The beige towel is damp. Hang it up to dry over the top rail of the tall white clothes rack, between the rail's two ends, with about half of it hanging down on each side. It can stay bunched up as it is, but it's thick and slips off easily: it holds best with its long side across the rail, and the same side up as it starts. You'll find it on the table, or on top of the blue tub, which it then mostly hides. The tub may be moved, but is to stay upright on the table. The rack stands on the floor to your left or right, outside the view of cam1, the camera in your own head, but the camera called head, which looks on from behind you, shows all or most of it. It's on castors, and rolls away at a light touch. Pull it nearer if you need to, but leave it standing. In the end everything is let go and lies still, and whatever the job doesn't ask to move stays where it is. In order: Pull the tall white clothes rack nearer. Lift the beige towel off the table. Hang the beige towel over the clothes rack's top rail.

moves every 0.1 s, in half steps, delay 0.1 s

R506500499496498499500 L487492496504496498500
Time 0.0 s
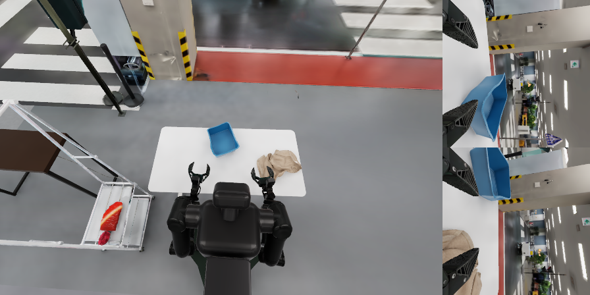C560 R572816400489511599599507511095e566789253 L465818411515502599599506485095e450792264

R512502497492498497500 L477484493507490495500
R523498493487496496500e567490488 L458476485511482491500e477494491
R529500492483494494500e591486487 L447466478516478486500e471494492
R519498494487492492500 L464476482513486490500
R521498493485494494500 L464480482511486491500
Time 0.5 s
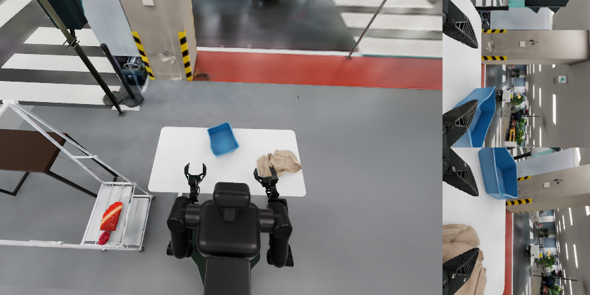C560 R577817399486522596599505514095e577787251 L456811407501490600600499499095e447791263

R527502491481494494500e575482501 L449468480515480488500e482498498
R526494495487494494500e577480503 L456476483513482488500e468498502
R524498495487492492500 L464474484513486490500
R527504493481492492500 L453466482515482488500
R528494497487494494500 L458472485513482488500e483500506
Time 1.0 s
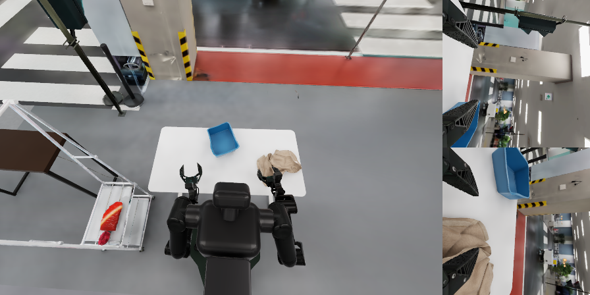C560 R583819396481539590598504519095e591784253 L443802403483478596598488515095e445791263

R528490499489496493500 L456472483513482488500e471502512
R530498494483494492500 L454464484517482488500
R526492499487494494500 L462472487513484490500
R526490501487494494500 L456472485513482490500e486504516
R528498495483494494500 L445464481517478488500e476504519
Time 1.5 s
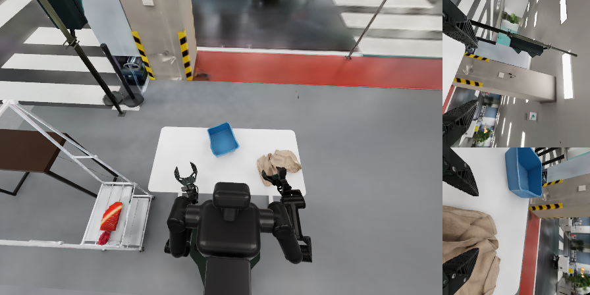C560 R589820395479552583597502523095e600782257 L431795398464470588592475529095e444792265

R528490501489496493500 L462470489515486490500
R528492501487494494500 L462472487515484490500
R528498497483492494500 L447466480516478486500e488506520
R530492500487496494500 L456468485513482488500e472502522
R528496499487496494500 L462464489513486492500
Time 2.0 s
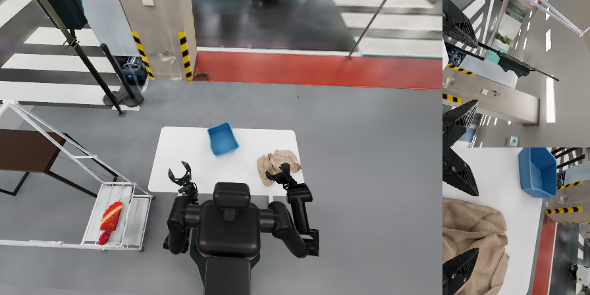C560 R595819393478563575596501528095e609780264 L420788394447464577584462540095e441793269

R528498497483494492500 L453462482517482488500
R528494501487494494500 L458468485515482490500
R526492501487494494500 L456466485517482490500e477504529
R532500494481494494500 L445462481519478488500e468504534
R526496499487496494500 L460464489515486492500
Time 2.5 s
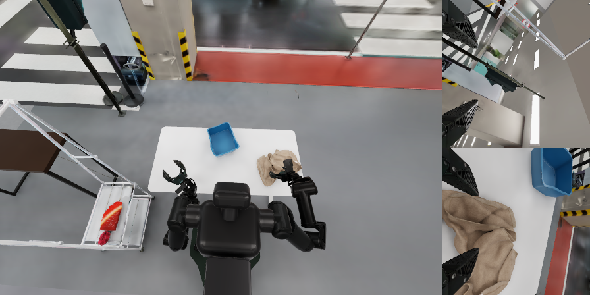C560 R601820391477575562594501533095e617775272 L406779389431460560571448547095e439794275

R515496504496498497500 L460466487515484490500
Re512488502 L447462480516478486500e486504530
L456464483515482488500e471500530
L462460487515486492500
L460466485515484490500
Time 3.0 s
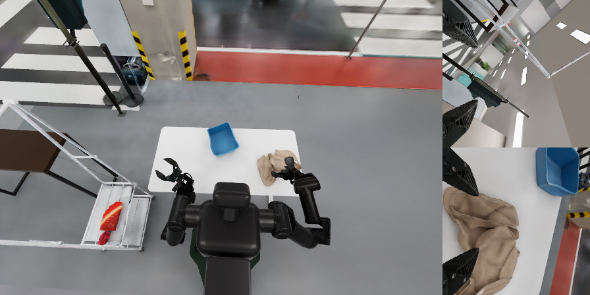C560 R603819391478577560594500534095e621772276 L396772385420461545559437550095e435795281

L458466483515482490500e492502529
L475480491509490495500e483498522
L481480496508494497500
L479484493507492495500
Re510488499 L477482493507490495500
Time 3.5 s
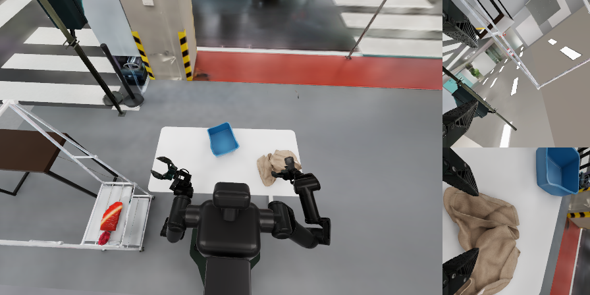C560 R603819391478577560594500534095e621771275 L388766382413463532548428550095e434795286

Re512488499 L481486494505492495500
R504500498 L485488494505494495500
L487492494505494495500
L487492496504494498500
L487490496504496498500
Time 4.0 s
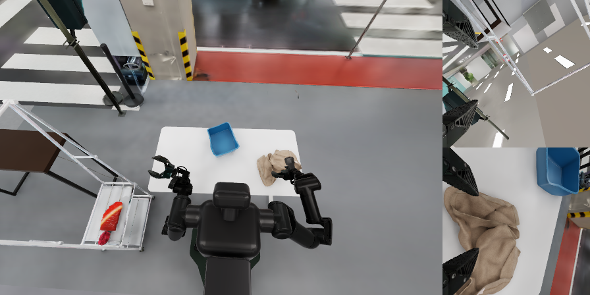C560 R603819391478577560594500534095e622770275 L385763381410465525543424549095e435796289

L487492496504496498500
L494494497
hold
hold
hold
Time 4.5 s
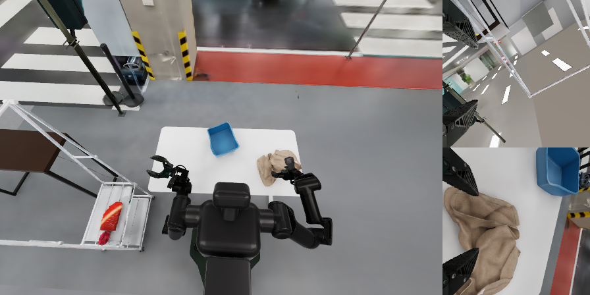C560 R603819391478577560594500534095e623770275 L383762380409466523541423549095e434796289

L485486494
L472472489504500498500
L447446476510502499500
L430426468512502499500
L421414462512502501500e451480476
L423414461512502501500e459480477
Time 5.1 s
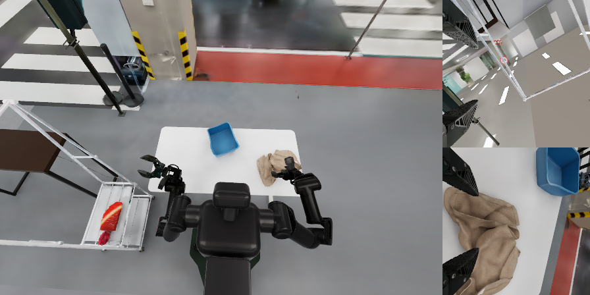C560 R603819391478577560594500534095e623770275 L369749375408467522540419542095e425792286

L420416460514500498500
L421410462514500498500
L421410462512502501500
L423412461512502501500
L422412459512500501500e458468489
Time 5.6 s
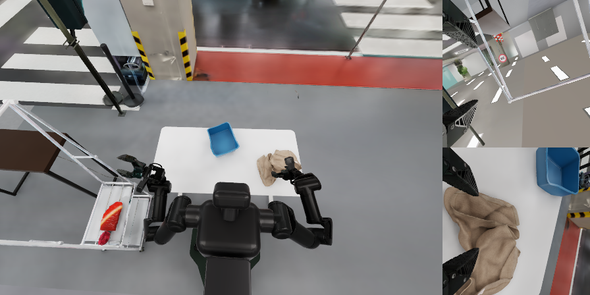C560 R603819391478577560594500534095e623770275 L348729366408468520537413532095e412785282

L422410459514500500500e463470493
L420412458514500498500
L422410459512502501500
L422410459512502501500
L422412459512500499500
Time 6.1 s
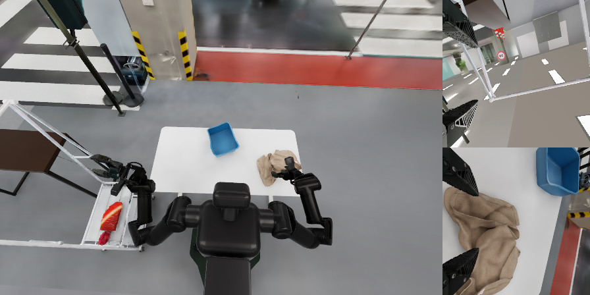C560 R603819391478577560594500534095e623770275 L328708357407468519536409521095e401776281

L420412460514500498500
L418412458514500500500e470472518
L418414456514498500500
L418414456514498498500
L418414458514500496500
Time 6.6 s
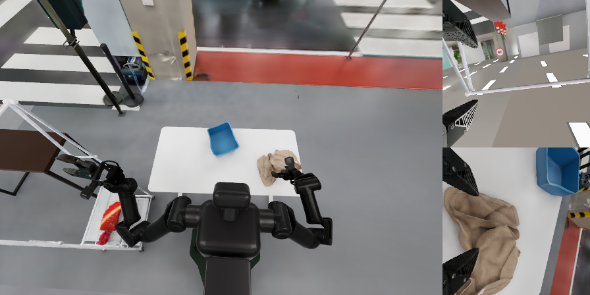C560 R603819391478577560594500534095e623770275 L307688348407468516534406510095e393766284

L418414456514500496500
L418414456514500498500
L418416456514500498500
L416418456514500496500
L416418456514500496500
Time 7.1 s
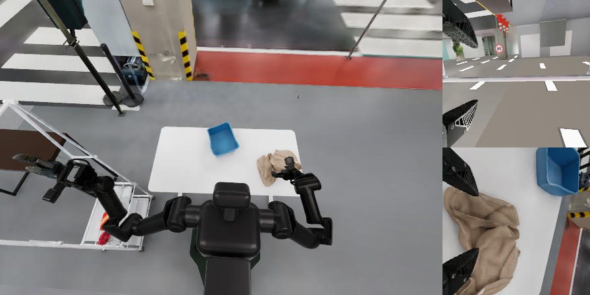C560 R603819391478577560594500534095e623770275 L289669340406469515531405500095e386756290

L450450470508500499500
L482486486
L496504499
hold
hold
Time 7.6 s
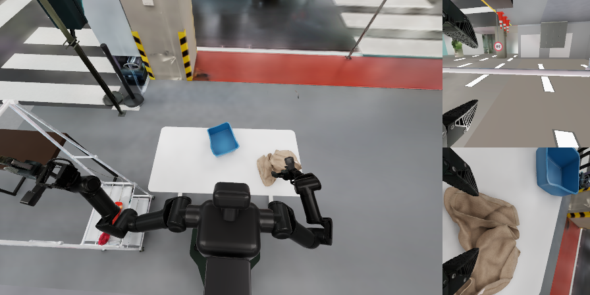C560 R603819391478577560594500534095e623770275 L281661335406469514531405496095e382747294

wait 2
L492498501
L484496504
L468490506500500500488
L457488509500500500488
L449488508500500498479
L445488509500500498485
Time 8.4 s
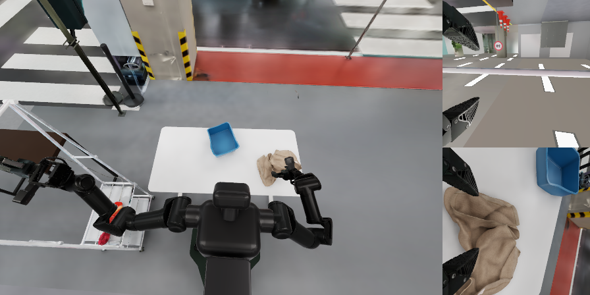C560 R603819391478577560594500534095e623770275 L272658337406469514531405496082e381742296

L449488508500498500481
L457492507500498500487
L465494506500500498491
L480496502
L484496502500500500489
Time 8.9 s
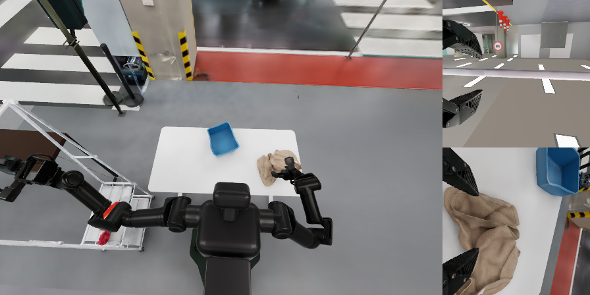C560 R603819391478577560594500534095e623770275 L262656338406470514530405496063e379734299

L482494504500500500489
L482496504500500500492
L486494504
L486498504
L487494506
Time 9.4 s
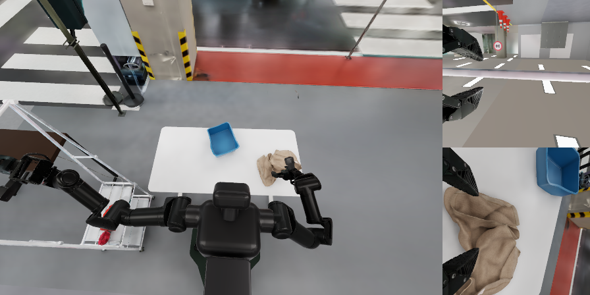C560 R603819391478577560594500534095e623770275 L258655339406469513530405495053e379730300

L486496504
L492498503
L498500502500500500460
L500498502500500500460
L500498500500500500460
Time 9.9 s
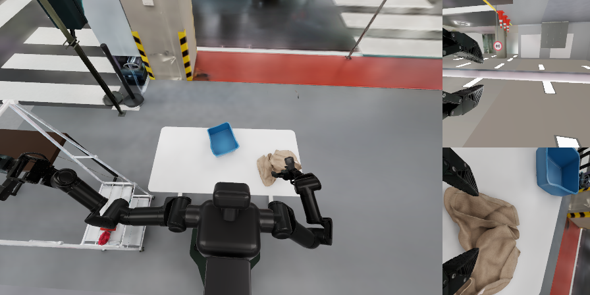C560 R603819391478577560594500534095e623770275 L257655339406469514530405495026e378728301

L500498500500500500474
L502494502500500502483
L502494502500500500483
L502496500500500500483
L502496500
L502496500
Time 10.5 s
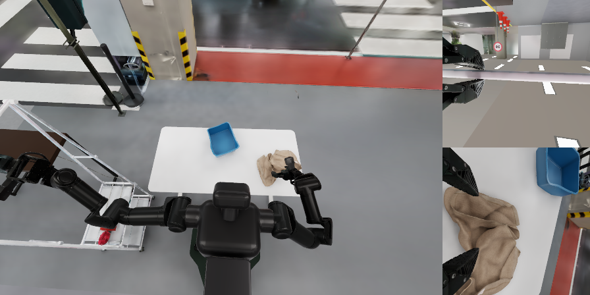C560 R603819391478577560594500534095e623770275 L256655339406470514530405495018e378728301

L502496500
L502496500
L502496500
L502496500
L502496500
L502496500
L508498499
L512498497
L521500493
L531502492
L543500489
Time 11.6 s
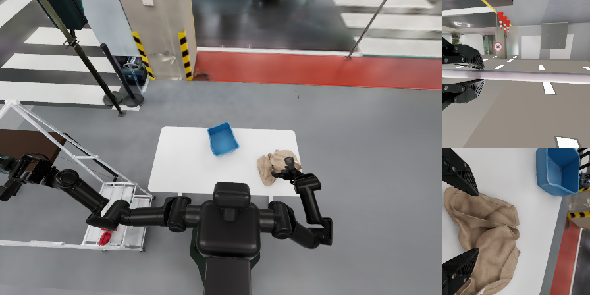C560 R603819391478577560594500534095e623770275 L260655338406470514530405495018e379732300

L551500488
L559500485
L565500484
L566500482
L568500481
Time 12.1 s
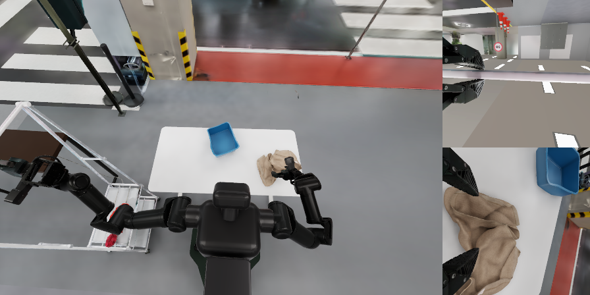C560 R603819391478577560594500534095e623770275 L275655335406470514529405496018e380741296

L568500481
L563500484
L539500491
L531500492
L531502490
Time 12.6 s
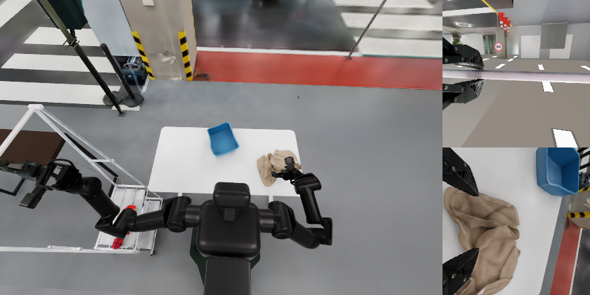C560 R603819391478577560594500534095e623770275 L288655332406470514530405495018e382748293

L531500490
L519500494
L515500494
L515500494
L515500494
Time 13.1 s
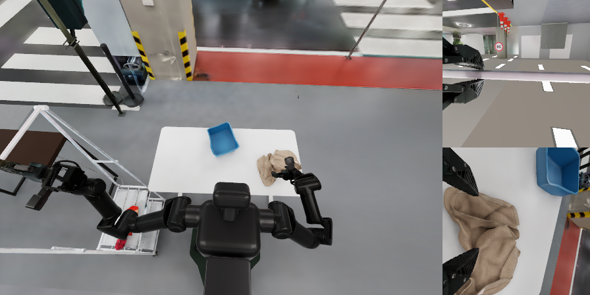C560 R603819391478577560594500534095e623770275 L294655330406470514530405495018e383750292

L513500494
L512500497
L510500497
L512500497
L508500497
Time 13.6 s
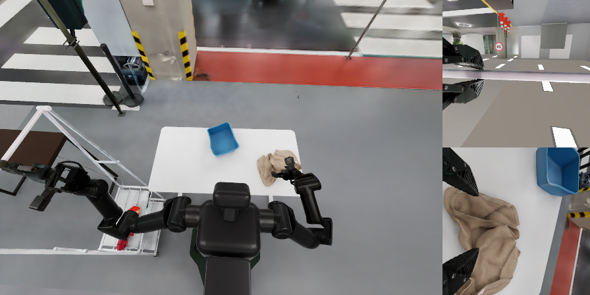C560 R603819391478577560594500534095e623770275 L297655329406470514530405495018e383751292

hold
hold
hold
R500508504 L500500498500498502540
R501516508 L500502498500498502540
R502536516500498500500 L498504500500500498540
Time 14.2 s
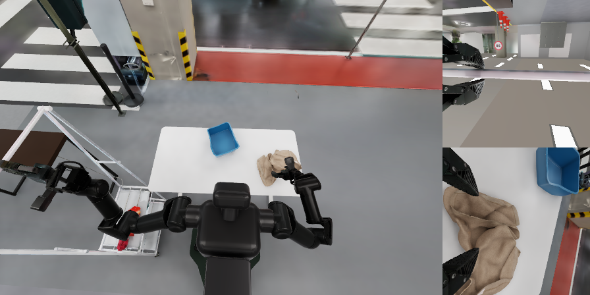C560 R603821392478577560594500534095e623770276 L299654328406467513532405495041e384751291

R501548524500496500500 L493514505498502496540
R501558522498496500500 L511516505498500498540
R501556524500496500500 L531520502500500498531
R500548520 L556520509500502500517
R498540516498496500500 L566524510500502500506
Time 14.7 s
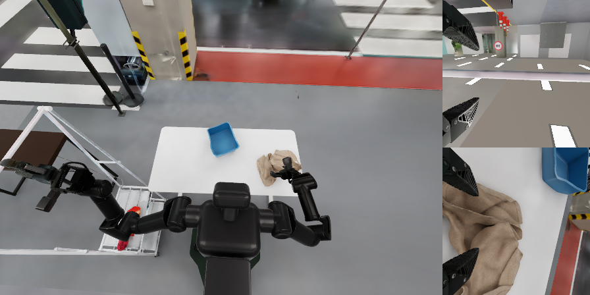C560 R604834397476576560593500537095e622771279 L304657328406469513531405495094e385754290

R496532519 L570528513498504500500
R499518512 L544516511
R497516510 L537520520498508500500
R494522515 L548532528500512498500
R492528515 L559538535500514498500
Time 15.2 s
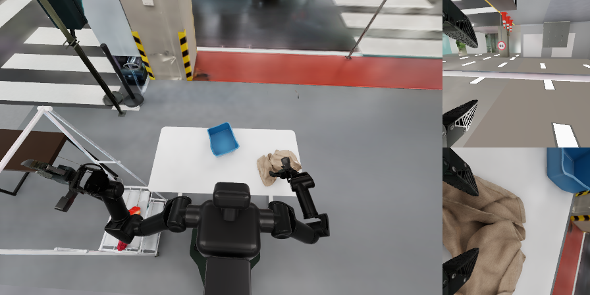C560 R604840401476577559593500538095e622772282 L317663332407469518530405494095e388760288

R493516511 L537522524498510500500
R493514511 L535524524498510500500
R494518515 L548532528500512498500
R490524515 L559538537498516498500
R491518507 L537522526498510500500
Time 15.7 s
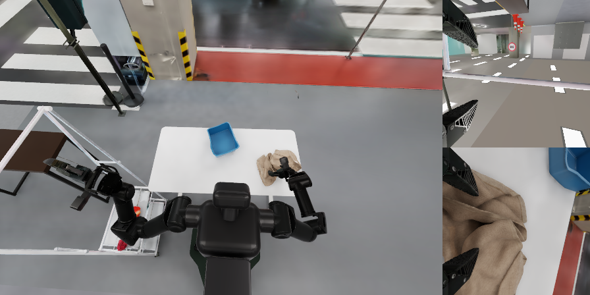C560 R604844404476576560593499538095e620774285 L329669339409469528529405491095e392766286

R490520503 L533526526500510500500
R489528505 L543534535500516498500
R487532506 L552540544498520498500
R490528499 L536524528498512500500e518524502
R491522493496498500460 L534528530498512500500e520524501
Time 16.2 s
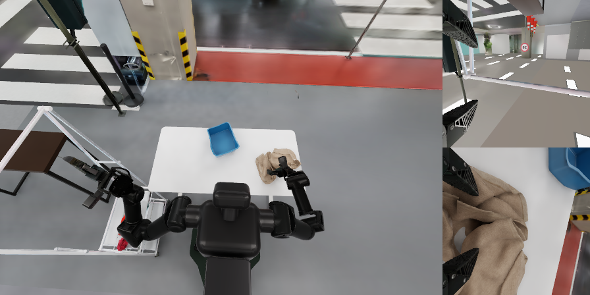C560 R603847408476575561592499538095e619775288 L339676346413470538528405488095e396771284

R493520489496498500460 L543534539500518498500
R492520485494500501460 L550540546500520498500
R492524481492500503460 L534526530500514500500
R489528477492500503460 L534530532498514498500
R489528477492500503460 L543534539498516498500
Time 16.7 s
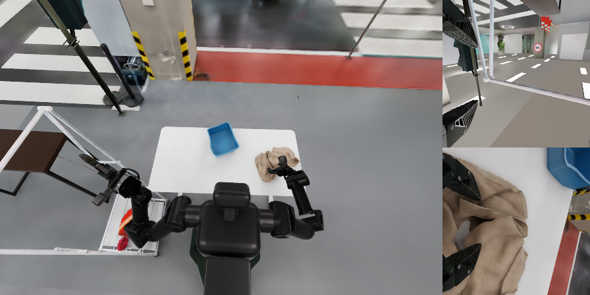C560 R603845409476575562592497538083e619775288 L348683354418470549526405485095e402777283

R489528477492500503460 L552540546498520498500
R489528477492500503490 L534530532500514498500
R489528477492500503490 L534530530500514498500
R489528477492500503490 L543536539498518500500
R489528477492500503490 L552542546498520498500
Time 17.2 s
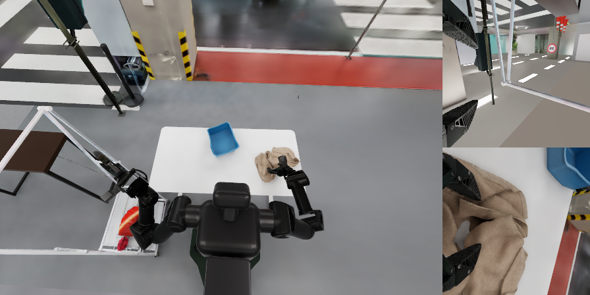C560 R603845409476575562592497538083e619775288 L359690363426470560523405481095e408781280

R489528477492500503490 L536530532498514498500
R489528477492500503490 L536530532498514498500
R489528477492500503490 L543536537498516500500e537522487
R489528477492500503490 L552544546498520498500e542522485
R489528477492500503490 L534530530500514498500
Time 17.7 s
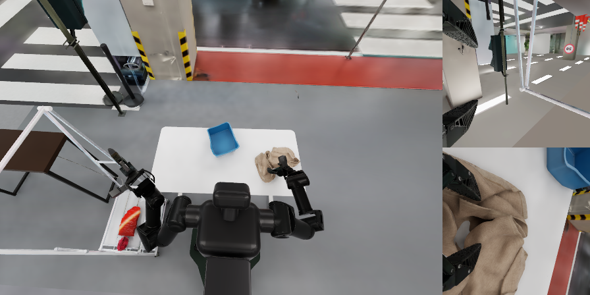C560 R603845409476575562592497538082e619775288 L369698372435470570520405478095e415785276

R489528477492500503490 L536528532498514498500
R489528477492500503490 L545536539498518500500
R489528477492500503490 L554542546498522500500
R489530477492500503490 L534534530498514498500
R489526477492500503490 L536530530498514498500
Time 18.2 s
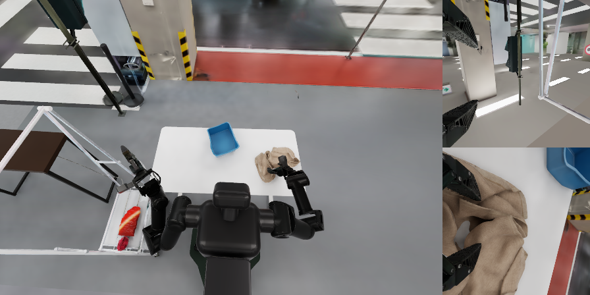C560 R603845409476574562592497538082e619775288 L379705380445470578517405476095e421787272

R489524477492500503490 L545536539498518498500
R489522477492500503490 L552544544498520498500
R489524477492500503490 L534532530498512498500
R489522477492500501490 L536534530496514499500e492488481
R489520479492500501490 L547538534498518498500e489484473
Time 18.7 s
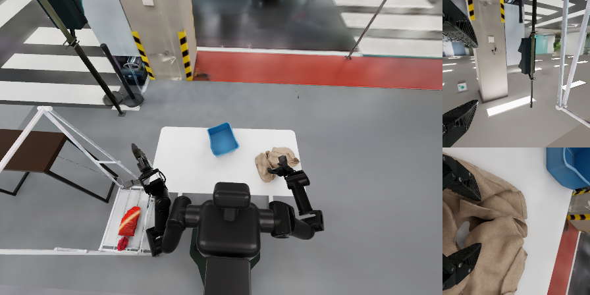C560 R603845409477575562592497538081e619775288 L390711388457470585514405473095e423787269

R489518479492498503490 L553548540496520499500
R489520479492498503490 L534534528496514499500
R490518481492500503490 L535532524498514500500
R490516481492500503490 L550536526498518500500
R490514481494500503490 L558550531496522499500
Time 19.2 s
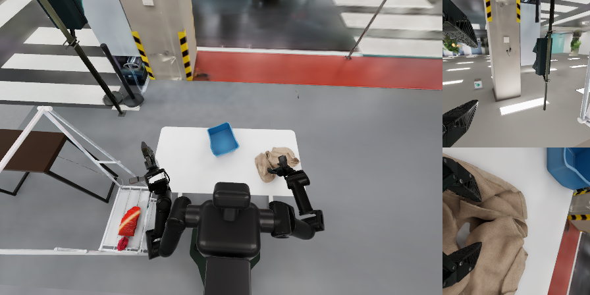C560 R603844408477575562592497538078e619775288 L401719395470471591510404473095e422784264

R490516483494500503490 L534532518498514498500e488484481
R490516483494500503490 L534534516496514499500e485480478
R490514485494498503490 L553538518498520500500
R490512485494498503490 L563548520496524500500
R492512485494500503490 L536534514496514499500
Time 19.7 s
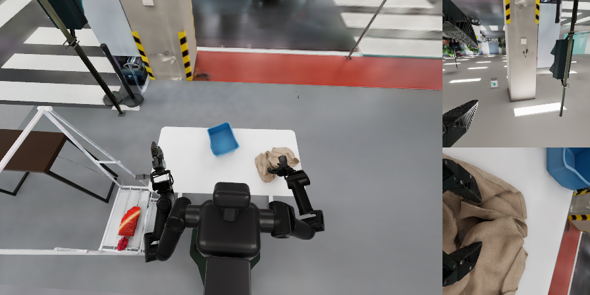C560 R603844408476575561592498538076e619775288 L414727400486471595505404472095e420781260

R492510487 L537530507498516500500
R492508487 L553536507498522500500
R493508489 L560548511496524500500
R493508489 L539532507498514500500
R495508489 L539534503496514500500
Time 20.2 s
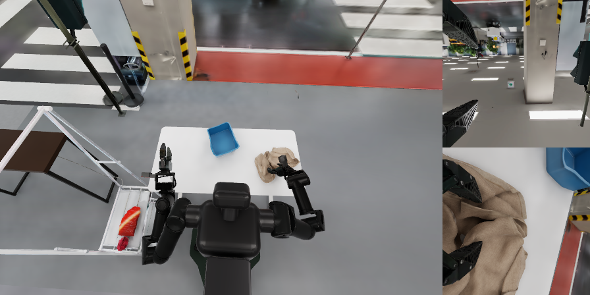C560 R602843407476576561592499538075e619775288 L425735402500472596501404472095e418778256

R495506491 L556536499498522500500
R495504491 L564544500496526499500
R495506491 L540534501496516499500
R495504493 L540532501498516500500
R495502493 L556538499498522500500
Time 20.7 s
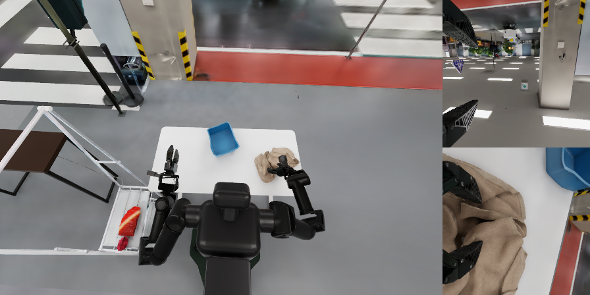C560 R602843407476576560592499538073e619775288 L437741402517472595497404473095e416775255

R495502493 L564546498496526500500
R497502494 L542532499498516500500
R497502494 L542532499498516500500
R497502494 L558536499498522500500
R497500494 L564542500496526500500
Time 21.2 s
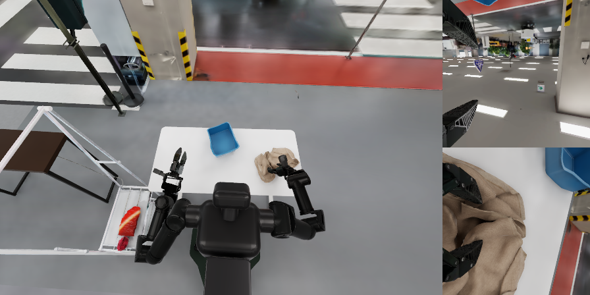C560 R602842407476576560592499538071e620774288 L451750401534474590492404475095e411774258

R497500494 L542528499498516498500
R498500496 L542528499498516500500e494508519
R498500496 L558536497498522500500
R500498496 L564540498498526500500
L544528501498518500500
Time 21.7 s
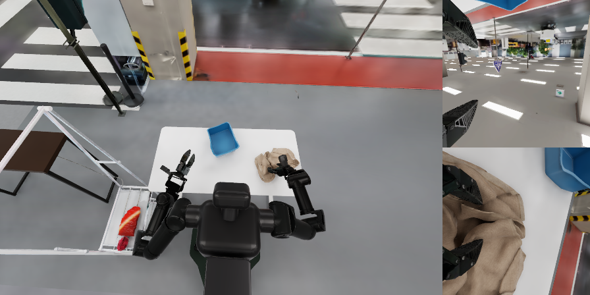C560 R602841406476576560592500538068e620774288 L465758400551475582488403478095e407774264

R500498498 L542526501498516500500
R498498496498500500460 L556532497500522498500
R498498496498500500460 L566540498498526500500
R498498498500500500460 L544530501498516500500
R498496500 L544526499500516500500
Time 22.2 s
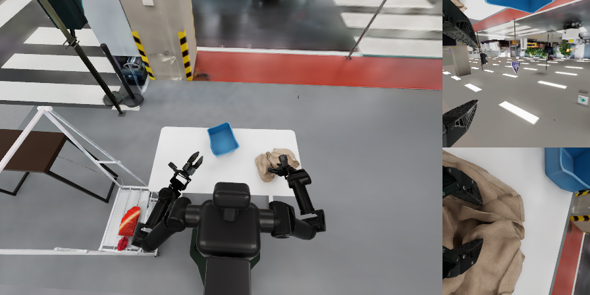C560 R602840406476577559592500538066e620774288 L477765400564476573485403481095e404776274

R498496498 L558534497498522500500
R498496498500500500460 L566540498498526500500
R500498498500500500460 L544526499500518500500
R500496498498500500460 L544528499498516500500
R500494500 L556534497498522500500
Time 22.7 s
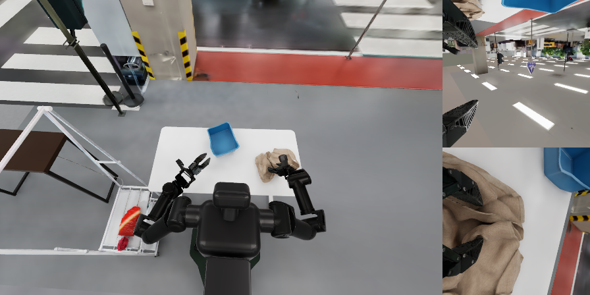C560 R602840406476577559592500538064e620774287 L489772399574476562482403484095e403778284

R498492502 L562536496498524500500
R498492502 L542524501500516500500
R498492502 L538520499500514500500
R498492502 L536522500498514500500
R498494502 L532518500498514500500
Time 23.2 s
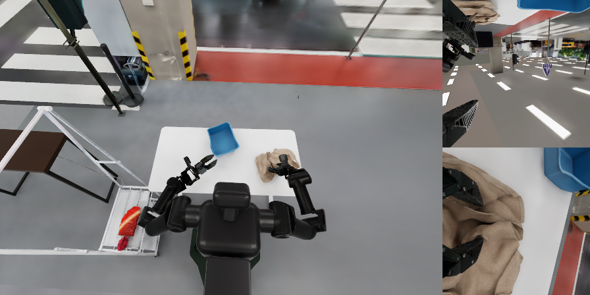C560 R602839405476577559592500538064e621773288 L502779398584477549480403488095e405781295

R500494502 L526514499500510500500
R500494502 L522512499500508500500
R500494502 L520512498500508500500
R498496502 L516508500
L514508500498504500500
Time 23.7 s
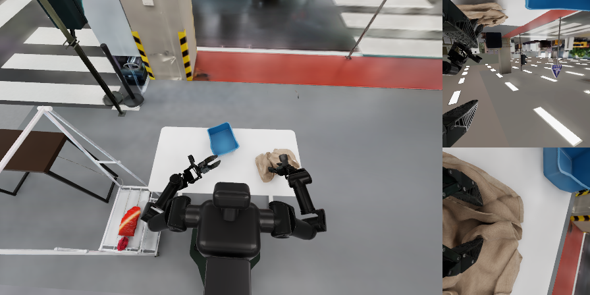C560 R602838406476577559592500538064e621773288 L506782398587477543480403489095e408782301

L516508498498506500500
L516510498498506500500
L510506499
L504504500
hold
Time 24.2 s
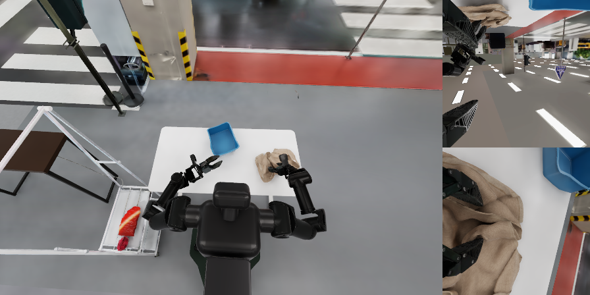C560 R602838406476577559592500538064e621773288 L509783398589478540480403490095e409783303

hold
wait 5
R500496500
R500492500
R502488502
R504486501
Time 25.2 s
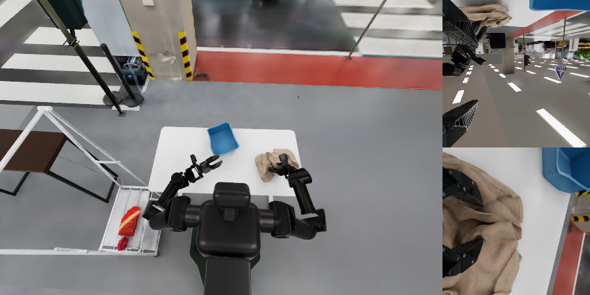C560 R601837406475577559592500538064e621773288 L509783398589478540480403491095e409783304

R504484501
R502482502
R502480502
R504480501
R504480501
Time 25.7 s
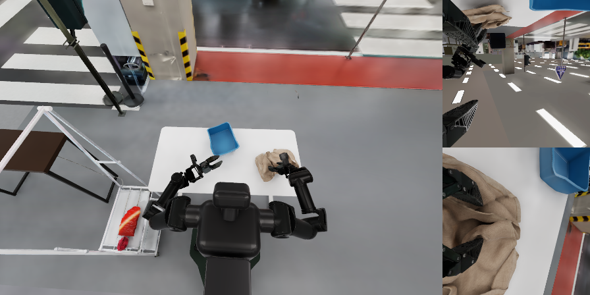C560 R601833406475577559592500538064e621772288 L509783398589478540480403491095e409783304

R504478501
R504476501
R504476501
R504474501
R504472503
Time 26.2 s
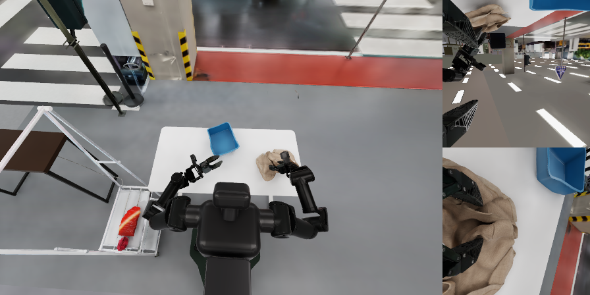C560 R601828405475577558592500538064e623771289 L509783398589478540480403491095e409783304

R504470503
R502470504
R502468504
R504466503
R504478503
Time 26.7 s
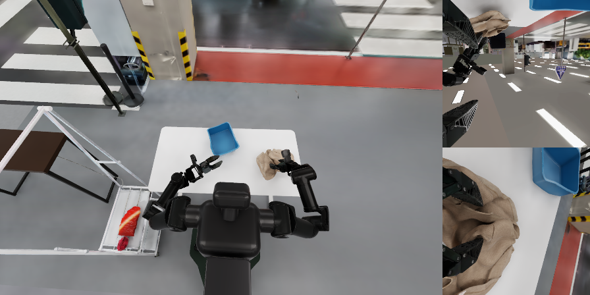C560 R601821405475577558592500538064e623770290 L509783398589478540480403491095e409783304

R504490503
hold
hold
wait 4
R500492500
R500484500
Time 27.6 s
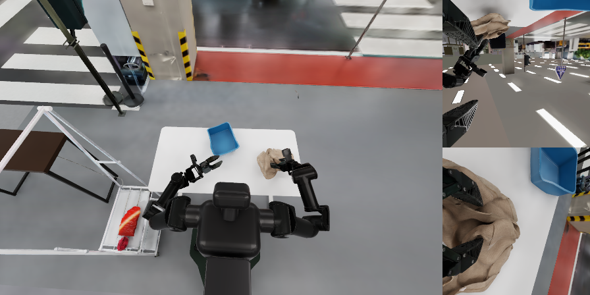C560 R602820406476577559592500538064e624769291 L509783398589478540480403491095e409783304

R494458503504498501490
R489440505506496501490
R485426508506494503490
R481422510508494503490
R479420513508494503490
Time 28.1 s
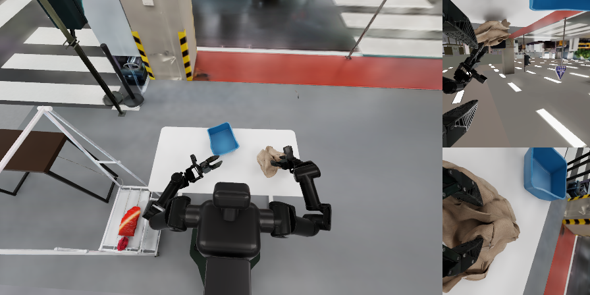C560 R599806406472574561591501541064e626767293 L509783398589478540480403491095e409783304

R473422511508492503490e516474518
R469422514510494503490e517472520
R472424516510494503490
R464426515508494503490
R460426517508494503490
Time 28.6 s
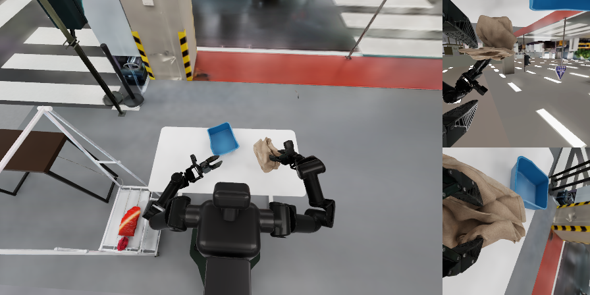C560 R591788409467570563589501546063e627763299 L509783398589478540480403491095e409783304

R446430521509492505490e498486545
R444434521509492505490e498484547
R444442521508494503490
R436448522508496503490
R426456523507494505490e481492555
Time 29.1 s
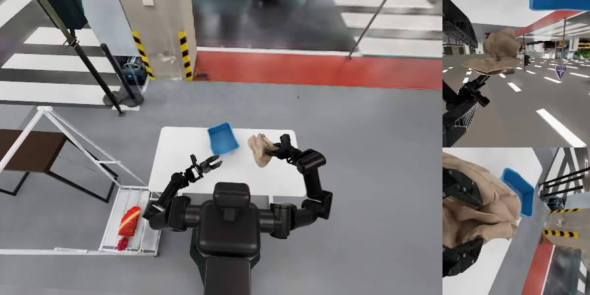C560 R577773413462565566586500550063e625761311 L509783398589478540480403491095e409783304

R431460525506494503490e488482548
R460476517
R454480516502496502490
R442480519502496504490
R447484513502496504490e497486521
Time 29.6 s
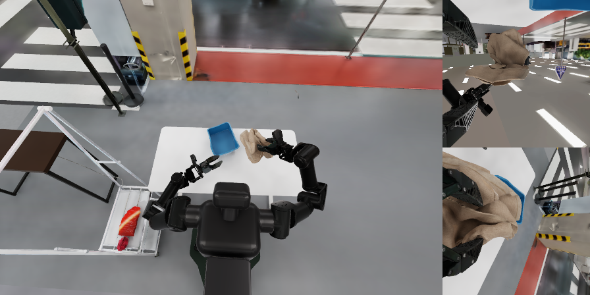C560 R564767418458562567585500553063e621760321 L509783398589478540480403491095e409783304

R453490514502496502490e504482514
R458498515
R449496514502498502490
R465496508e506484503
R473498507e520474498
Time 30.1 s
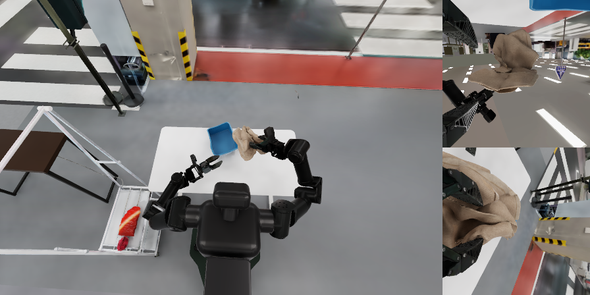C560 R553764421455559567584501555063e619758326 L509783398589478540480403491095e409783304

R483502508500500498490
R476502505
R477498507502498502490e508482501
R478498505e516476498
R488502503
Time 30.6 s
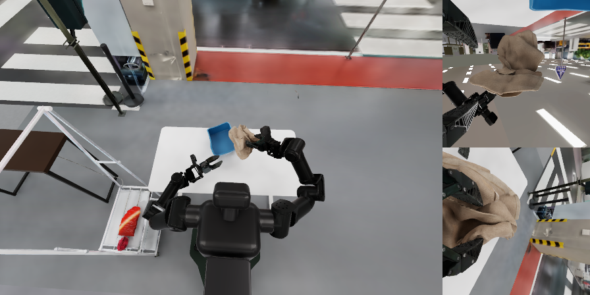C560 R548764423455559568583500555063e621754327 L509783398589478540480403491095e409783304

R486500504
R482498504
R482500502e508484501
R490500501e512482497
hold
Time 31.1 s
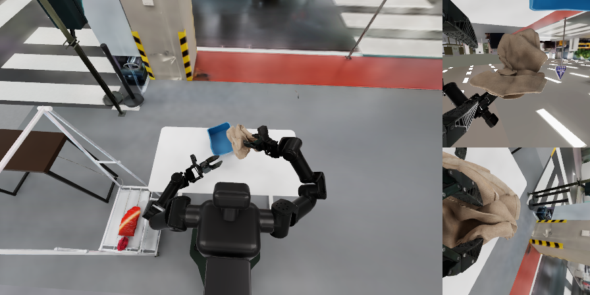C560 R546764423456559568583500555063e622751328 L509783398589478540480403491095e409783304

hold
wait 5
L503488508499500504500
L504478516497500510500
L502450532499500520500
L504432546496502529500
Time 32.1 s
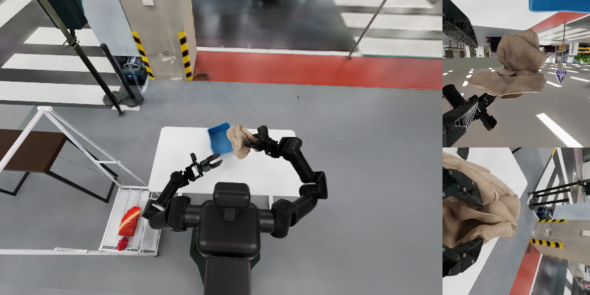C560 R546764423455559568583500555063e622750327 L510781401590487541488401495095e408781307

L508420549498502529500
L514426549497500527500
L525446541497500521500
L535458536500502516500
L546478531501502508500
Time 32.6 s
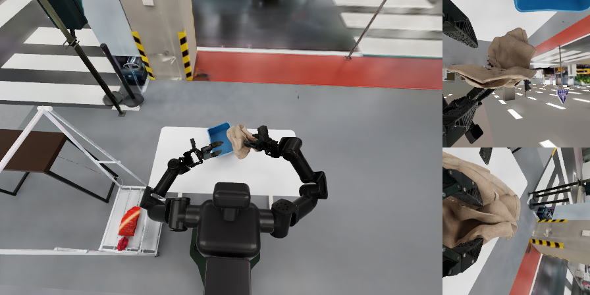C560 R546764423455559568583500555063e622750327 L514767412591509540510401499095e407777320

L552488530
L553502524
L545502521
L534504518
L520504512
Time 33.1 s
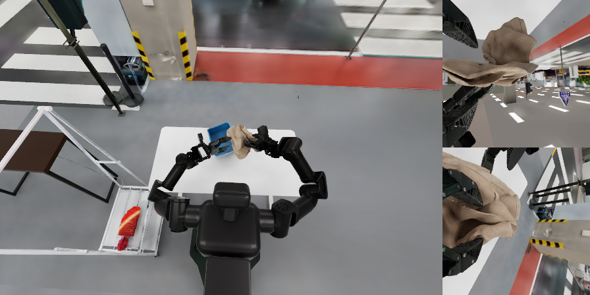C560 R546764423455559568583500555063e622750327 L526766418591509539510401498095e415778329

L515502510
L515502510
L517502508
L515504508
L513504508
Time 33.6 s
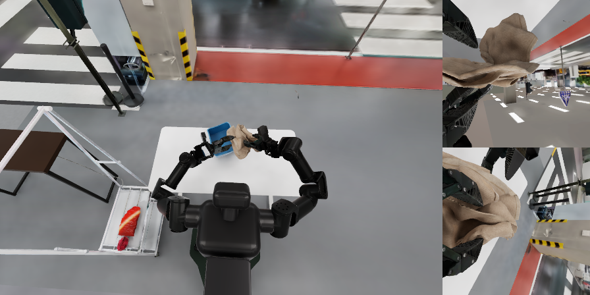C560 R546764423455559568583500555063e622750327 L530766420591509539510401498095e419779331

L513502508
L513502508
L509502507
L502502504498498502460
L500502502498498502460
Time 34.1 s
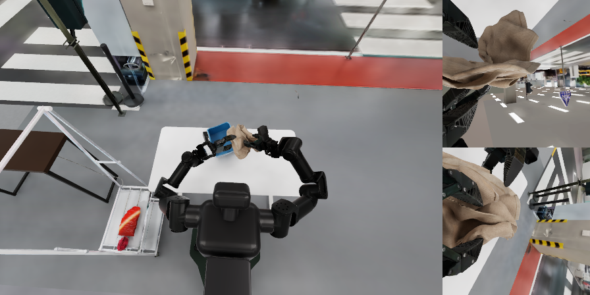C560 R546764423455559568583500555063e622750327 L533767421591510540511401499091e421779333

L502498500500500500460
L500500500500500500460
L500502500500500500460
L500502500500500500460
R500502500500498500460 L500500500500500500464
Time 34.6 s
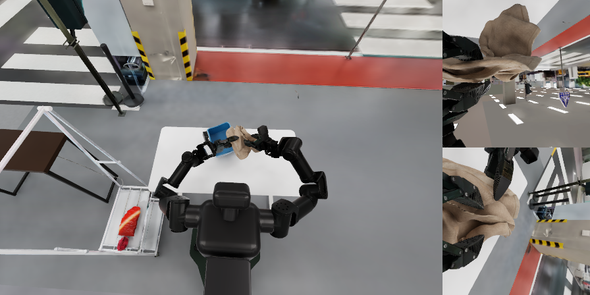C560 R546764423455559568583500555034e622750327 L533767421591510540511401499027e421779333

R500502500500498500466 L500498500500500500474
R502502502500500500476 L500498500500500500475
R502502500500500500489 L500496500500500500475
L500496500500500500476
hold
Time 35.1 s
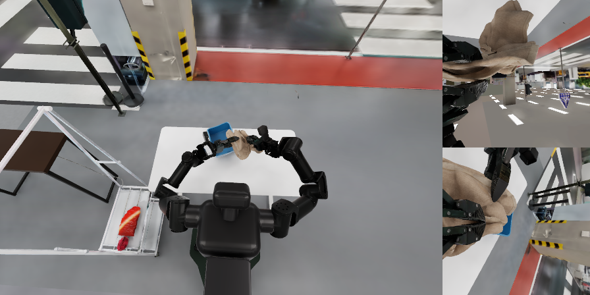C560 R546764423455558567583500556000e622750327 L533767421591510540512401499025e421779333

hold
hold
hold
hold
hold
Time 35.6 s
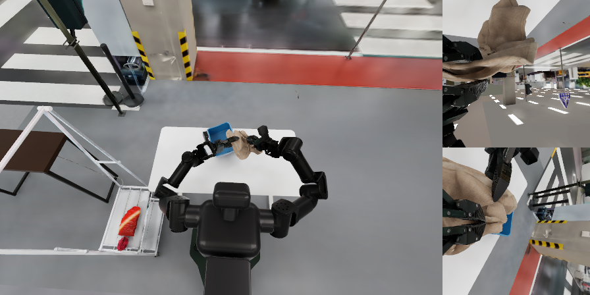C560 R546764423455558567583500556000e622750327 L533767421591510540512401499025e421779333

hold
hold
hold
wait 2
R516480486500500500514 L498496498502500498490
R534460470500500500508 L498492496
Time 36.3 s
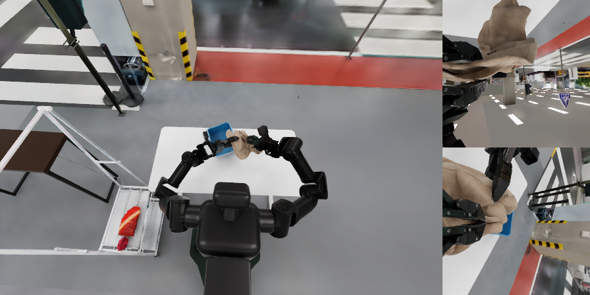C560 R546763422454559567582501557001e624749326 L533766421591510540511401499025e421780333

R534466480502502498507 L500494496
R534466480504504500509 L499488494501498494490
R538464467502502502509e540462453 L497478490503496492490
R543466472504504500507e540460453 L497482490501498494490
R547474474506508499517 L494466487505496489490
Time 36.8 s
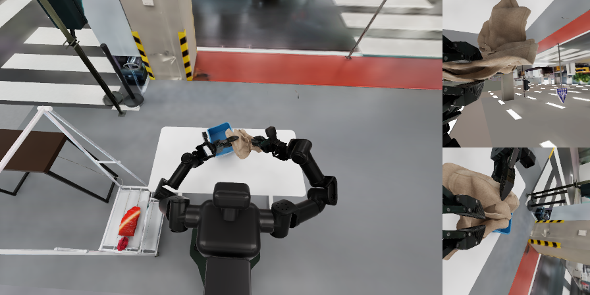C560 R555754415455557569584500555015e631742316 L532762420591505542507400497025e421781330

R547476470506508503515 L490450485506494483490
R553486473508510503528 L476444487508486483490
R550496478511514505521 L461444497508480485490
R532508484504510501514 L471462498505486491490
R530520484504510501521 L470462500505484491490
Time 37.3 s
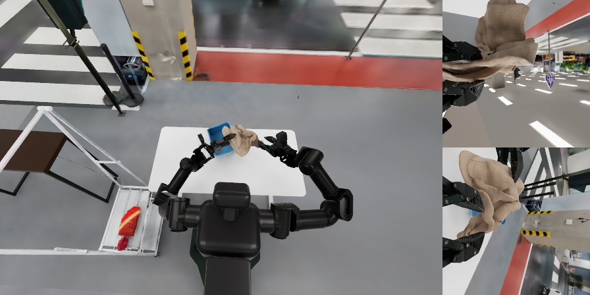C560 R566750410460550577588499547045e638738299 L526749419585491552495400491025e420784323

R535514488511512505518 L460452503507478489490
R529520486506510503513 L470462500507484491490
R527520487505510507521 L468462502507482491490
R533512490509512507518 L457456507507476491490
R527510489507510507514 L466462500505482491490
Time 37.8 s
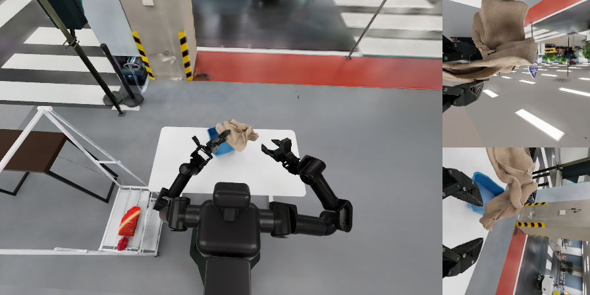C560 R574752408466542584592498538072e636747289 L516738421573482566490402483025e422788316

R525508489509510507522 L462468505505482493490
R531508490511512507517 L449466512505476495490
R525512489507512507513 L455466510505478495490
R513508492502506504506 L455466510505476495490e526516483
R504502498 L447466513503472496490
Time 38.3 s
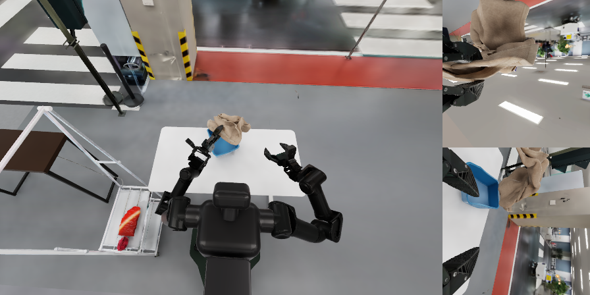C560 R580754405471534589595500531094e630761282 L504729424557475578490403476025e425791312

L451470510503476496490
L451470510505478495490
L443470513503474496490
L449472510504476498490
L449472510504476498490
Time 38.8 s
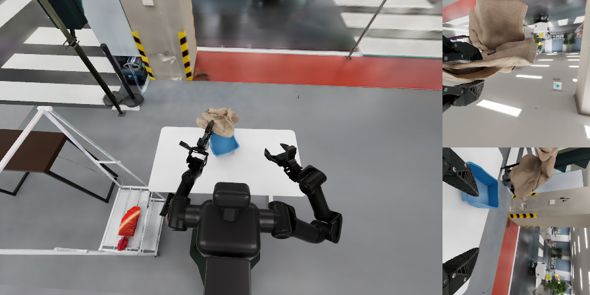C560 R580754405471534589595500531095e630761281 L490721427537471588493405471025e431793311

L441472513504472498490
L451474510504476498490e502496516
L451474512504478498490e495494521
L445474513504474501490
L447478513502476500490
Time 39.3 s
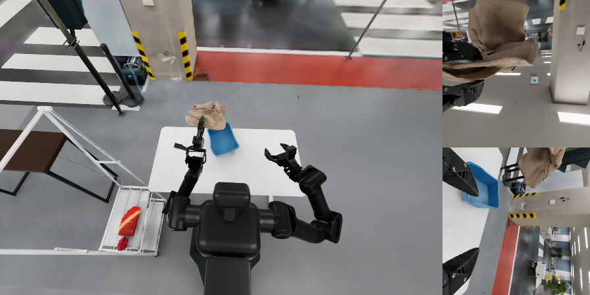C560 R580754405471534589595500531095e630761281 L474714430514467593500406467025e433793314

L447480515502476500490
L439478516502472500490e502490532
L445480515502476500490e494488533
L451478510502476502490
L441478511502470500490
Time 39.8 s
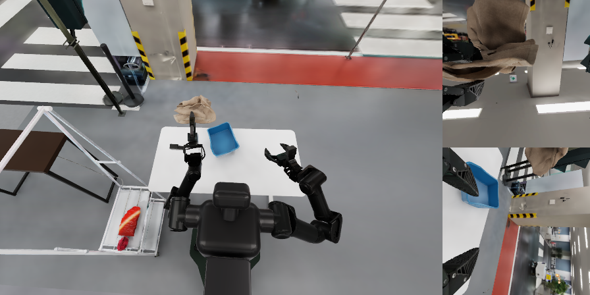C560 R580754405471534589595500531095e630761281 L459709433492466594508406466025e435791321

L451478510502476500490
L451478510502476500490e493482537
L436474508502470500490e489478542
L454474506502476502490
L454474504500476502490
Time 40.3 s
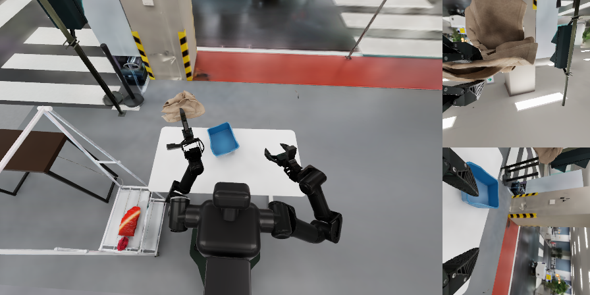C560 R580754405471534589595500531095e630761281 L444702435470464588515407467025e437788329

L440472503500470502490
L448474502502476502490e492478535
L450476502502476500490e486474536
L445470499502470504490
L458472499502476502490
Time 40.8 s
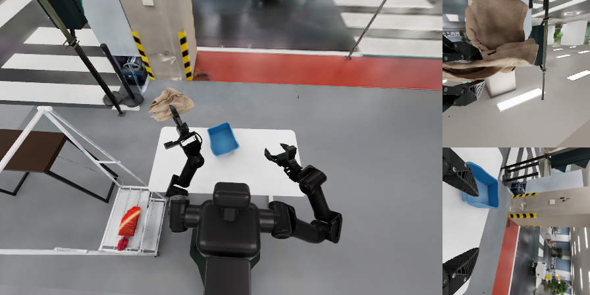C560 R580754405471534589595500531095e630761281 L430695434450462578524407471025e437783338

L453474498500474500490
L443468493500470502490e495468537
L453474496500476502490e484470530
L455470492502474504490
L448466490500470504490
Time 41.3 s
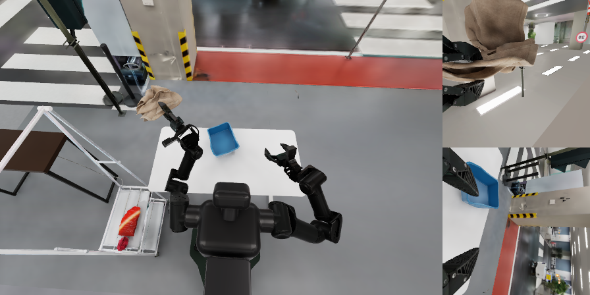C560 R580754405471534589595500531095e630761281 L418689433435461566530408475025e437777345

L455474494500476500490
L455472494500476500490
L455474494500474502490e487464528
L455472494500476502490e481462527
L477482497500486504490
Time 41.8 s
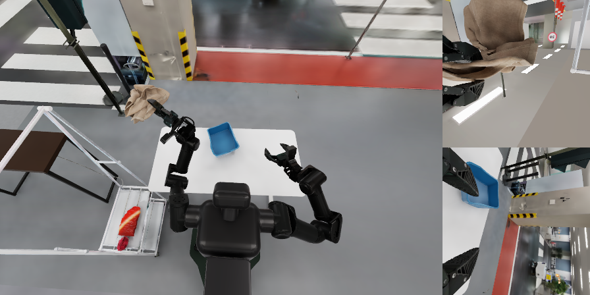C560 R580754405471534589595500531095e630761281 L405681430421460547536408483024e437770351

L484486498500488502490
L479488497500486502490
L477486497500488500490
L482490498500490500490e489482509
L486492500500492500490e489484509
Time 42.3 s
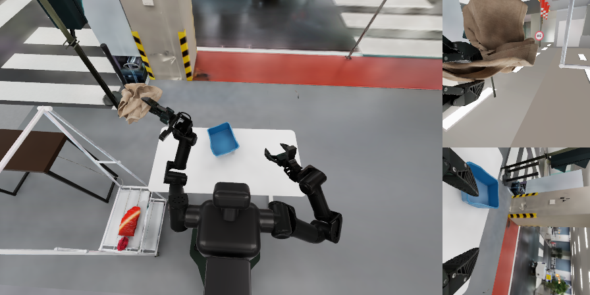C560 R580754405471534589595500531095e630761281 L400678429417460539537408486024e436766355

L490492499498492502490
L492492499498492502490
L490492499500492502490
L490494499500492502490
L496496500
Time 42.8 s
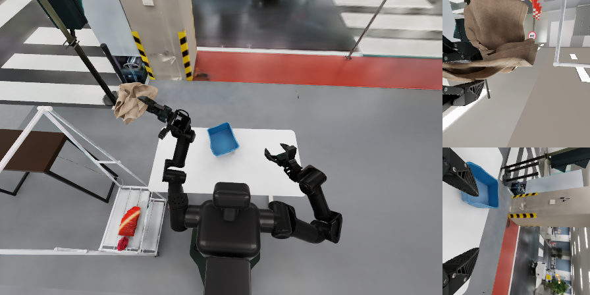C560 R580754405471534589595500531095e630761281 L397676428415459533539409488024e435763356

hold
hold
hold
hold
hold
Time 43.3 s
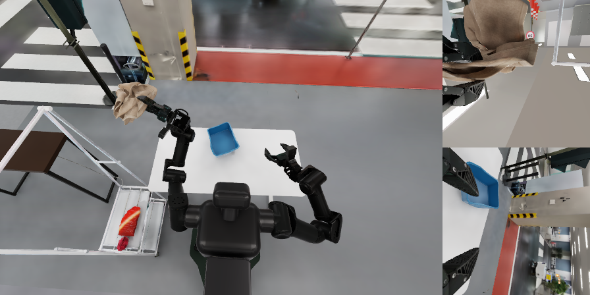C560 R580754405471534589595500531095e630761281 L396676428415459533539409488024e435762357

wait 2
L497484494
L492466487500502502490
L482428470
L475402461502502504490
L472386451505502505490
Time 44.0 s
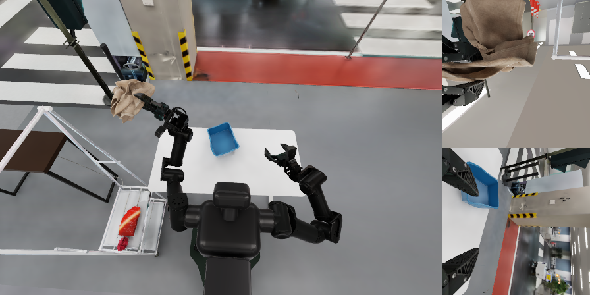C560 R580754405471534589595500531095e630761281 L395667426416458534541409489024e432759357

L472388451503502506490e484458514
L474388451503502506490e492456517
L472390451
L471388449504502503490
L471386449505502505490
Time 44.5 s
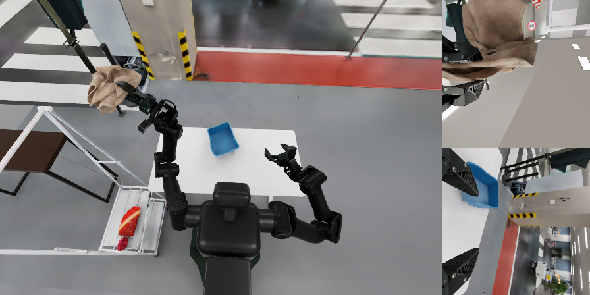C560 R580754405471534589595500531095e630761281 L388637415419454536545412487024e427745361

L471388449505502505490
L471388449
L472388451502500504490e497422510
L472388451503502506490e501420508
L468396452
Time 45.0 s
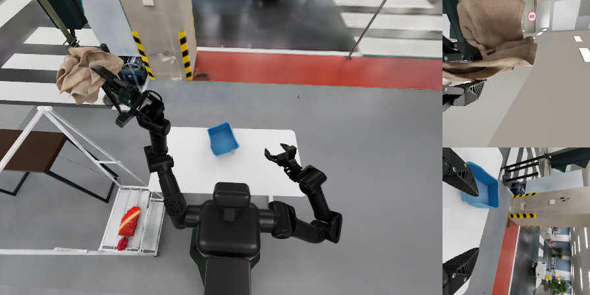C560 R580754405471534589595500531095e630761281 L382612405422449537549414486024e423728363

L466400450504502501490
L459410447504500503490
L451422444
L445444446500498502490
L447458448
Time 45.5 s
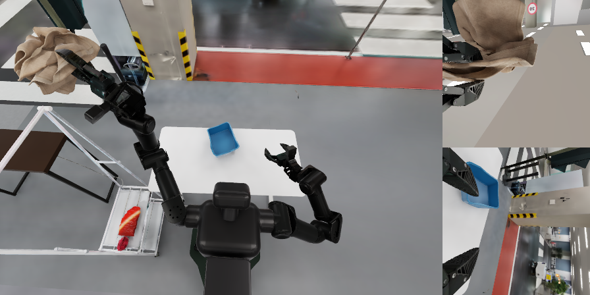C560 R580754405471534589595500531095e630761281 L372588392424446536552416484024e420711361

L453472460
L452480458502498500490
L446486456500496500490
L442490455
L440494453502496500490
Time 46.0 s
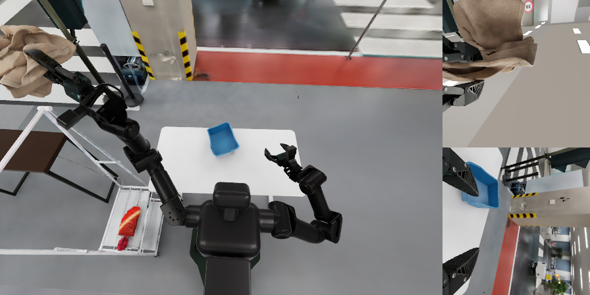C560 R580754405471534589595500531095e630761281 L359583381424446535553416485024e413705356

L438498453
L438502455500496500490
L458502467
L458502467500496498490
L451502464e484494486
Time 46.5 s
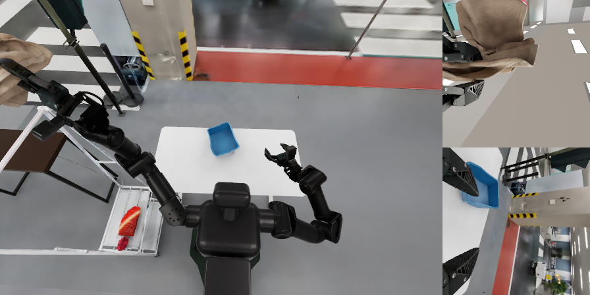C560 R580754405471534589595500531095e630761281 L347583372423445532554417487024e407704351

L438502451500496500490
L455504465
L456504469
L451500466500498500490
L435502450502494498490
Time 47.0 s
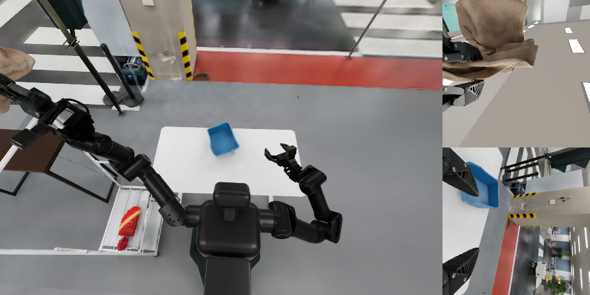C560 R580754405471534589595500531095e630761281 L335583362422445530554417488024e402703347

L458502467
L458504469
L451502466500498500490
L435504450
L458502467500496500490
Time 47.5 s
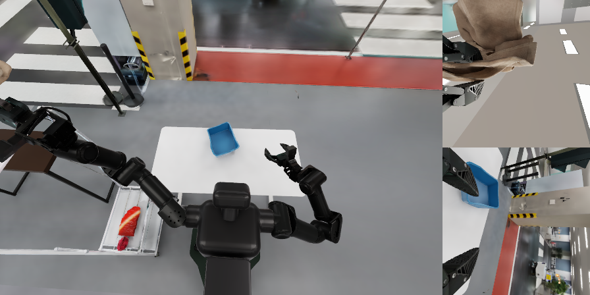C560 R580754405471534589595500531095e630761281 L322583353421445528554417489024e398702341

L460508467
L453514464500498498490
L446516456500496498490
L455526459
L457540463500498498490
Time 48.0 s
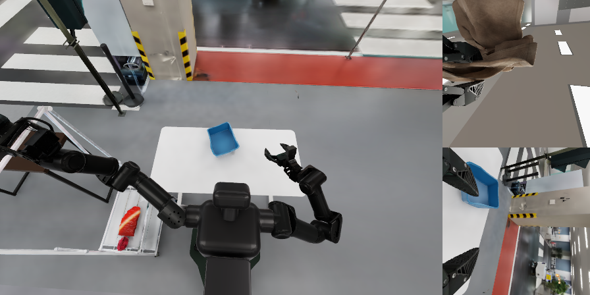C560 R580754405471534589595500531095e630761281 L311587344420445526554417491024e393703336

L470532471
L483540480
L490556481498498500490
L487550477e495540505
L499552488e502542514
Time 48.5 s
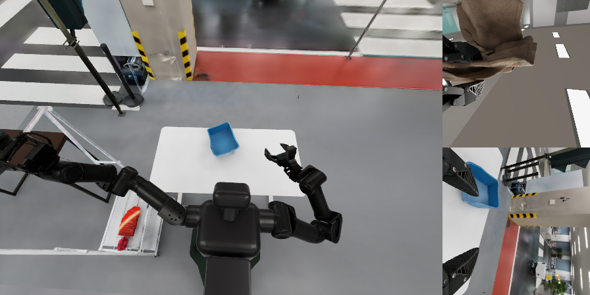C560 R580754405471534589595500531095e630761281 L305598337419447524553416493024e390712334

L507564495500500498490
L505572491
L511570495
L515572494500500496490
L518574496
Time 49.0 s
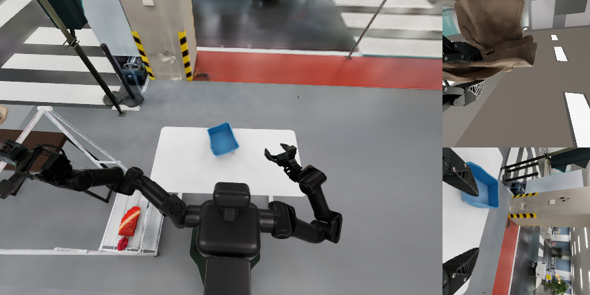C560 R580754405471534589595500531095e630761281 L308615336418448524551415493024e393724339

L523570493
L527570493500500498490
L525560493
L531556492500500498490
L537558493
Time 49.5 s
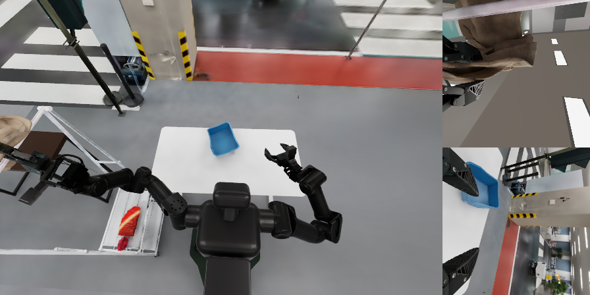C560 R580754405471534589595500531095e630761281 L314631335417450525550414493024e399736345

L532544494500500498490
L533544492
L546550494498498498490
L534538496
L534538496
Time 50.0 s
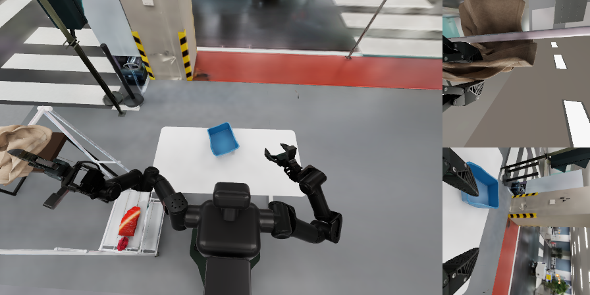C560 R580754405471534589595500531095e630761281 L323642334416452525548413494024e406745348

L542548495500500498490
L532538496
L527534493
L528542497
L528544497500500498490
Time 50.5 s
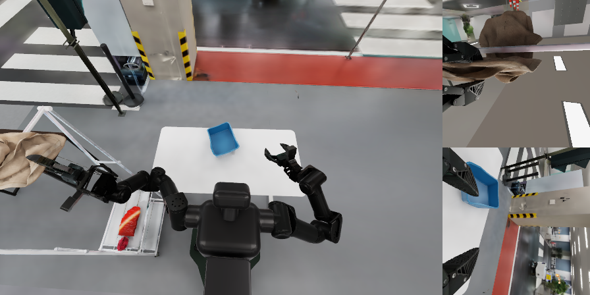C560 R580754405471534589595500531095e630761281 L330653334415453525547412494024e412752350

L518524496e509524493
L512520497e507522491
L510522497
L510524497498500498490
L510520499
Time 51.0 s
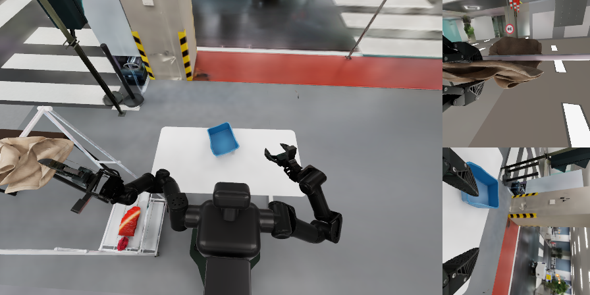C560 R580754405471534589595500531095e630761281 L334659333415454525546412494024e416758350

L508518499
L506516499
L506514499
L508514499
L506512499
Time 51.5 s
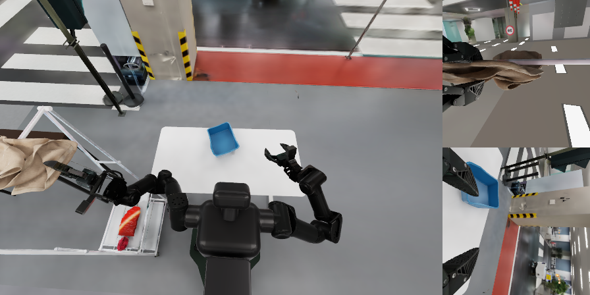C560 R580754405471534589595500531095e630761281 L335663333415454526546411494024e419761350

L504508500
L502504500
hold
hold
hold
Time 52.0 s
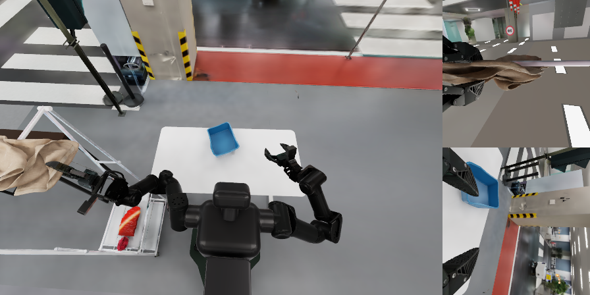C560 R580754405471534589595500531095e630761281 L336663333415454526546411494024e419762350

L498498498
L492498499
L488496499
L484494502
L488496501
L490496501
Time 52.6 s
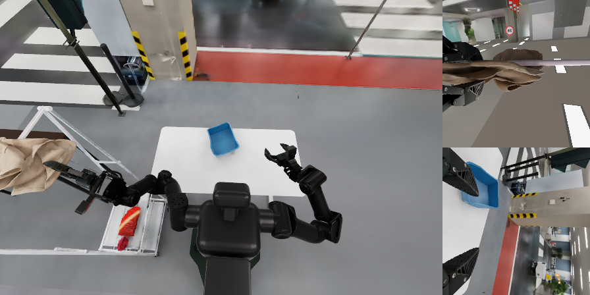C560 R580754405471534589595500531095e630761281 L334662333415454526546412495024e418761349

L488494499
L490496499
L494498499
hold
hold
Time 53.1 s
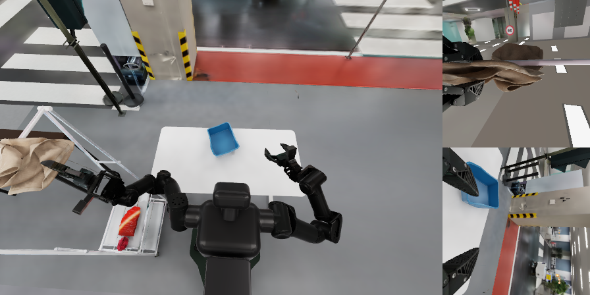C560 R580754405471534589595500531095e630761281 L332662333415454526546412495024e417760349

hold
hold
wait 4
L500502500500500498540
L500500500500500498540
L502498500500500500540
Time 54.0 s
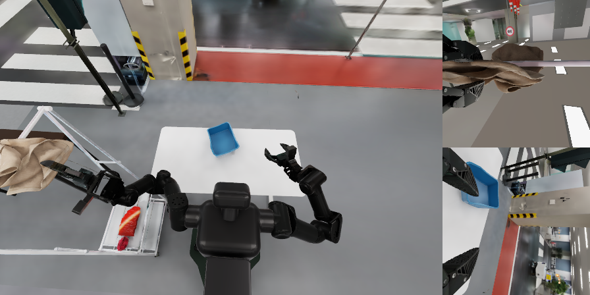C560 R580754405471534589595500531095e630761281 L332662333414455526545411495047e417760349

L502498500500500502540
L502500502500500500531
L500504502500500498520
L502500500500500500509
hold
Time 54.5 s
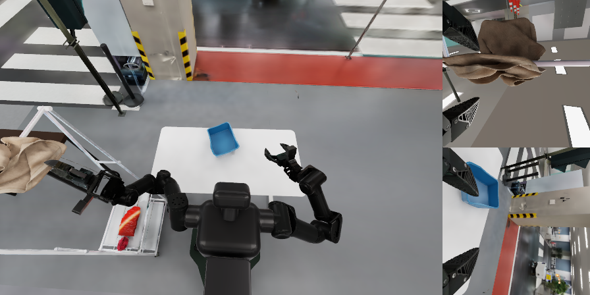C560 R580754405471534589595500531095e630761281 L332662333414455526545411495090e417760349

hold
hold
hold
L508504499
L518510498500500502500
L536524496501500506500
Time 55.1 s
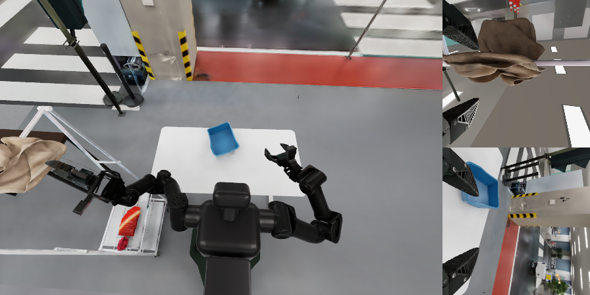C560 R580754405471534589595500531095e630761281 L333662333415454525546411494090e418761349

L551534492503500508500
L553538489501498506500
L547532490501498506500
L539526491e537546477
L522516495e517534478
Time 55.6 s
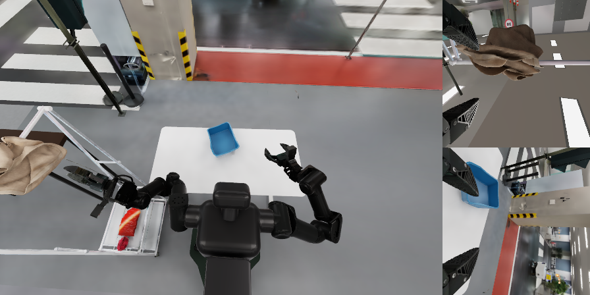C560 R580754405471534589595500531095e630761281 L346670330418448524551415492090e430770348

L518514498498500502500
L520514500
L518516496500500502500
L516510496
L512510497e515524478
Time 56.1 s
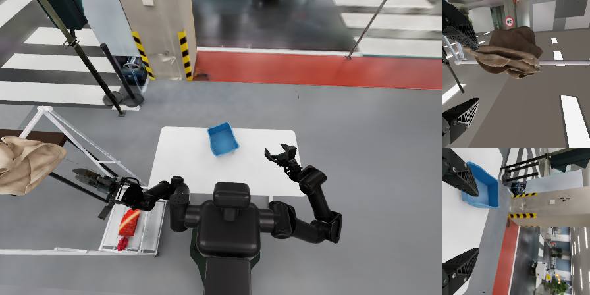C560 R580754405471534589595500531095e630761281 L350672330419447525553416492090e435776345

L512508497500498502500e515528476
L512510502
L512510501
L508506497
L504502498e504514485
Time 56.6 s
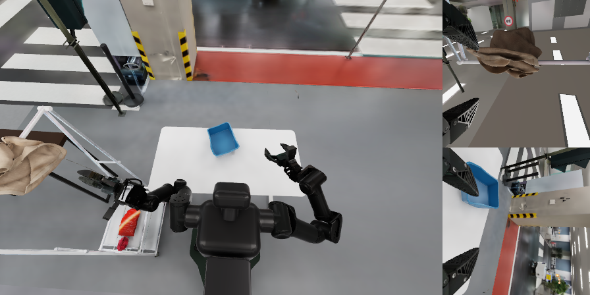C560 R580754405471534589595500531095e630761281 L353674329419446524554416492090e438780342

L500502500e500512486
hold
hold
hold
hold
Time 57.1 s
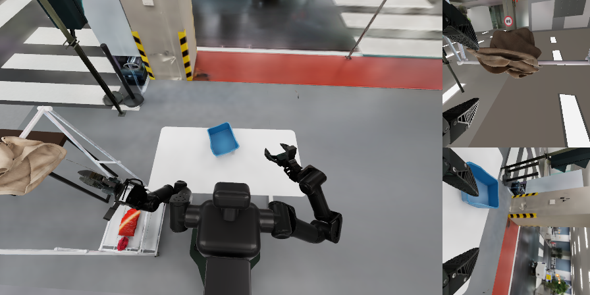C560 R580754405471534589595500531095e630761281 L353674329419446524554416492090e438781340

hold
hold
hold
hold
hold
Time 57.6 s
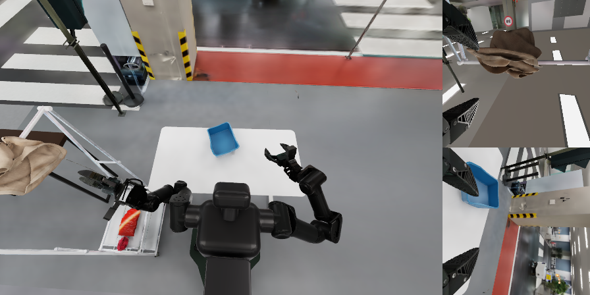C560 R580754405471534589595500531095e630761281 L353674329419446524554416492090e438781340

hold
hold
hold
hold
hold
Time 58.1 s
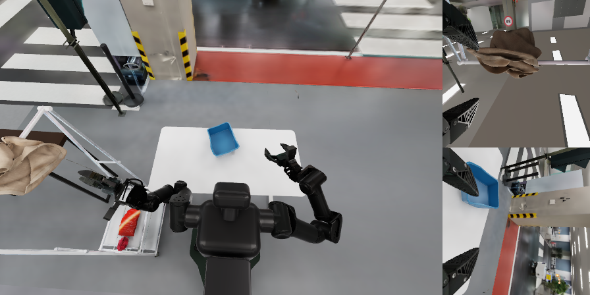C560 R580754405471534589595500531095e630761281 L353674329419446524554416492090e438781340

done
